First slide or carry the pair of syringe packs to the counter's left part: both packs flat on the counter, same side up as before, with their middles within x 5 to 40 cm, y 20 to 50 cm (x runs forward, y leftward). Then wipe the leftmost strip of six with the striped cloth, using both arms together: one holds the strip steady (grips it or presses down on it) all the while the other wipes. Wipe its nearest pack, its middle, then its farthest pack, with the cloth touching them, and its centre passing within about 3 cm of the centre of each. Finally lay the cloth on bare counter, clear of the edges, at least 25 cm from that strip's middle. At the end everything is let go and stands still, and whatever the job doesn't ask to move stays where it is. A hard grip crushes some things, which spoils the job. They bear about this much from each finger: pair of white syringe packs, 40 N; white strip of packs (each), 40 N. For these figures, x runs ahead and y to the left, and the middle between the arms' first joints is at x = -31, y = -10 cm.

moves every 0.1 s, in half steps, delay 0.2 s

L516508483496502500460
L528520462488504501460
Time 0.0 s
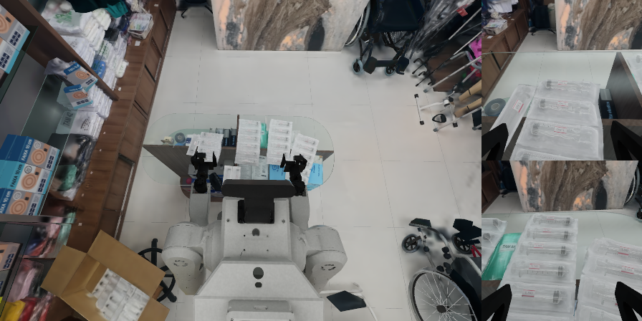C573 R568786350501535594600503498089e560777190 L446786352501534594600501499090e450777192

L539526448485506500473
L537532442484504501494
L537532444484504501500
L540530446485506500500e492476459
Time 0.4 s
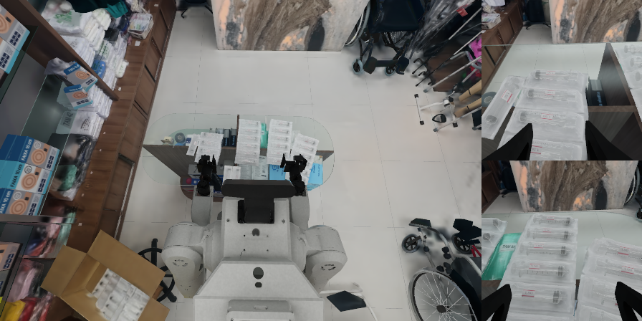C573 R568786350501535594600503498089e560777190 L453788345503540591600502496047e450774187

L538528445485504500500e492476461
L537528442484504501500
L537528444482506501500
L537528444484506501500
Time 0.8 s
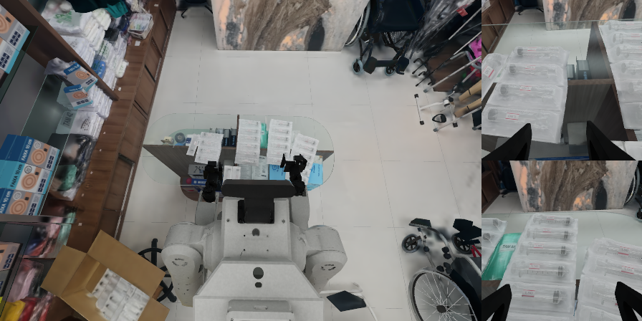C573 R568786350501535594600503498089e560777190 L463793336507548587600500492048e450770180

L518520464490504502500
L518520466490502502500
L520520465488502501500
L520518465488502501500
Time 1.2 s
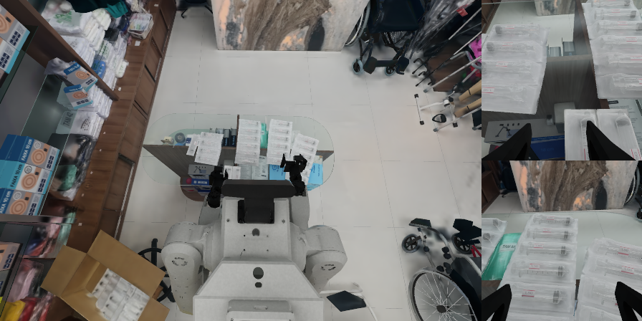C573 R568786350501535594600503498089e560777190 L469796328509555583599500489048e451767175

L514514474492502498500e486490487
L507514479493502501500e485492489
L509512480495502502500
L509512480495502502500
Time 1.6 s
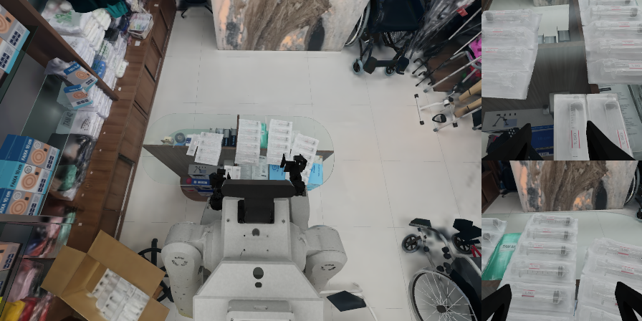C573 R568786350501535594600503498089e560777190 L473798324510558581599499488048e450765173

L510512478494502499500
L507510481494502499500
L506510483
L508510484495500502500
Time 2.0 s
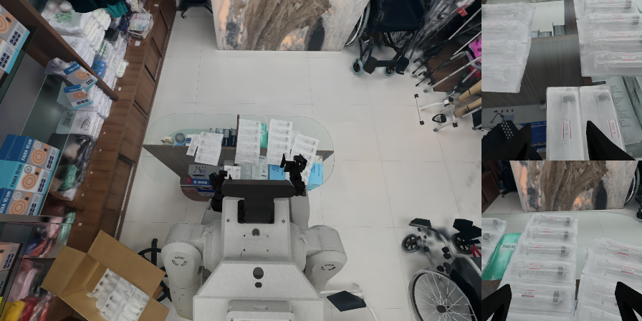C573 R568786350501535594600503498089e560777190 L475799322511560579599500487048e450764172

L506510483e485496495
L501508487e481496498
L497508492
L496506494
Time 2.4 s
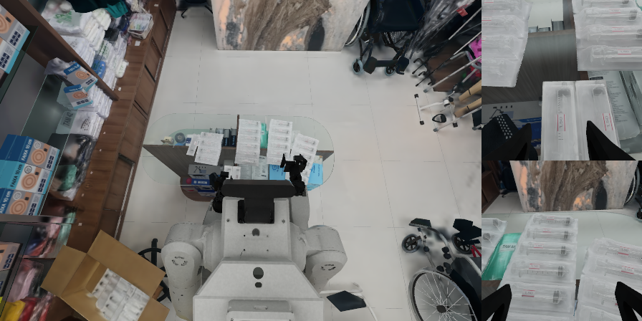C573 R568786350501535594600503498089e560777190 L477800320511561578599500486048e449764171

L498506495
L498506495
L496506494
L497506497
L497504497
hold
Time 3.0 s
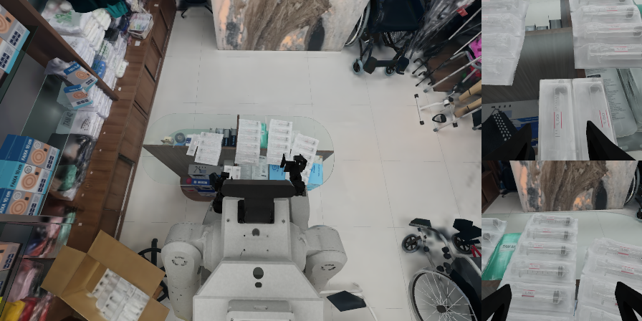C573 R568786350501535594600503498089e560777190 L477800319511561578599500486048e448764171

hold
L499522513498498499500
L497538525498496499500
L498528523
L502524521501496498500
L501526516
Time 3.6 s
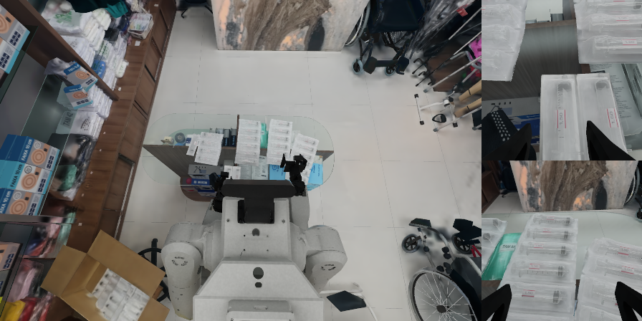C573 R568786350501535594600503498089e560777190 L476806321510563577599500487048e448765173

L501526516
L499520511502498501500
L500512509
L502512505
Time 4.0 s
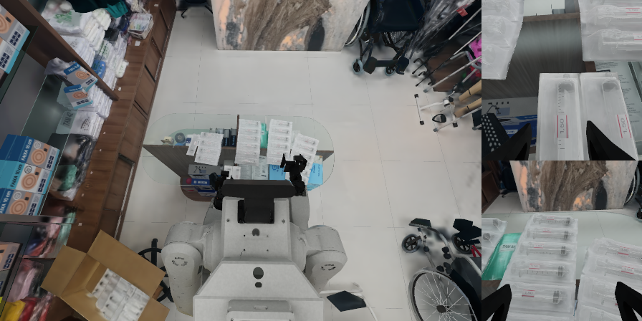C573 R568786350501535594600503498089e560777190 L476810323509563577599500488048e449767175

L502516505e490504507
L503514503e488504508
L500512504
L500512504
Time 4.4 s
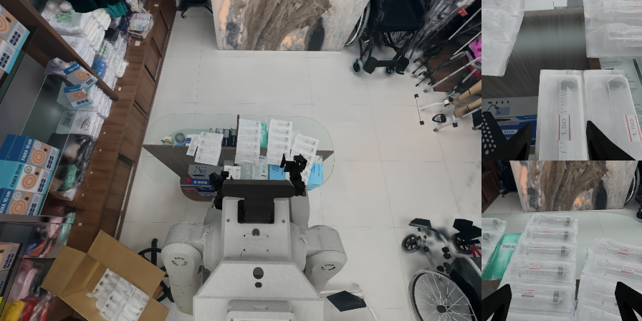C573 R568786350501535594600503498089e560777190 L475813324508563578599500490048e449767175

L502510505
L502504505
L502498505
L500496504
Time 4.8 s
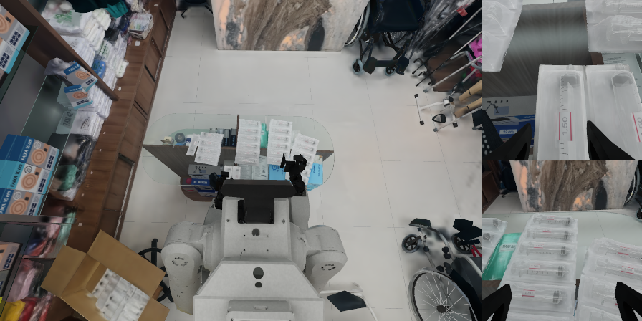C573 R568786350501535594600503498089e560777190 L475815324508563578599500490048e448767176

L500496504
L503498503
L501498503
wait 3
L500500500500500500495
L500500500500500500495
L500500500500500500492
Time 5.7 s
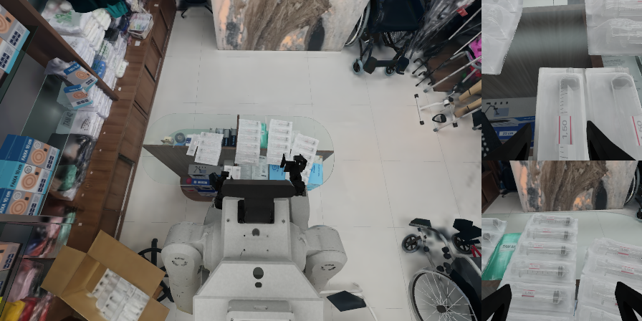C573 R568786350501535594600503498089e560777190 L475815324508562578599500490046e448768176

L500500500500500500492
L500500500500500500492
L500500500500500500492
L500500500500500500492
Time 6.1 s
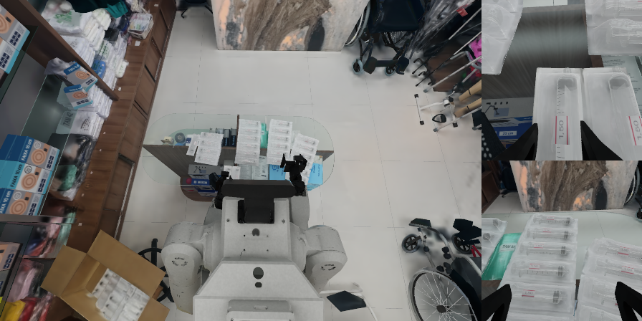C573 R568786350501535594600503498089e560777190 L475815324508562578599500490034e448768176

L500500500500500500492
L500500500500500500492
L500500500500500500495
L500500500500500500495
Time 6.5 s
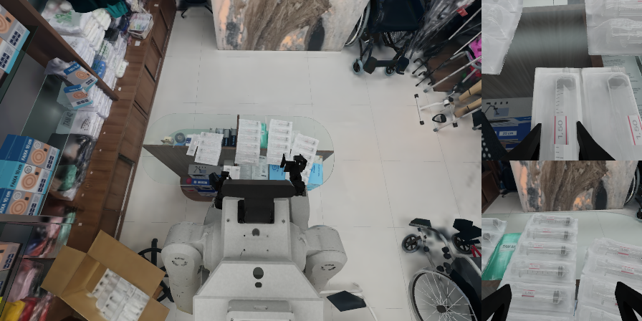C573 R568786350501535594600503498089e560777190 L475815324508562578599500490029e448768176

L500480500500500500506
L500462500
L496454500
L494444504
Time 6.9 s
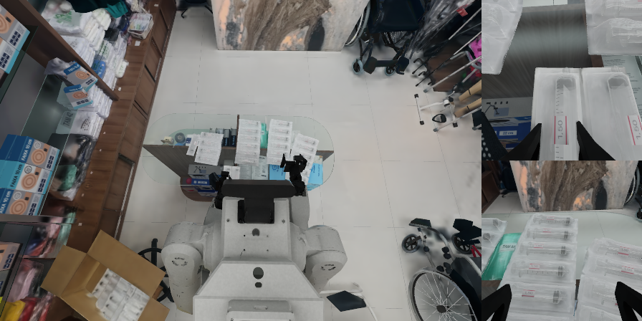C573 R568786350501535594600503498089e560777190 L475813324508563577599500489029e448768176

L483452503
L476456504
L481474502
L494490499
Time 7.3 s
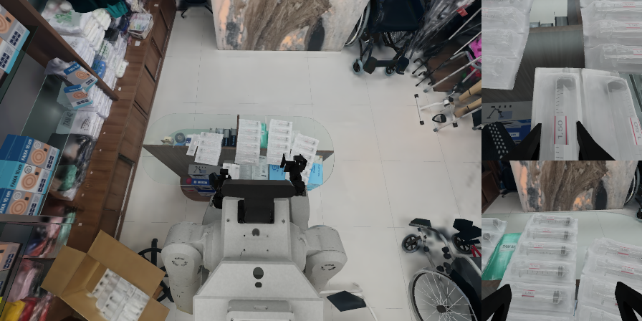C573 R568786350501535594600503498089e560777190 L473803325508562578599500490029e448768176

hold
hold
hold
hold
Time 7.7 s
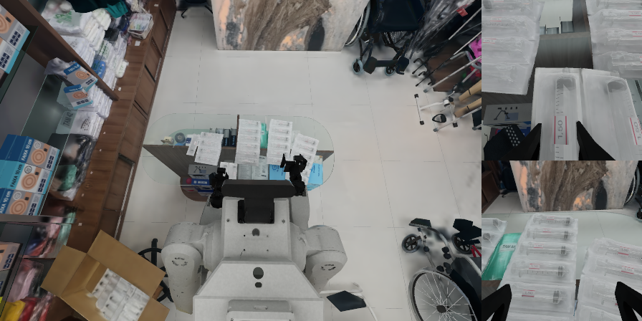C573 R568786350501535594600503498089e560777190 L471802326508562578599500490029e446768176

L477502507498508499500
L454502514498516499500
L426498523501522503500
L421496528504524506500
L431496526503526503500
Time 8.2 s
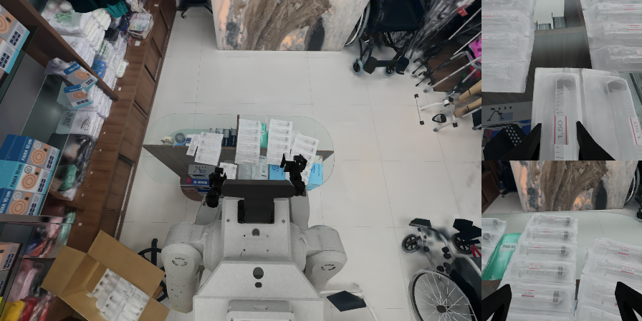C573 R568786350501535594600503498089e560777190 L465802327517563576598498480029e437767179

L430498527503524503500
L431500526501524503500
L426498528503524503500e389472541
L428498527503526503500e390466542
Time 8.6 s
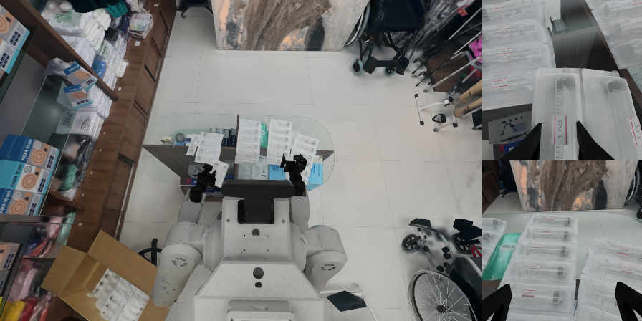C573 R568786350501535594600503498089e560777190 L452802331530563572593498463029e416765185

L427498526501526503500
L423498529501524503500
L425496529503524503500
L428498527503524503500
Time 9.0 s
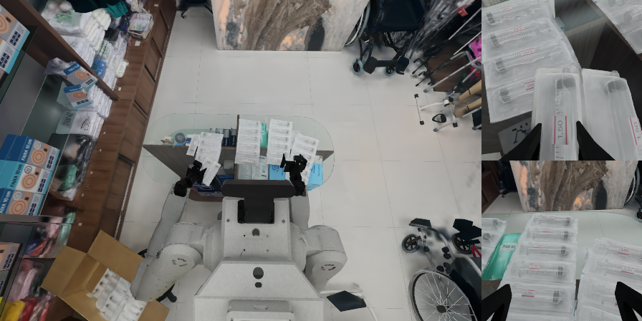C573 R568786350501535594600503498089e560777190 L439802335542563566585498447029e397759192

L427500526501524503500
L426498528502524501500
L425496529502524501500
L425494529503524503500
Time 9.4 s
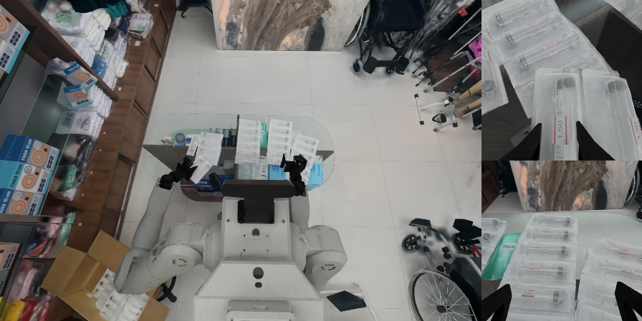C573 R568786350501535594600503498089e560777190 L426803338554562557574498433029e383752201

L424496531503524503500
L426494532504524502500
L424494531502522501500
L426492532501522503500
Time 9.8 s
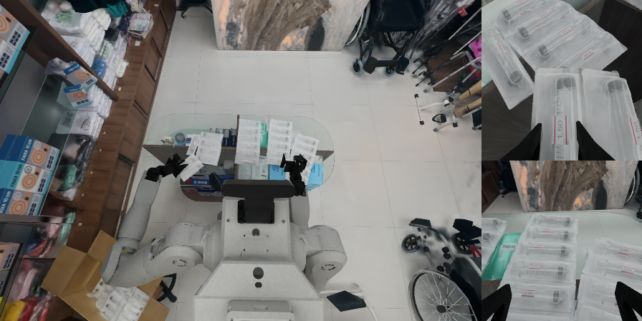C573 R568786350501535594600503498089e560777190 L412803342563562547561499420029e373746211

L426494532503522503500
L425492534504524502500
L422490535504524502500
L427496535504522502500
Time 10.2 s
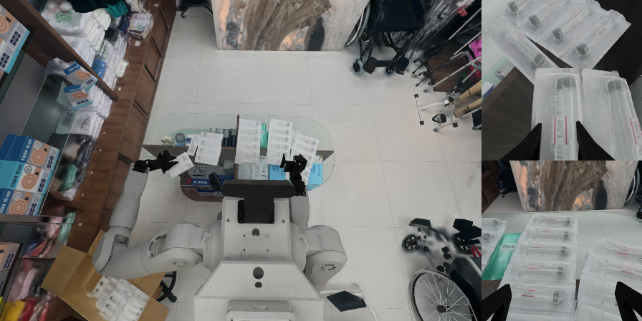C573 R568786350501535594600503498089e560777190 L399804346570562535546498411029e367741222

L454494529504512502500
L459496527504510502500
L474502512503510499500
L482498516
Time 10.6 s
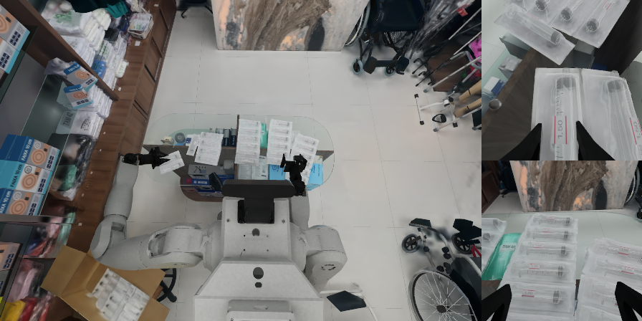C573 R568786350501535594600503498089e560777190 L389805349574563526534499406029e364740232

L487514514
L495534506
L495536506
L501528503
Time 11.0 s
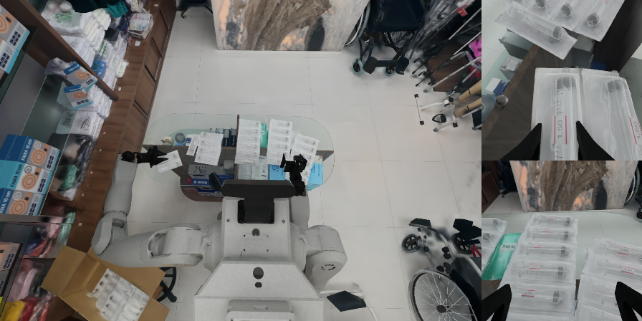C573 R568786350501535594600503498089e560777190 L385808351574563525533500405029e365741235

L500520504
L499516506
L499514506
L502514505
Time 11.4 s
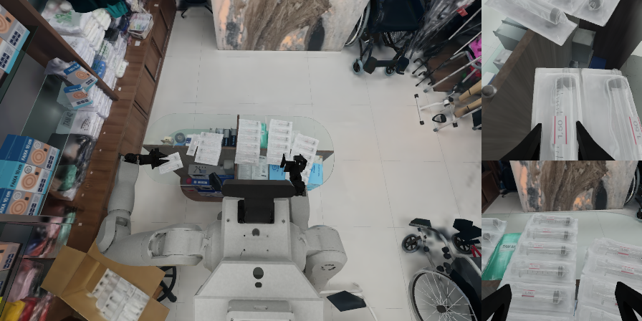C573 R568786350501535594600503498089e560777190 L385814351574563524532499405029e367744237

L502514505
L503516503
L501516503
L500514500
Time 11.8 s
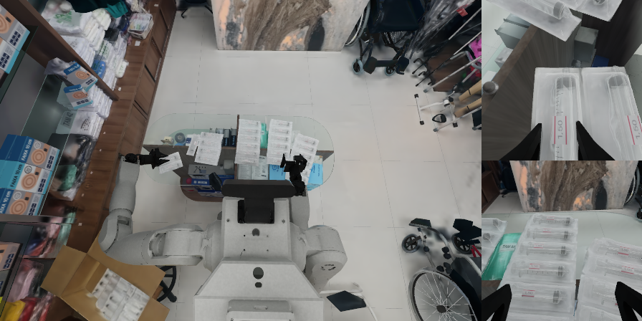C573 R568786350501535594600503498089e560777190 L385815352574562525533500405029e368745238

L501512498
L501512498
L501512498
L501512498
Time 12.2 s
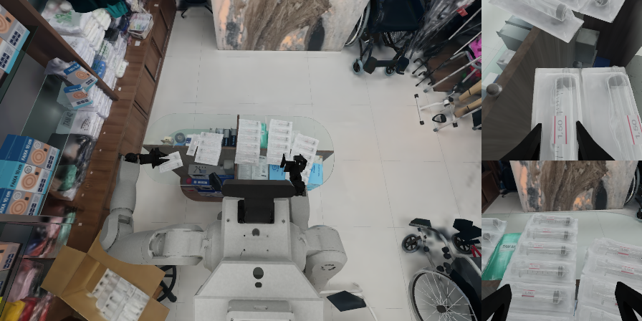C573 R568786350501535594600503498089e560777190 L385815353575561526532500405029e368746239

L500512496
L500510496
L500510496
L500510496
L500510496
L500510496
L500510496
L500510496
L500510496
L500510496
L500508496
R486506507497488497494 L500510496499500502515
R474510514494476495494 L500510496499500502515
R467510518493470492487 L502506496499500502510
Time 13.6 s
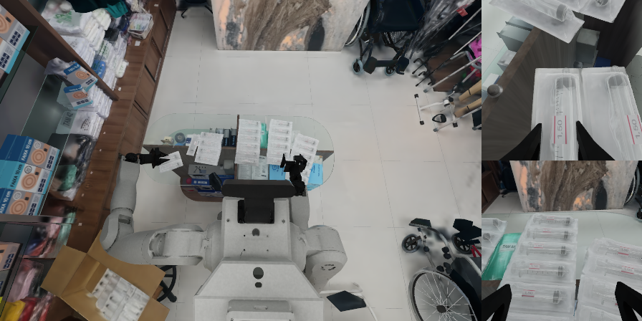C573 R567787350499535594600503500087e563777191 L385816353574562526532501405033e369746239

R475508521495472491487 L499504497
R473508521495470491487 L499478497
R469512519493470490487 L499452497
R472510518493470490487 L501432494500510500500
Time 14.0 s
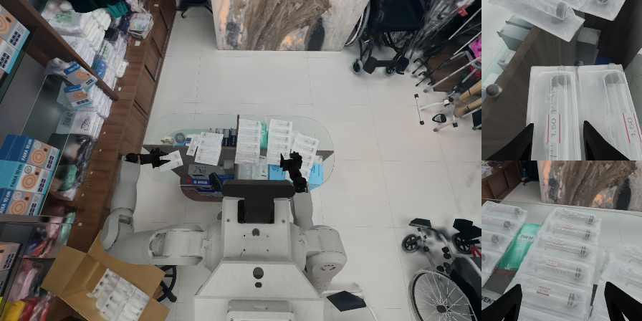C573 R560789353481540590598498521067e574778196 L385816353574562527533501406043e368745238

R472508518493470490487 L503418495500518500500
R471510520493470490493 L519428491504518502500
R473510521493472490500 L539446478505520503500
R475508521494472493500 L553474456502522501500
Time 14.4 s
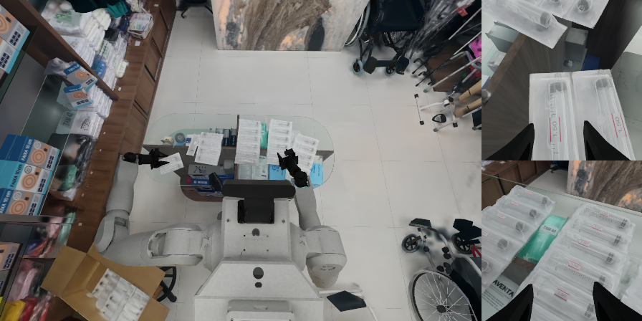C573 R554791356467545583592495539050e586779203 L386809349574564519527498404043e365742236

R475508521494472493500 L558490450501520498500
R475510521493472490500 L557492452503520499500
R475508521493470490500 L557486453502522501500
R477506522495470491500 L557484458502522501500
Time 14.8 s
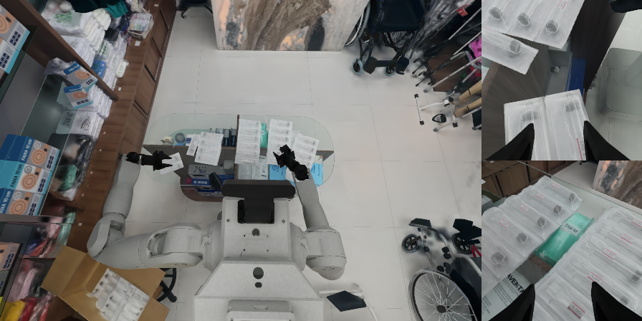C573 R547794359453551572582494557048e597778214 L395805341575565510514499401043e362737232

R480506524495472491500 L555480461504522500500
R477508522495472491500 L554482459504522500500
R476508524495472491500 L555484457502520501500
R478506525496472489500 L554484459502520501500
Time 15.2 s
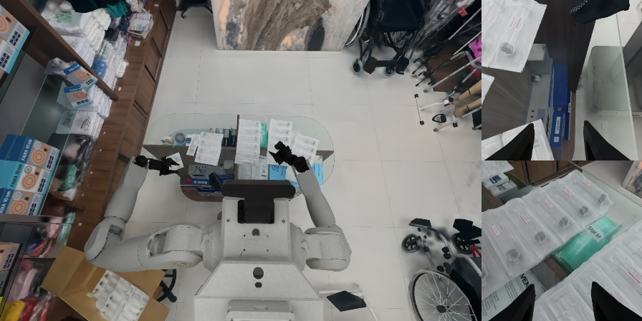C573 R540797361440558556565494576048e607776229 L408806330575566499499499400043e361735228

R479504528496472489500 L554484459503520499500
R479502528495472491500 L554484459503522499500
R479504528497474492500 L558486456502522501500
R479504528497474492500 L557484458502522501500
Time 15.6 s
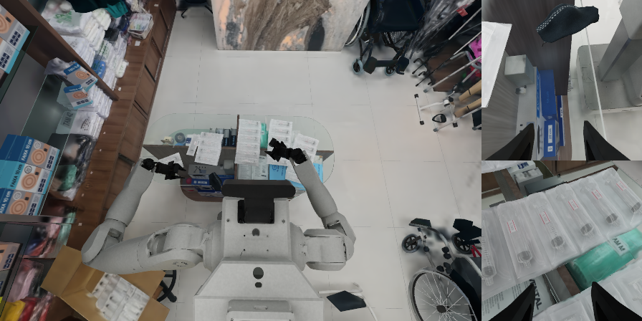C573 R533800364434564539548496588048e612773243 L418805321573567490486499401043e360733225

R476506524495472491500 L556482460503522499500
R488500521498484495500 L532484479503512499500
R494494523500486496500 L528484482503510499500
R489504515498484495500 L533486476502514501500
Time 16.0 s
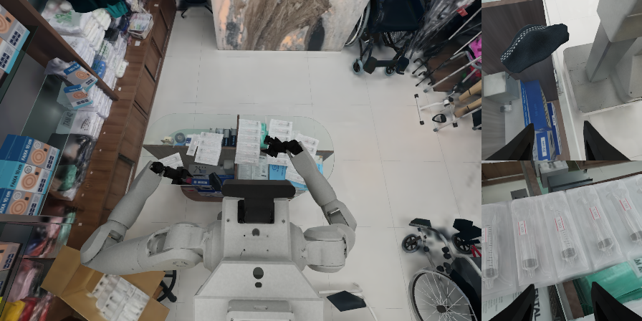C573 R528802367431568525531498595048e614770256 L428805312571568481474499403043e360732224

R483508512496482494500 L534486478502514501500
R492496516501490498500 L525484489501508498500
R493496515501492498500 L515484496503506497500
R491500509499492497500 L516484494503508499500
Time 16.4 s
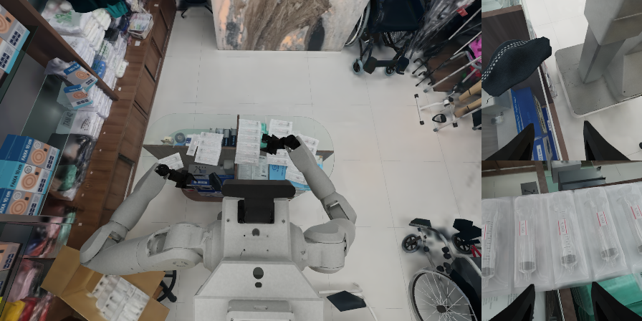C573 R526803369431570516521499598048e614768263 L433805306569568475468499405043e360731224

R489504504497492497500 L519484493503508499500
R489500506498492499500 L519482498503506497500
R492500507500492500500 L515486496503506499500
R494500508501494498500 L512486497501506498500
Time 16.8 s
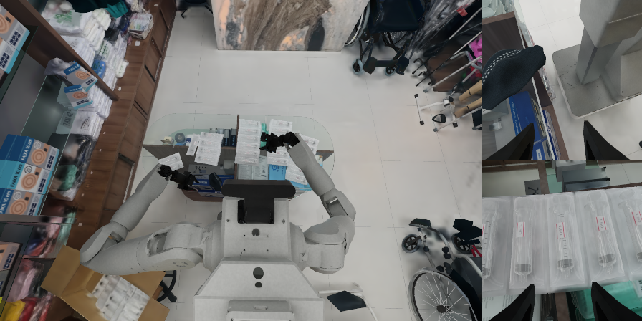C573 R525803370431571512517500599048e613767267 L435805305568569474465499406043e360732224

R493502506499494497500 L515486496501506498500
R491500505498494499500 L513484500
R493500506 L509484504
R498498504 L505486504
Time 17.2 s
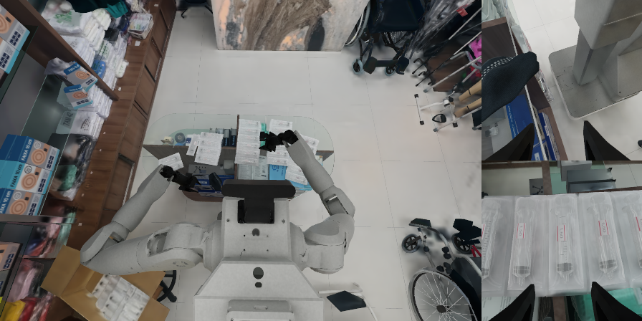C573 R524804371431572508513501599048e612767270 L437805303567569472462499407043e360732224

L502486505
L501486507
L504486506
L503486508
L502490505
L500492504
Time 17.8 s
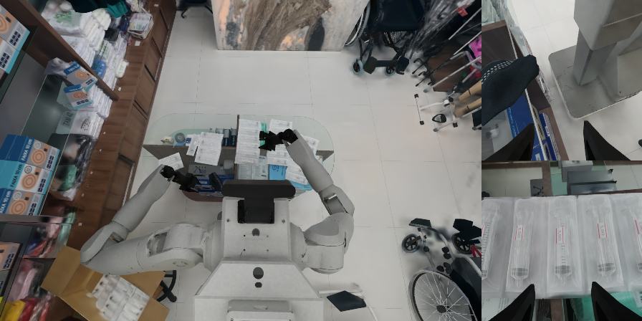C573 R524803371431572508512500599048e612767271 L438805302567569472462499408043e360732224

L499494502
hold
hold
hold
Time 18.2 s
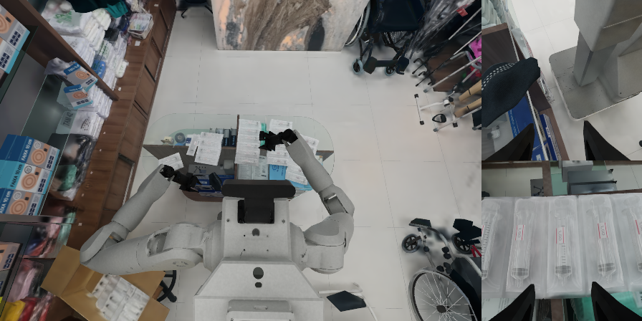C573 R524803371431572508512500599048e612767271 L438804303567569472462500408043e360732224

hold
L514524493
L528546487500502500500
L539558487
L544556490
L542538499
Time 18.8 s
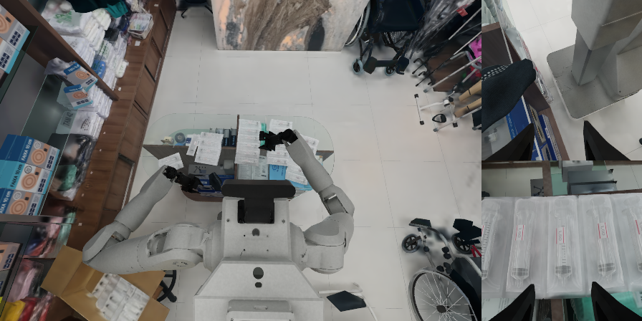C573 R524803371431572508512500599048e612767271 L442810300566569470459499409043e362735224

L540522505
L541508525
L543502540
L544498549
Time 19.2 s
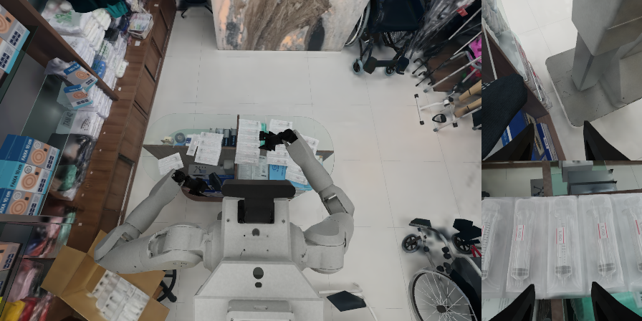C573 R524803371431572508512500599048e612767271 L450816299566569470460499409043e368744224

L545498547
L539500540
L534500536
L519474522
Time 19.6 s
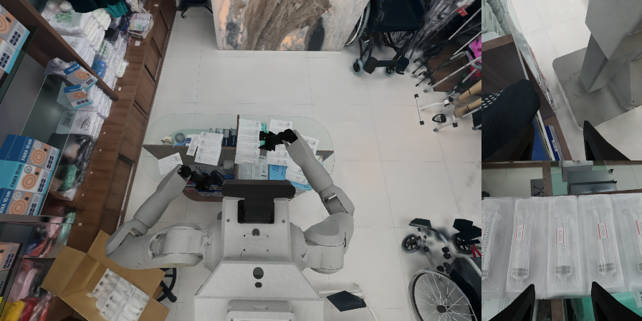C573 R524803371431572508512500599048e612767271 L459815307566569471460500408043e373751229

L506450511
L506444516502504501500
L505446527501510503500
L513464543502514501500
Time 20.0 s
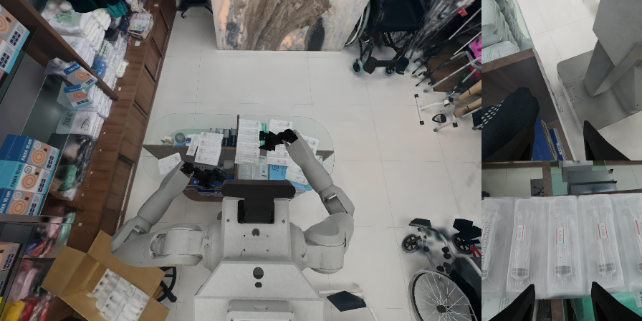C573 R524803371431572508512500599048e612767271 L461809310566569471459500409043e375753233

L515480553503516499500
L518492552503512497500e513510568
L513496534503506499500e497494549
L505492528502506501500
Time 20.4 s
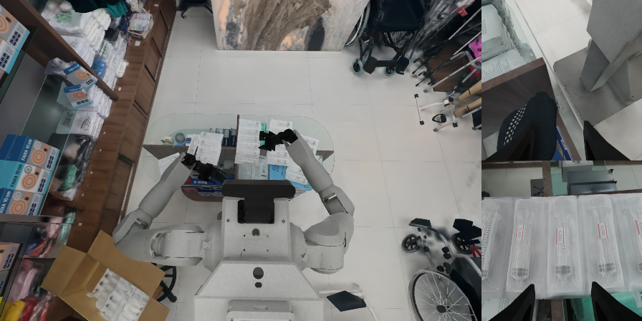C573 R524803371431572508512500599048e612767271 L464804317563569463450500414043e376754242

L497494530502506501500
L505496528503506499500
L510496522501506498500e493486539
L510498516500506500500e489482539
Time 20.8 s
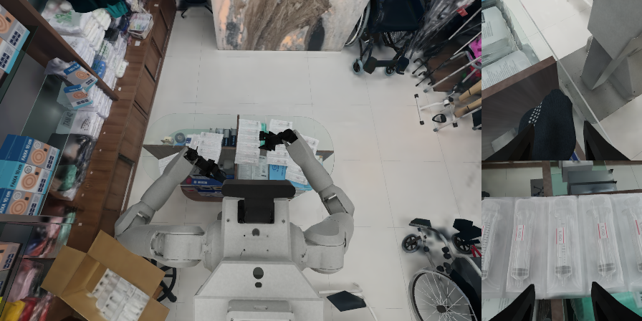C573 R524803371431572508512500599048e612767271 L464803321561570462446500416043e376754249

L501496522502504501500
L492492532504504502500
L499496522
L503500512e491486520
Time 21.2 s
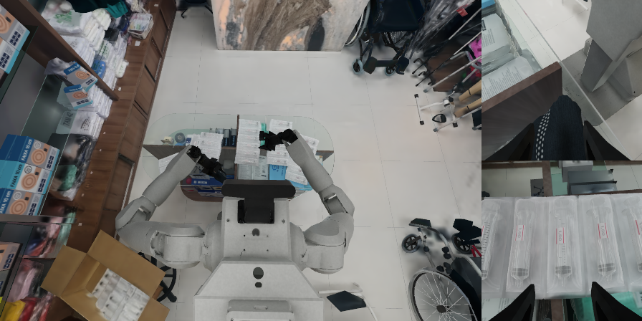C573 R524803371431572508512500599048e612767271 L466803323559569458443500418043e376753254

L505502503e490486513
hold
L491496511
L497502503
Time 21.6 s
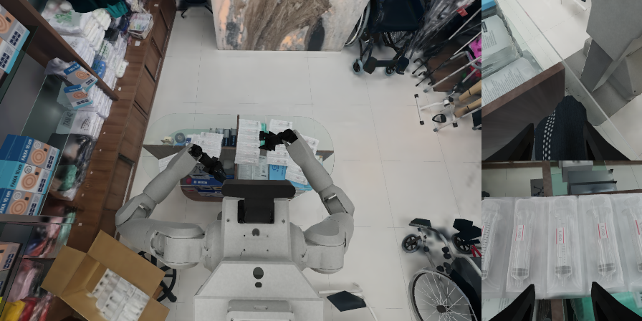C573 R524803371431572508512500599048e612767271 L468803324559568458442500419043e376752257

hold
hold
hold
hold
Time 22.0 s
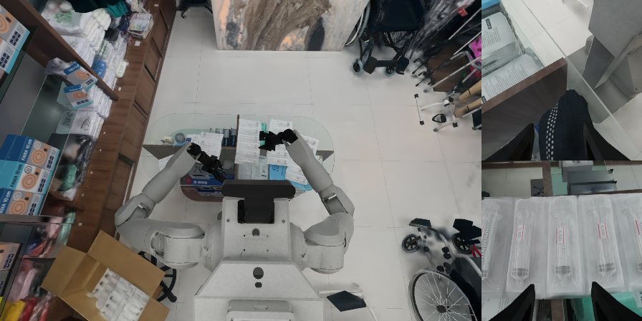C573 R524803371431572508512500599048e611767271 L467803325559569458442500418043e376752257

hold
R486514502 L515514487502496501500
R473528505501498498500 L530528474502492501500
R475522502 L526524472
R481520502 L522528471
R490522507 L518528484498496499500e502504496
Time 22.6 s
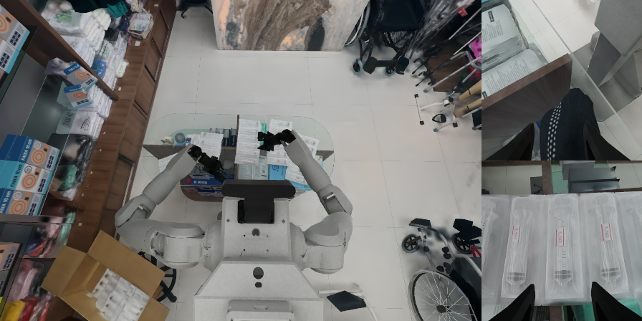C573 R521807371432573507511501599048e610768272 L468806324560570462445501416043e376752256

R493524506 L520526489e502504496
R496516505500500500500 L510516492
R496514500 L505514498
R497514501 L502516501
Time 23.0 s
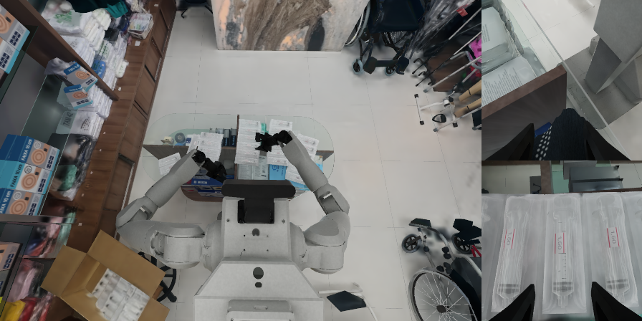C573 R519811372432573507511500599048e607769272 L473812318560569461445500416043e377753254

R499514502 L504518500
R502514501 L507516499
R500512500 L507514499
R500512500 L506516496
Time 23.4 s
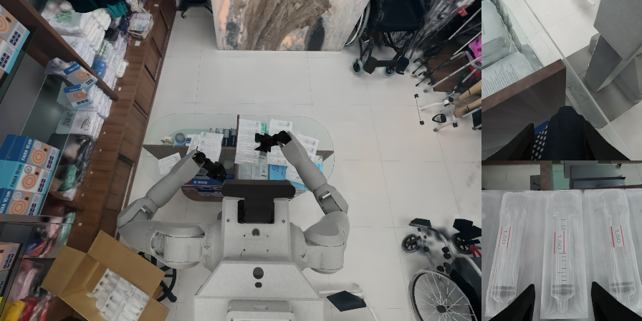C573 R518813372432573507510500599048e606769272 L472814319560570462446500416043e377754254

R500512500 L506514496
R500510500 L503510497
R498506499 L503508497
L503506497
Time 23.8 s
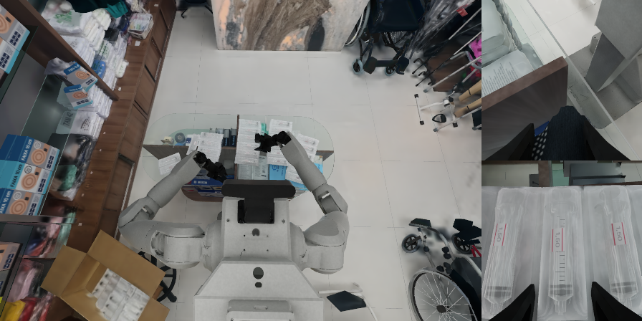C573 R518815373432573507510500599048e606769272 L473816320561570462446501416043e378755254

L503506497
L503506497
L502506496
L502504496
L502504496
L502504496
L502504496
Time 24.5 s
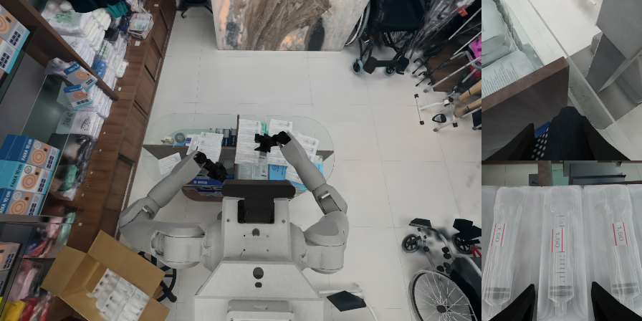C573 R518815372432573507510500599048e605770272 L473816320561570462446501416043e379755254

L501502498
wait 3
L501502498500500500460
L499502497500500500460
L496504498501500503471
L493504501501500503479
L493504501501500503479
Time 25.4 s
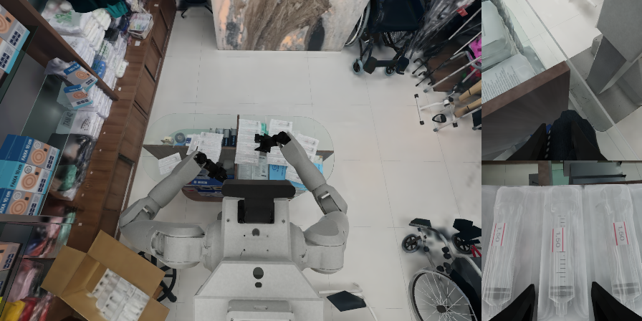C573 R518815372432573507510500599048e605770272 L474816319562569462446502416022e379755254

L494504499501500503479
L496478500498490499490
L497452503497480497490
L507432503497472492490
L510424507497472492490
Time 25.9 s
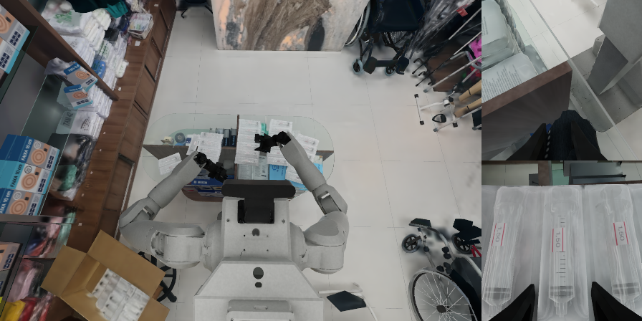C573 R518815372432573507510500599048e605770272 L475815319564568465452500412022e378754252

L516438509499468493490
L517454506501466494490
L518464499498466495490
L521466498496466494490
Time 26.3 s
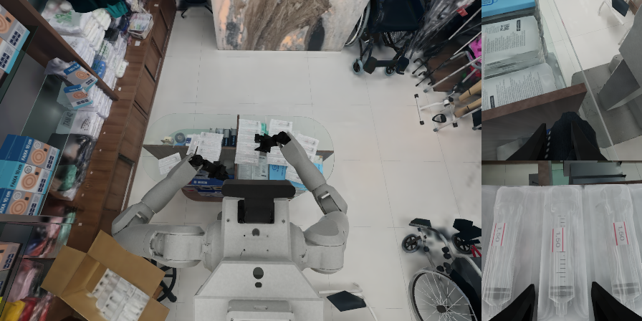C573 R518815372432573507510500599048e605770272 L477804322574565483475502403022e374751245

L527464504498464495490
L528464506501464494490
L531462505499466493490
L533464504497466492490
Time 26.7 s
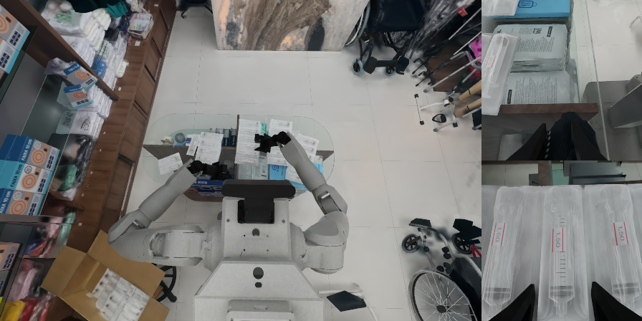C573 R518815372432573507510500599048e605770272 L480800323577564502501502400022e373751237

L526472501499480493490e521520468
L517480497501494494490e514512484
L506486501
L501484507
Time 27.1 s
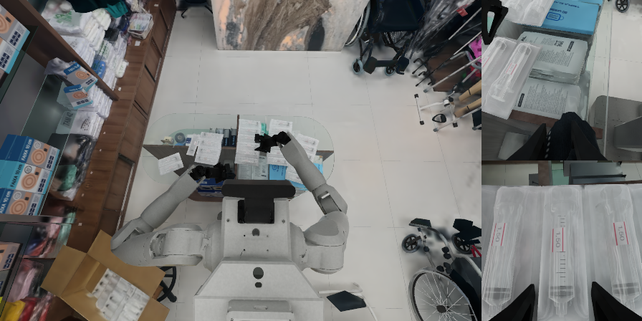C573 R518815372432573507510500599048e605770272 L486797322578561513516500401022e375754231

L500484509
L498484508
L499488506
L501492503
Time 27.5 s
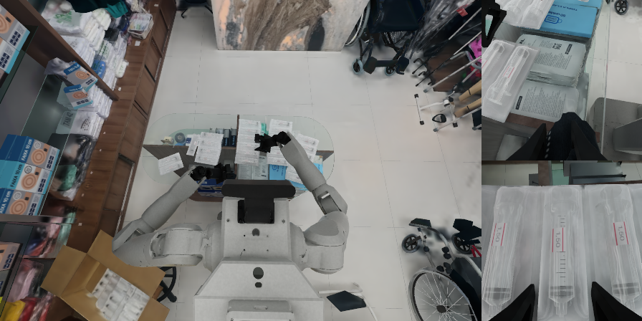C573 R518815372432573507510500599048e605770272 L485796323578561514517500401022e376754230

L499496502
hold
hold
hold
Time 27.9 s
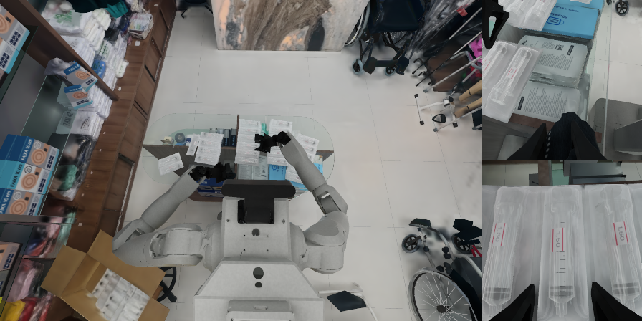C573 R518815372432573507510500599048e605770272 L485796323578561514517500401022e377755229

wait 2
R500500500500500500494 L513500515503486495490
R502500501500500500494 L525502531505470489490
R500500500500500500487 L535506534504462486490
R500500500500500500487 L544510518503466484490
R500500500500500500487 L544508520503466484490
R500500500500500500487 L538506526505464485490
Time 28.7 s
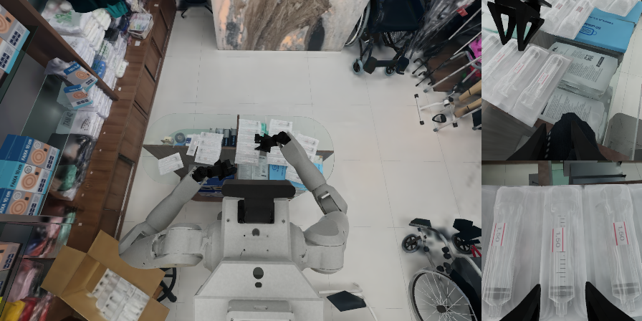C573 R518815372432573507510500599032e605770272 L489796332576555535540504408022e385761224

R500500500500500500487 L537506530505462485490
R500500500500500500487 L535508529505462485490
R500500500500500500494 L539512529505466485490
R500500500500500500494 L538516533504468486490
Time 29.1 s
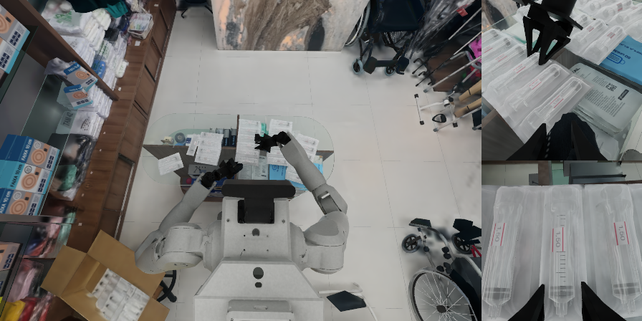C573 R518815372432573507510500599030e605770272 L496795338569545556562503422022e400770216

R500500500500500500494 L541522536503474493490
R500500500500500500504 L546522539502480496490
L547526541499484497490
L544522549501482498490
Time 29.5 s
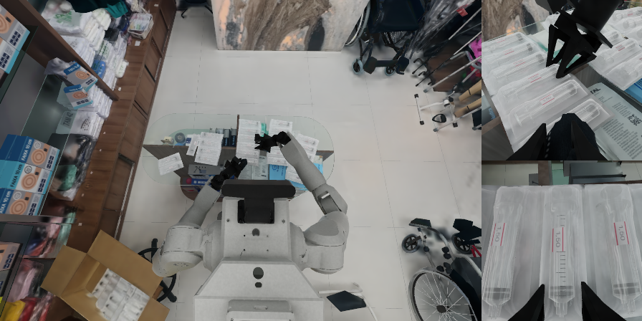C573 R518815372432573507510500599030e605770272 L503800345560540569576500435022e417777213

L535518553500484500490
L531516552500488500490
L520506553
L505502555
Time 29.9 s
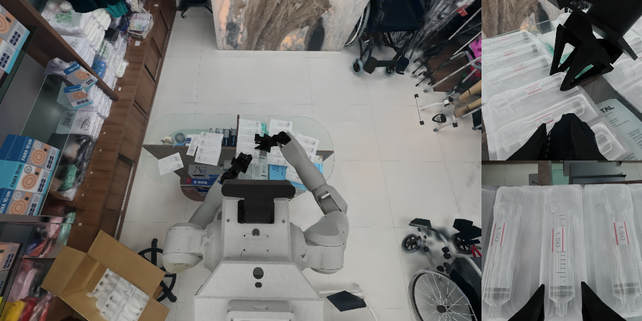C573 R518815372432573507510500599030e605770272 L509803355552540575582500443022e428782218

L499498555
L494498557
L497500556
L502500554
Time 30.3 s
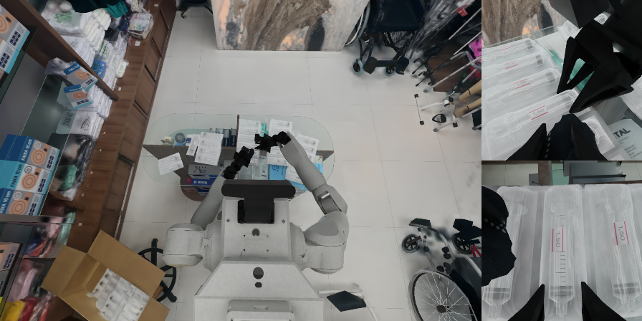C573 R518815372432573507510500599030e605770272 L509804365551540576583501444022e433784226

L508498554
L509496552
L510498555
L513498554
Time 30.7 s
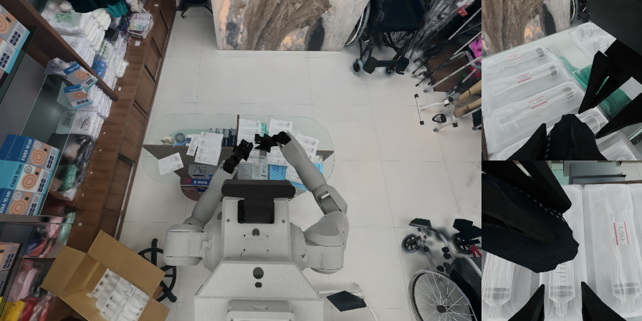C573 R518815372432573507510500599030e605770272 L509804375551540576583501444022e435785235

L515498553
L521496551
L520496553
L517496554
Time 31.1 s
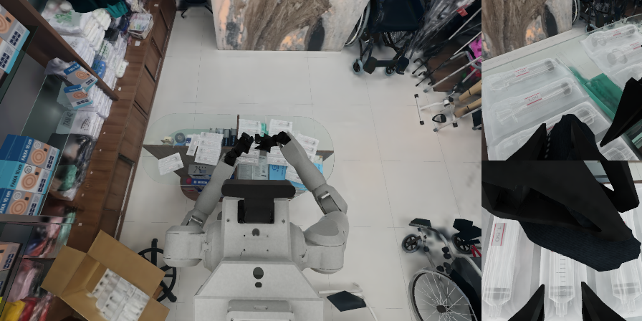C573 R518815372432573507510500599030e605770272 L510804384551540576583501444022e438786243

L513496552
L511496553
L511498553
L511498553
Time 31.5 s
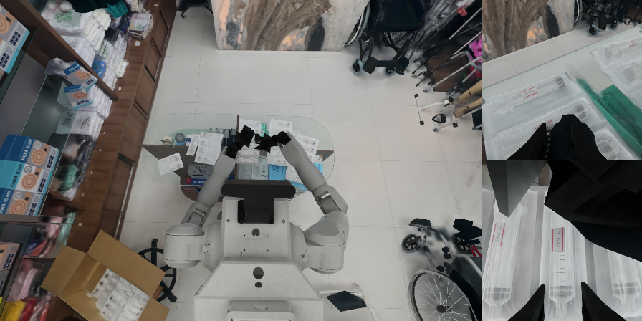C573 R518815372432573507510500599030e605770272 L512804396550541576583501444022e442785254

L513496554
L513496554
L513494554
L510494555
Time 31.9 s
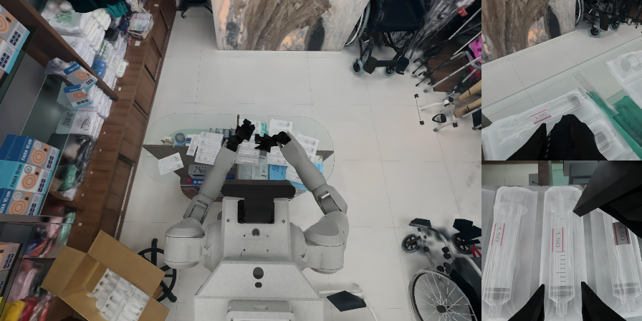C573 R518815372432573507510500599030e605770272 L512805406550541576583501444022e445783263

L511496553
L511500553498500499490e529486546
L511510543485502509490
L514518533472502518490
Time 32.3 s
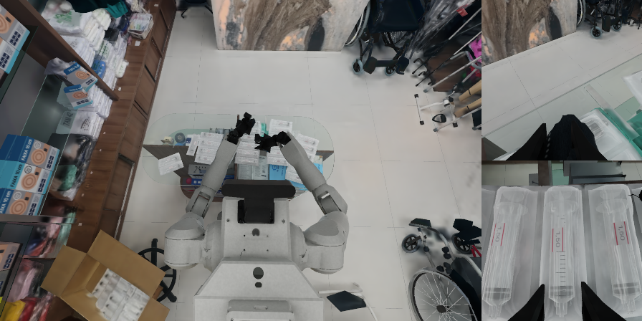C573 R518815372432573507510500599030e605770272 L513805416551541576583501444022e448780273

L507508532480500515490
L507498534491500509490
L505492527
L501490522
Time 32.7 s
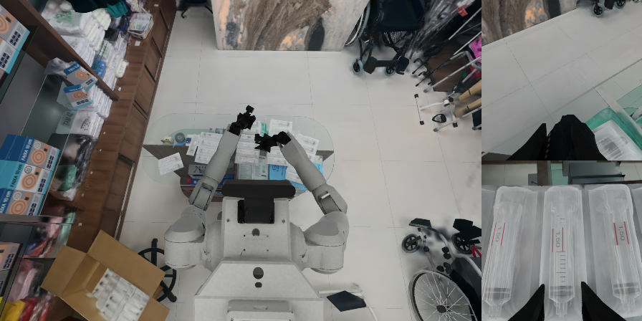C573 R518815373432573507511500599030e605770272 L514806423547554570583501444022e451777283

L499470522
L497458521
L497456521
L499470513
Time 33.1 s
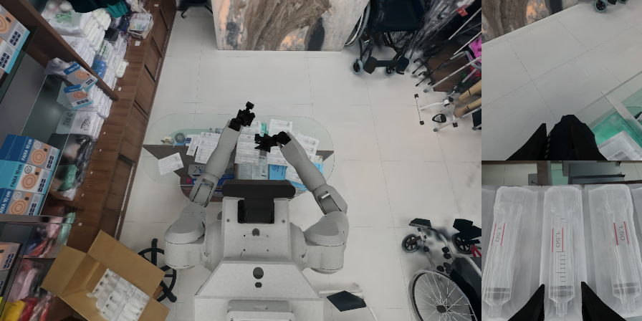C573 R518815373432573507511500599030e605770272 L513804426546557568583501444022e451774287

L499476511
L499480506
L499482506
L498482508
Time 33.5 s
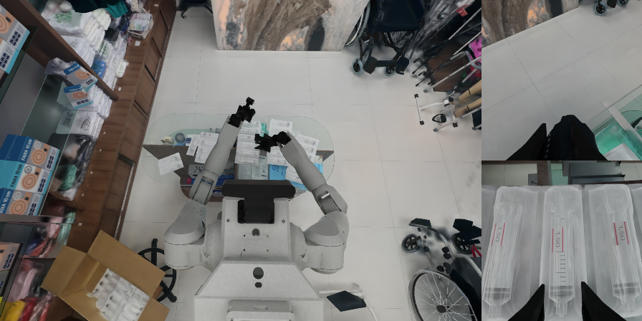C573 R518815373432573507511500599030e605770272 L513799429546557568583501444022e451773290

L498482508
L497482507
L497484505
L497486505
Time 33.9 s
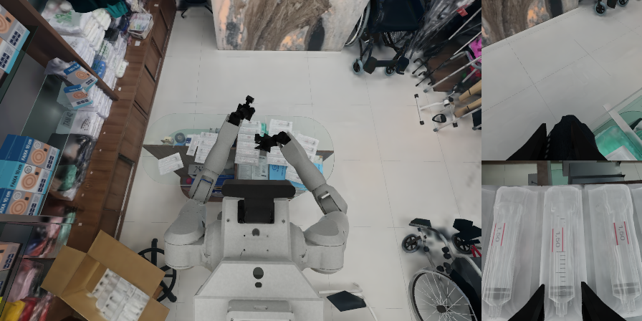C573 R518815373432573507511500599030e605770272 L513796430546557568583501444022e451772291

L498490504
L501494503
hold
hold
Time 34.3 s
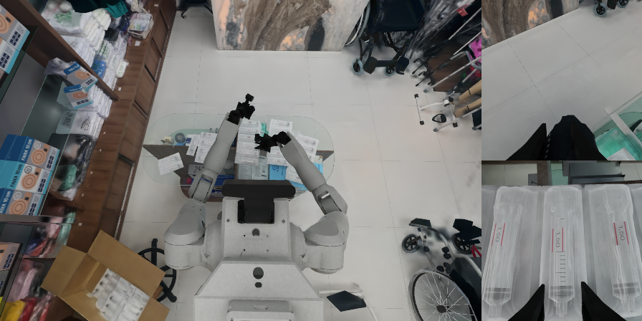C573 R518815373432573507511500599030e605770272 L512794431546556568583501444022e451772292

hold
hold
R500500500500500500517 L477500494497502501490
R500500500500500500517 L450496488497504501490
R500500500500500500512 L425496486499504502490
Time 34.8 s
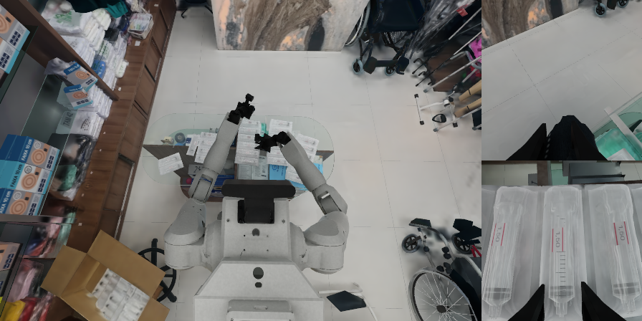C573 R518815373432573507511500599034e605770272 L512794430547557567582500443022e449772291

L414500485499504502490
L417508480498506504490
L421506479498506504490
R500474500 L422500482498506504490
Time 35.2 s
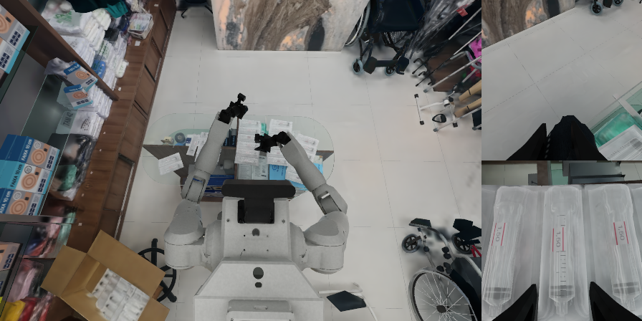C573 R518815373432573507511500599045e605770272 L498791428550557565579500439022e438772290

R502448501 L424498483499506502490
R512432499 L422498484499506502490
R527428504 L422500482499506502490
R547438504 L422502482500506504490
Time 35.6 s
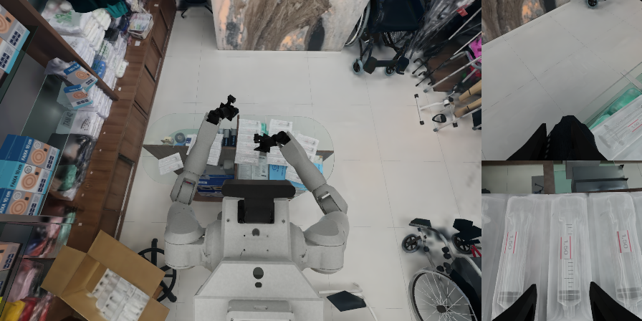C573 R517811371431573506510501600045e606769272 L486791425552559562577500436022e428771287

R553446500 L422500482500506504490
R553450496 L423500480499508502490
R553450496 L422498482499506502490
R534470498 L422500484498506504490
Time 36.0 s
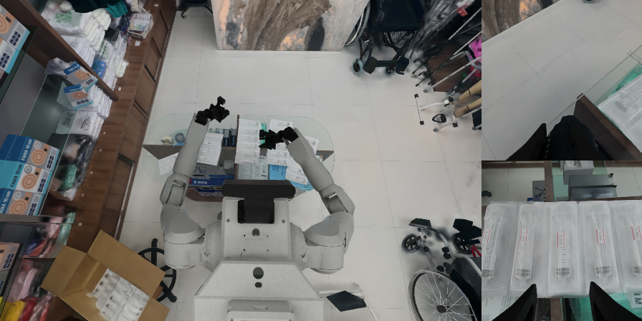C573 R526797372431572507510500599045e613765272 L470790421555560558573500431022e415768284

R516492499 L425502481499506502490
R503502497 L425502481499506502490
R495502496 L421506479498506504490
R497500497 L424508478498508504490
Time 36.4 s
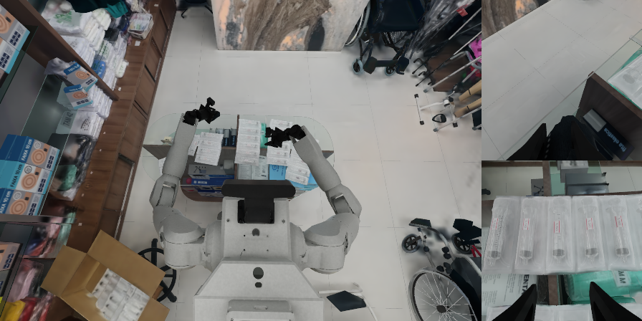C573 R531793372432573508511499599045e618763271 L455789418557561555570500428022e405764282

L424506478501506503490
L422508478499506502490
L424514474497506503490
L423514476498506504490
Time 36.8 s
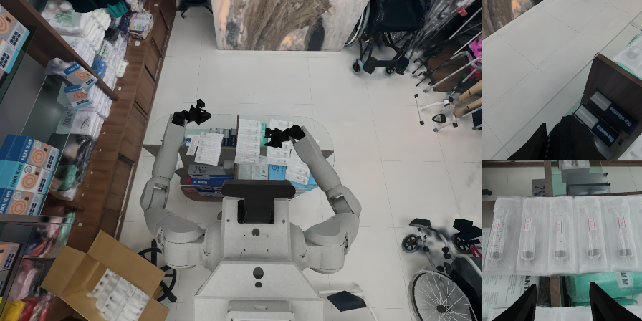C573 R531793372432573508510499599045e618763271 L442788414560561552565501424022e396760278

L425512477499506502490
L424514474499506502490
L422518473498506504490
L425520472498506504490
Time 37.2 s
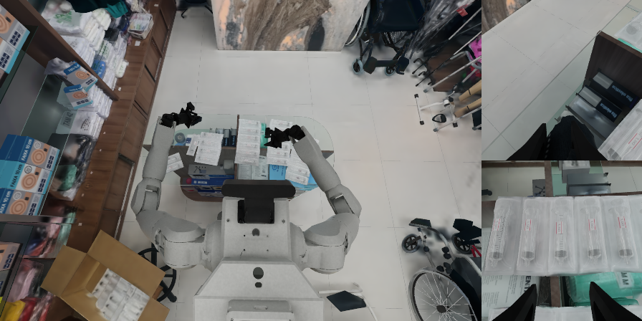C573 R531793371432573508510499599045e618763271 L428790410562562548561501421022e388756275

L427518473498506504490
L427516473497506501490
L427516473497506501490
L427518473499506502490
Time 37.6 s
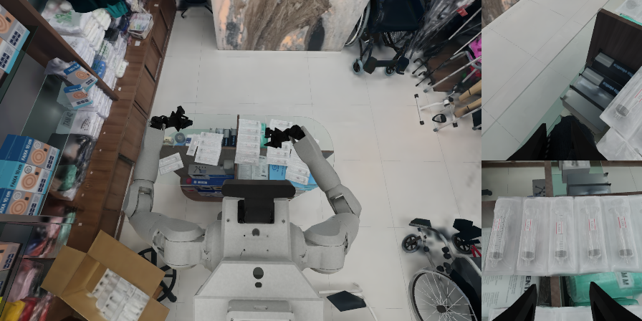C573 R531793371432573508510499599045e618763271 L415793405563564544557501418022e382752272

L427518473498506504490
L427522473498506504490
L428524474499506502490
L454542485499504502490
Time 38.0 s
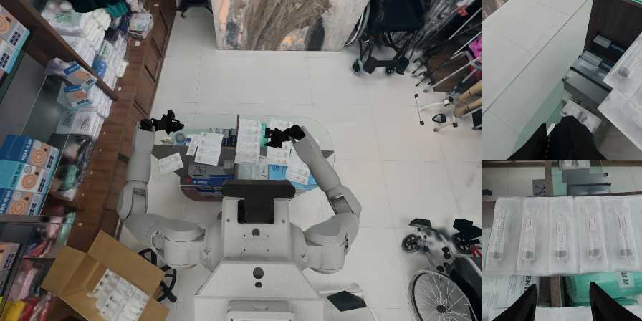C573 R531793371432573508510499599045e618763271 L401795400565565541553501415022e378749271

L479560497497502501490
L510564511
L545562523
L557546528
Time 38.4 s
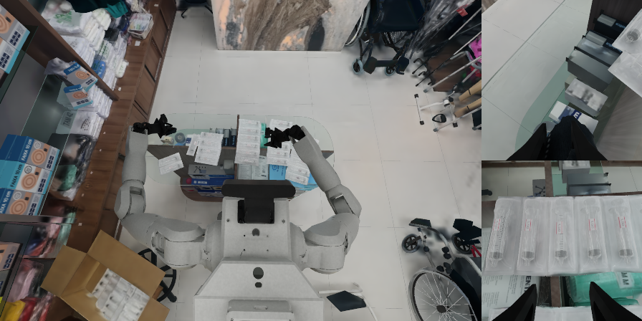C573 R531793371432573508510499599045e618763271 L392805398564566539552500415022e379749272

L557526530
L544518524
L522512514
L517510512
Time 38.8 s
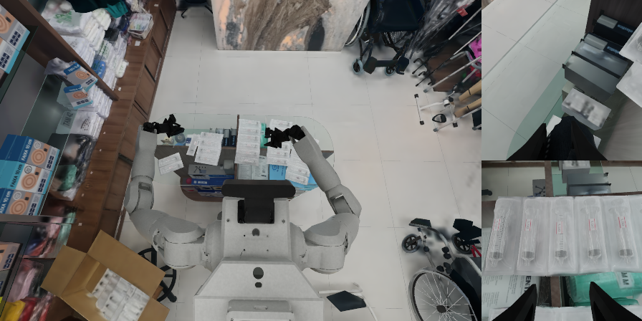C573 R531793371432573508510499599045e618763271 L403811403566565538551500414022e385752277

L518510513
L518510513
L521508512
L520508509
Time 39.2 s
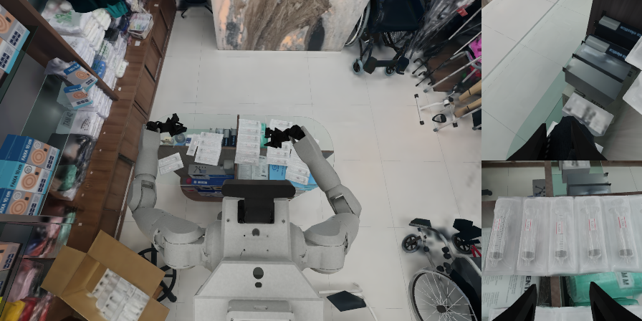C573 R531793371432573508510499599045e618763271 L405812405565565539551500414022e387753279

L516512508
L515510507
L516510508
L513506506
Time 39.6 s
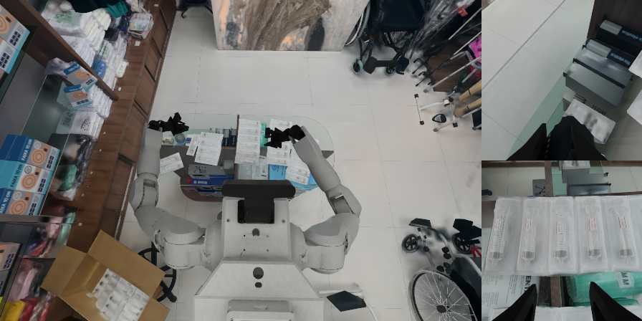C573 R531793371432573508510499599045e618763271 L408813407565565539551500414022e389754281

L507506503
L502504501
L501506498
L503506499
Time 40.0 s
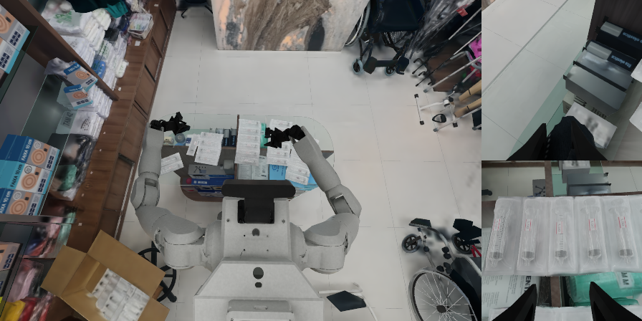C573 R531793371432573508510499599045e618763271 L409813408565565539551500414022e390754282

L502504501
L503504499
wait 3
L500502500500500500540
L500500500500500500540
L500500500500500500533
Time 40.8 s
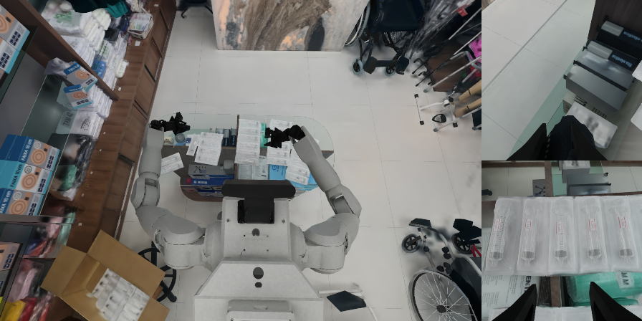C573 R531793371432573508510499599045e618763271 L409814408565565539551500414027e390754282

L498500499500500500513
hold
hold
hold
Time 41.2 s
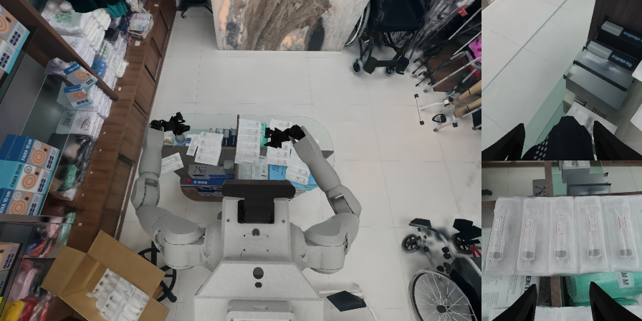C573 R531793371432573508510499599045e618763271 L410814408565565539551500414060e390754282

L498478499
L498456499
L494444495501502503500
L483434494
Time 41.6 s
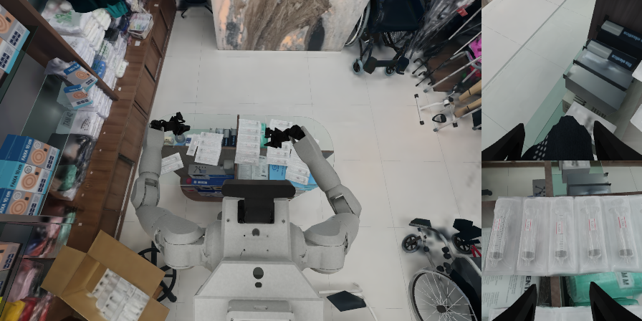C573 R531793371432573508510499599045e618763271 L411812407565566538551499414060e389754281

L470438488
L466446482
L464456477497500501500
L463458474
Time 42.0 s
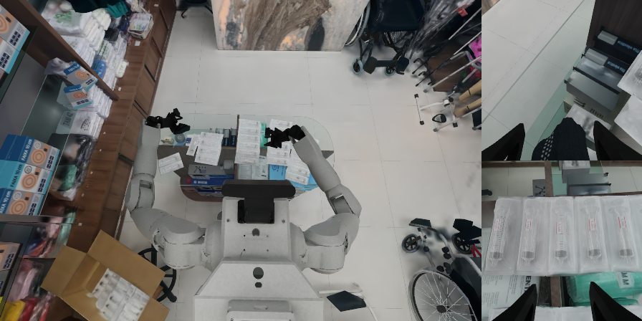C573 R531793371432573508510499599045e618763271 L407800406564566539551501414060e384750278

L476472485
L488490492
L497500497
L503502497
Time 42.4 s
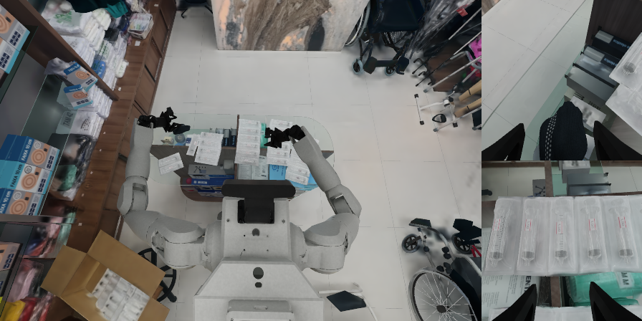C573 R531793371432573508510499599045e618763271 L400793404563567539552501414060e379748275

L503502497
L503502497
L503502497
hold
hold
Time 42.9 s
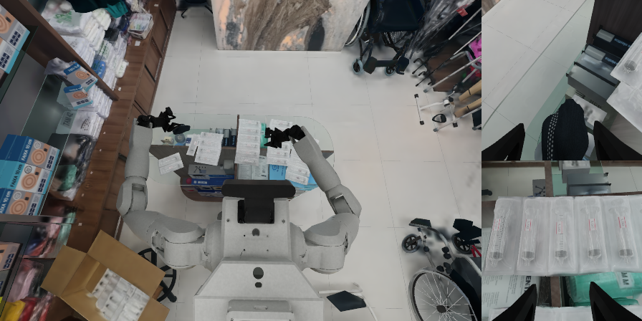C573 R531793371432573508510499599045e618763271 L401794403564567539552501414060e379747275

hold
hold
hold
hold
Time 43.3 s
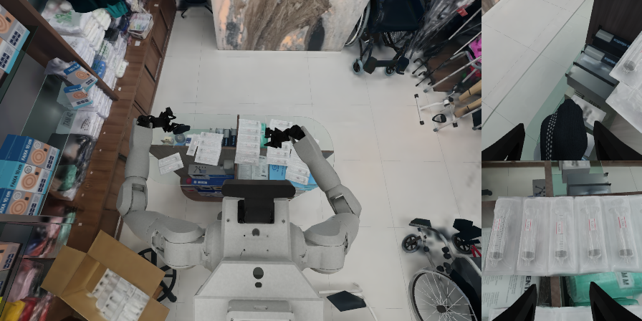C573 R531793371432573508510499599045e618763271 L401794403564567539551501414060e379747275

hold
hold
hold
hold
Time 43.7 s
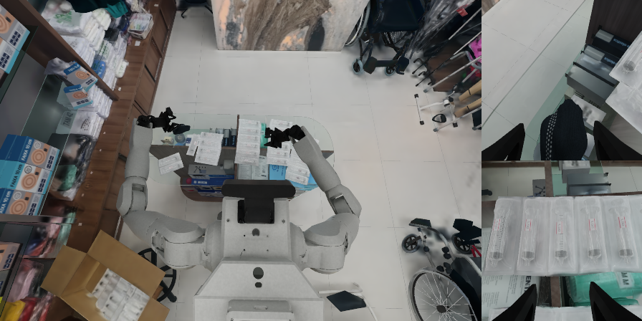C573 R531793371432573508510499599045e618763271 L401794403564567539551501414060e379747275

hold
hold
hold
hold
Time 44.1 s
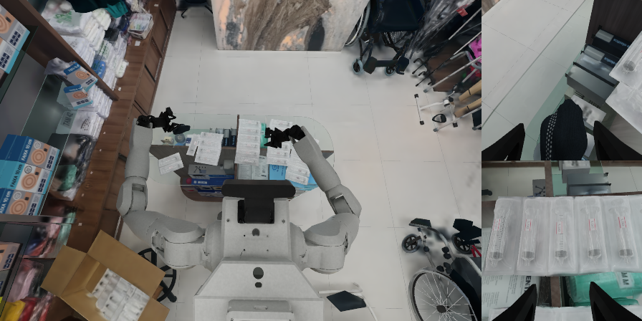C573 R531793371432573508510499599045e618763271 L401794403564567539551501414060e379747275

done
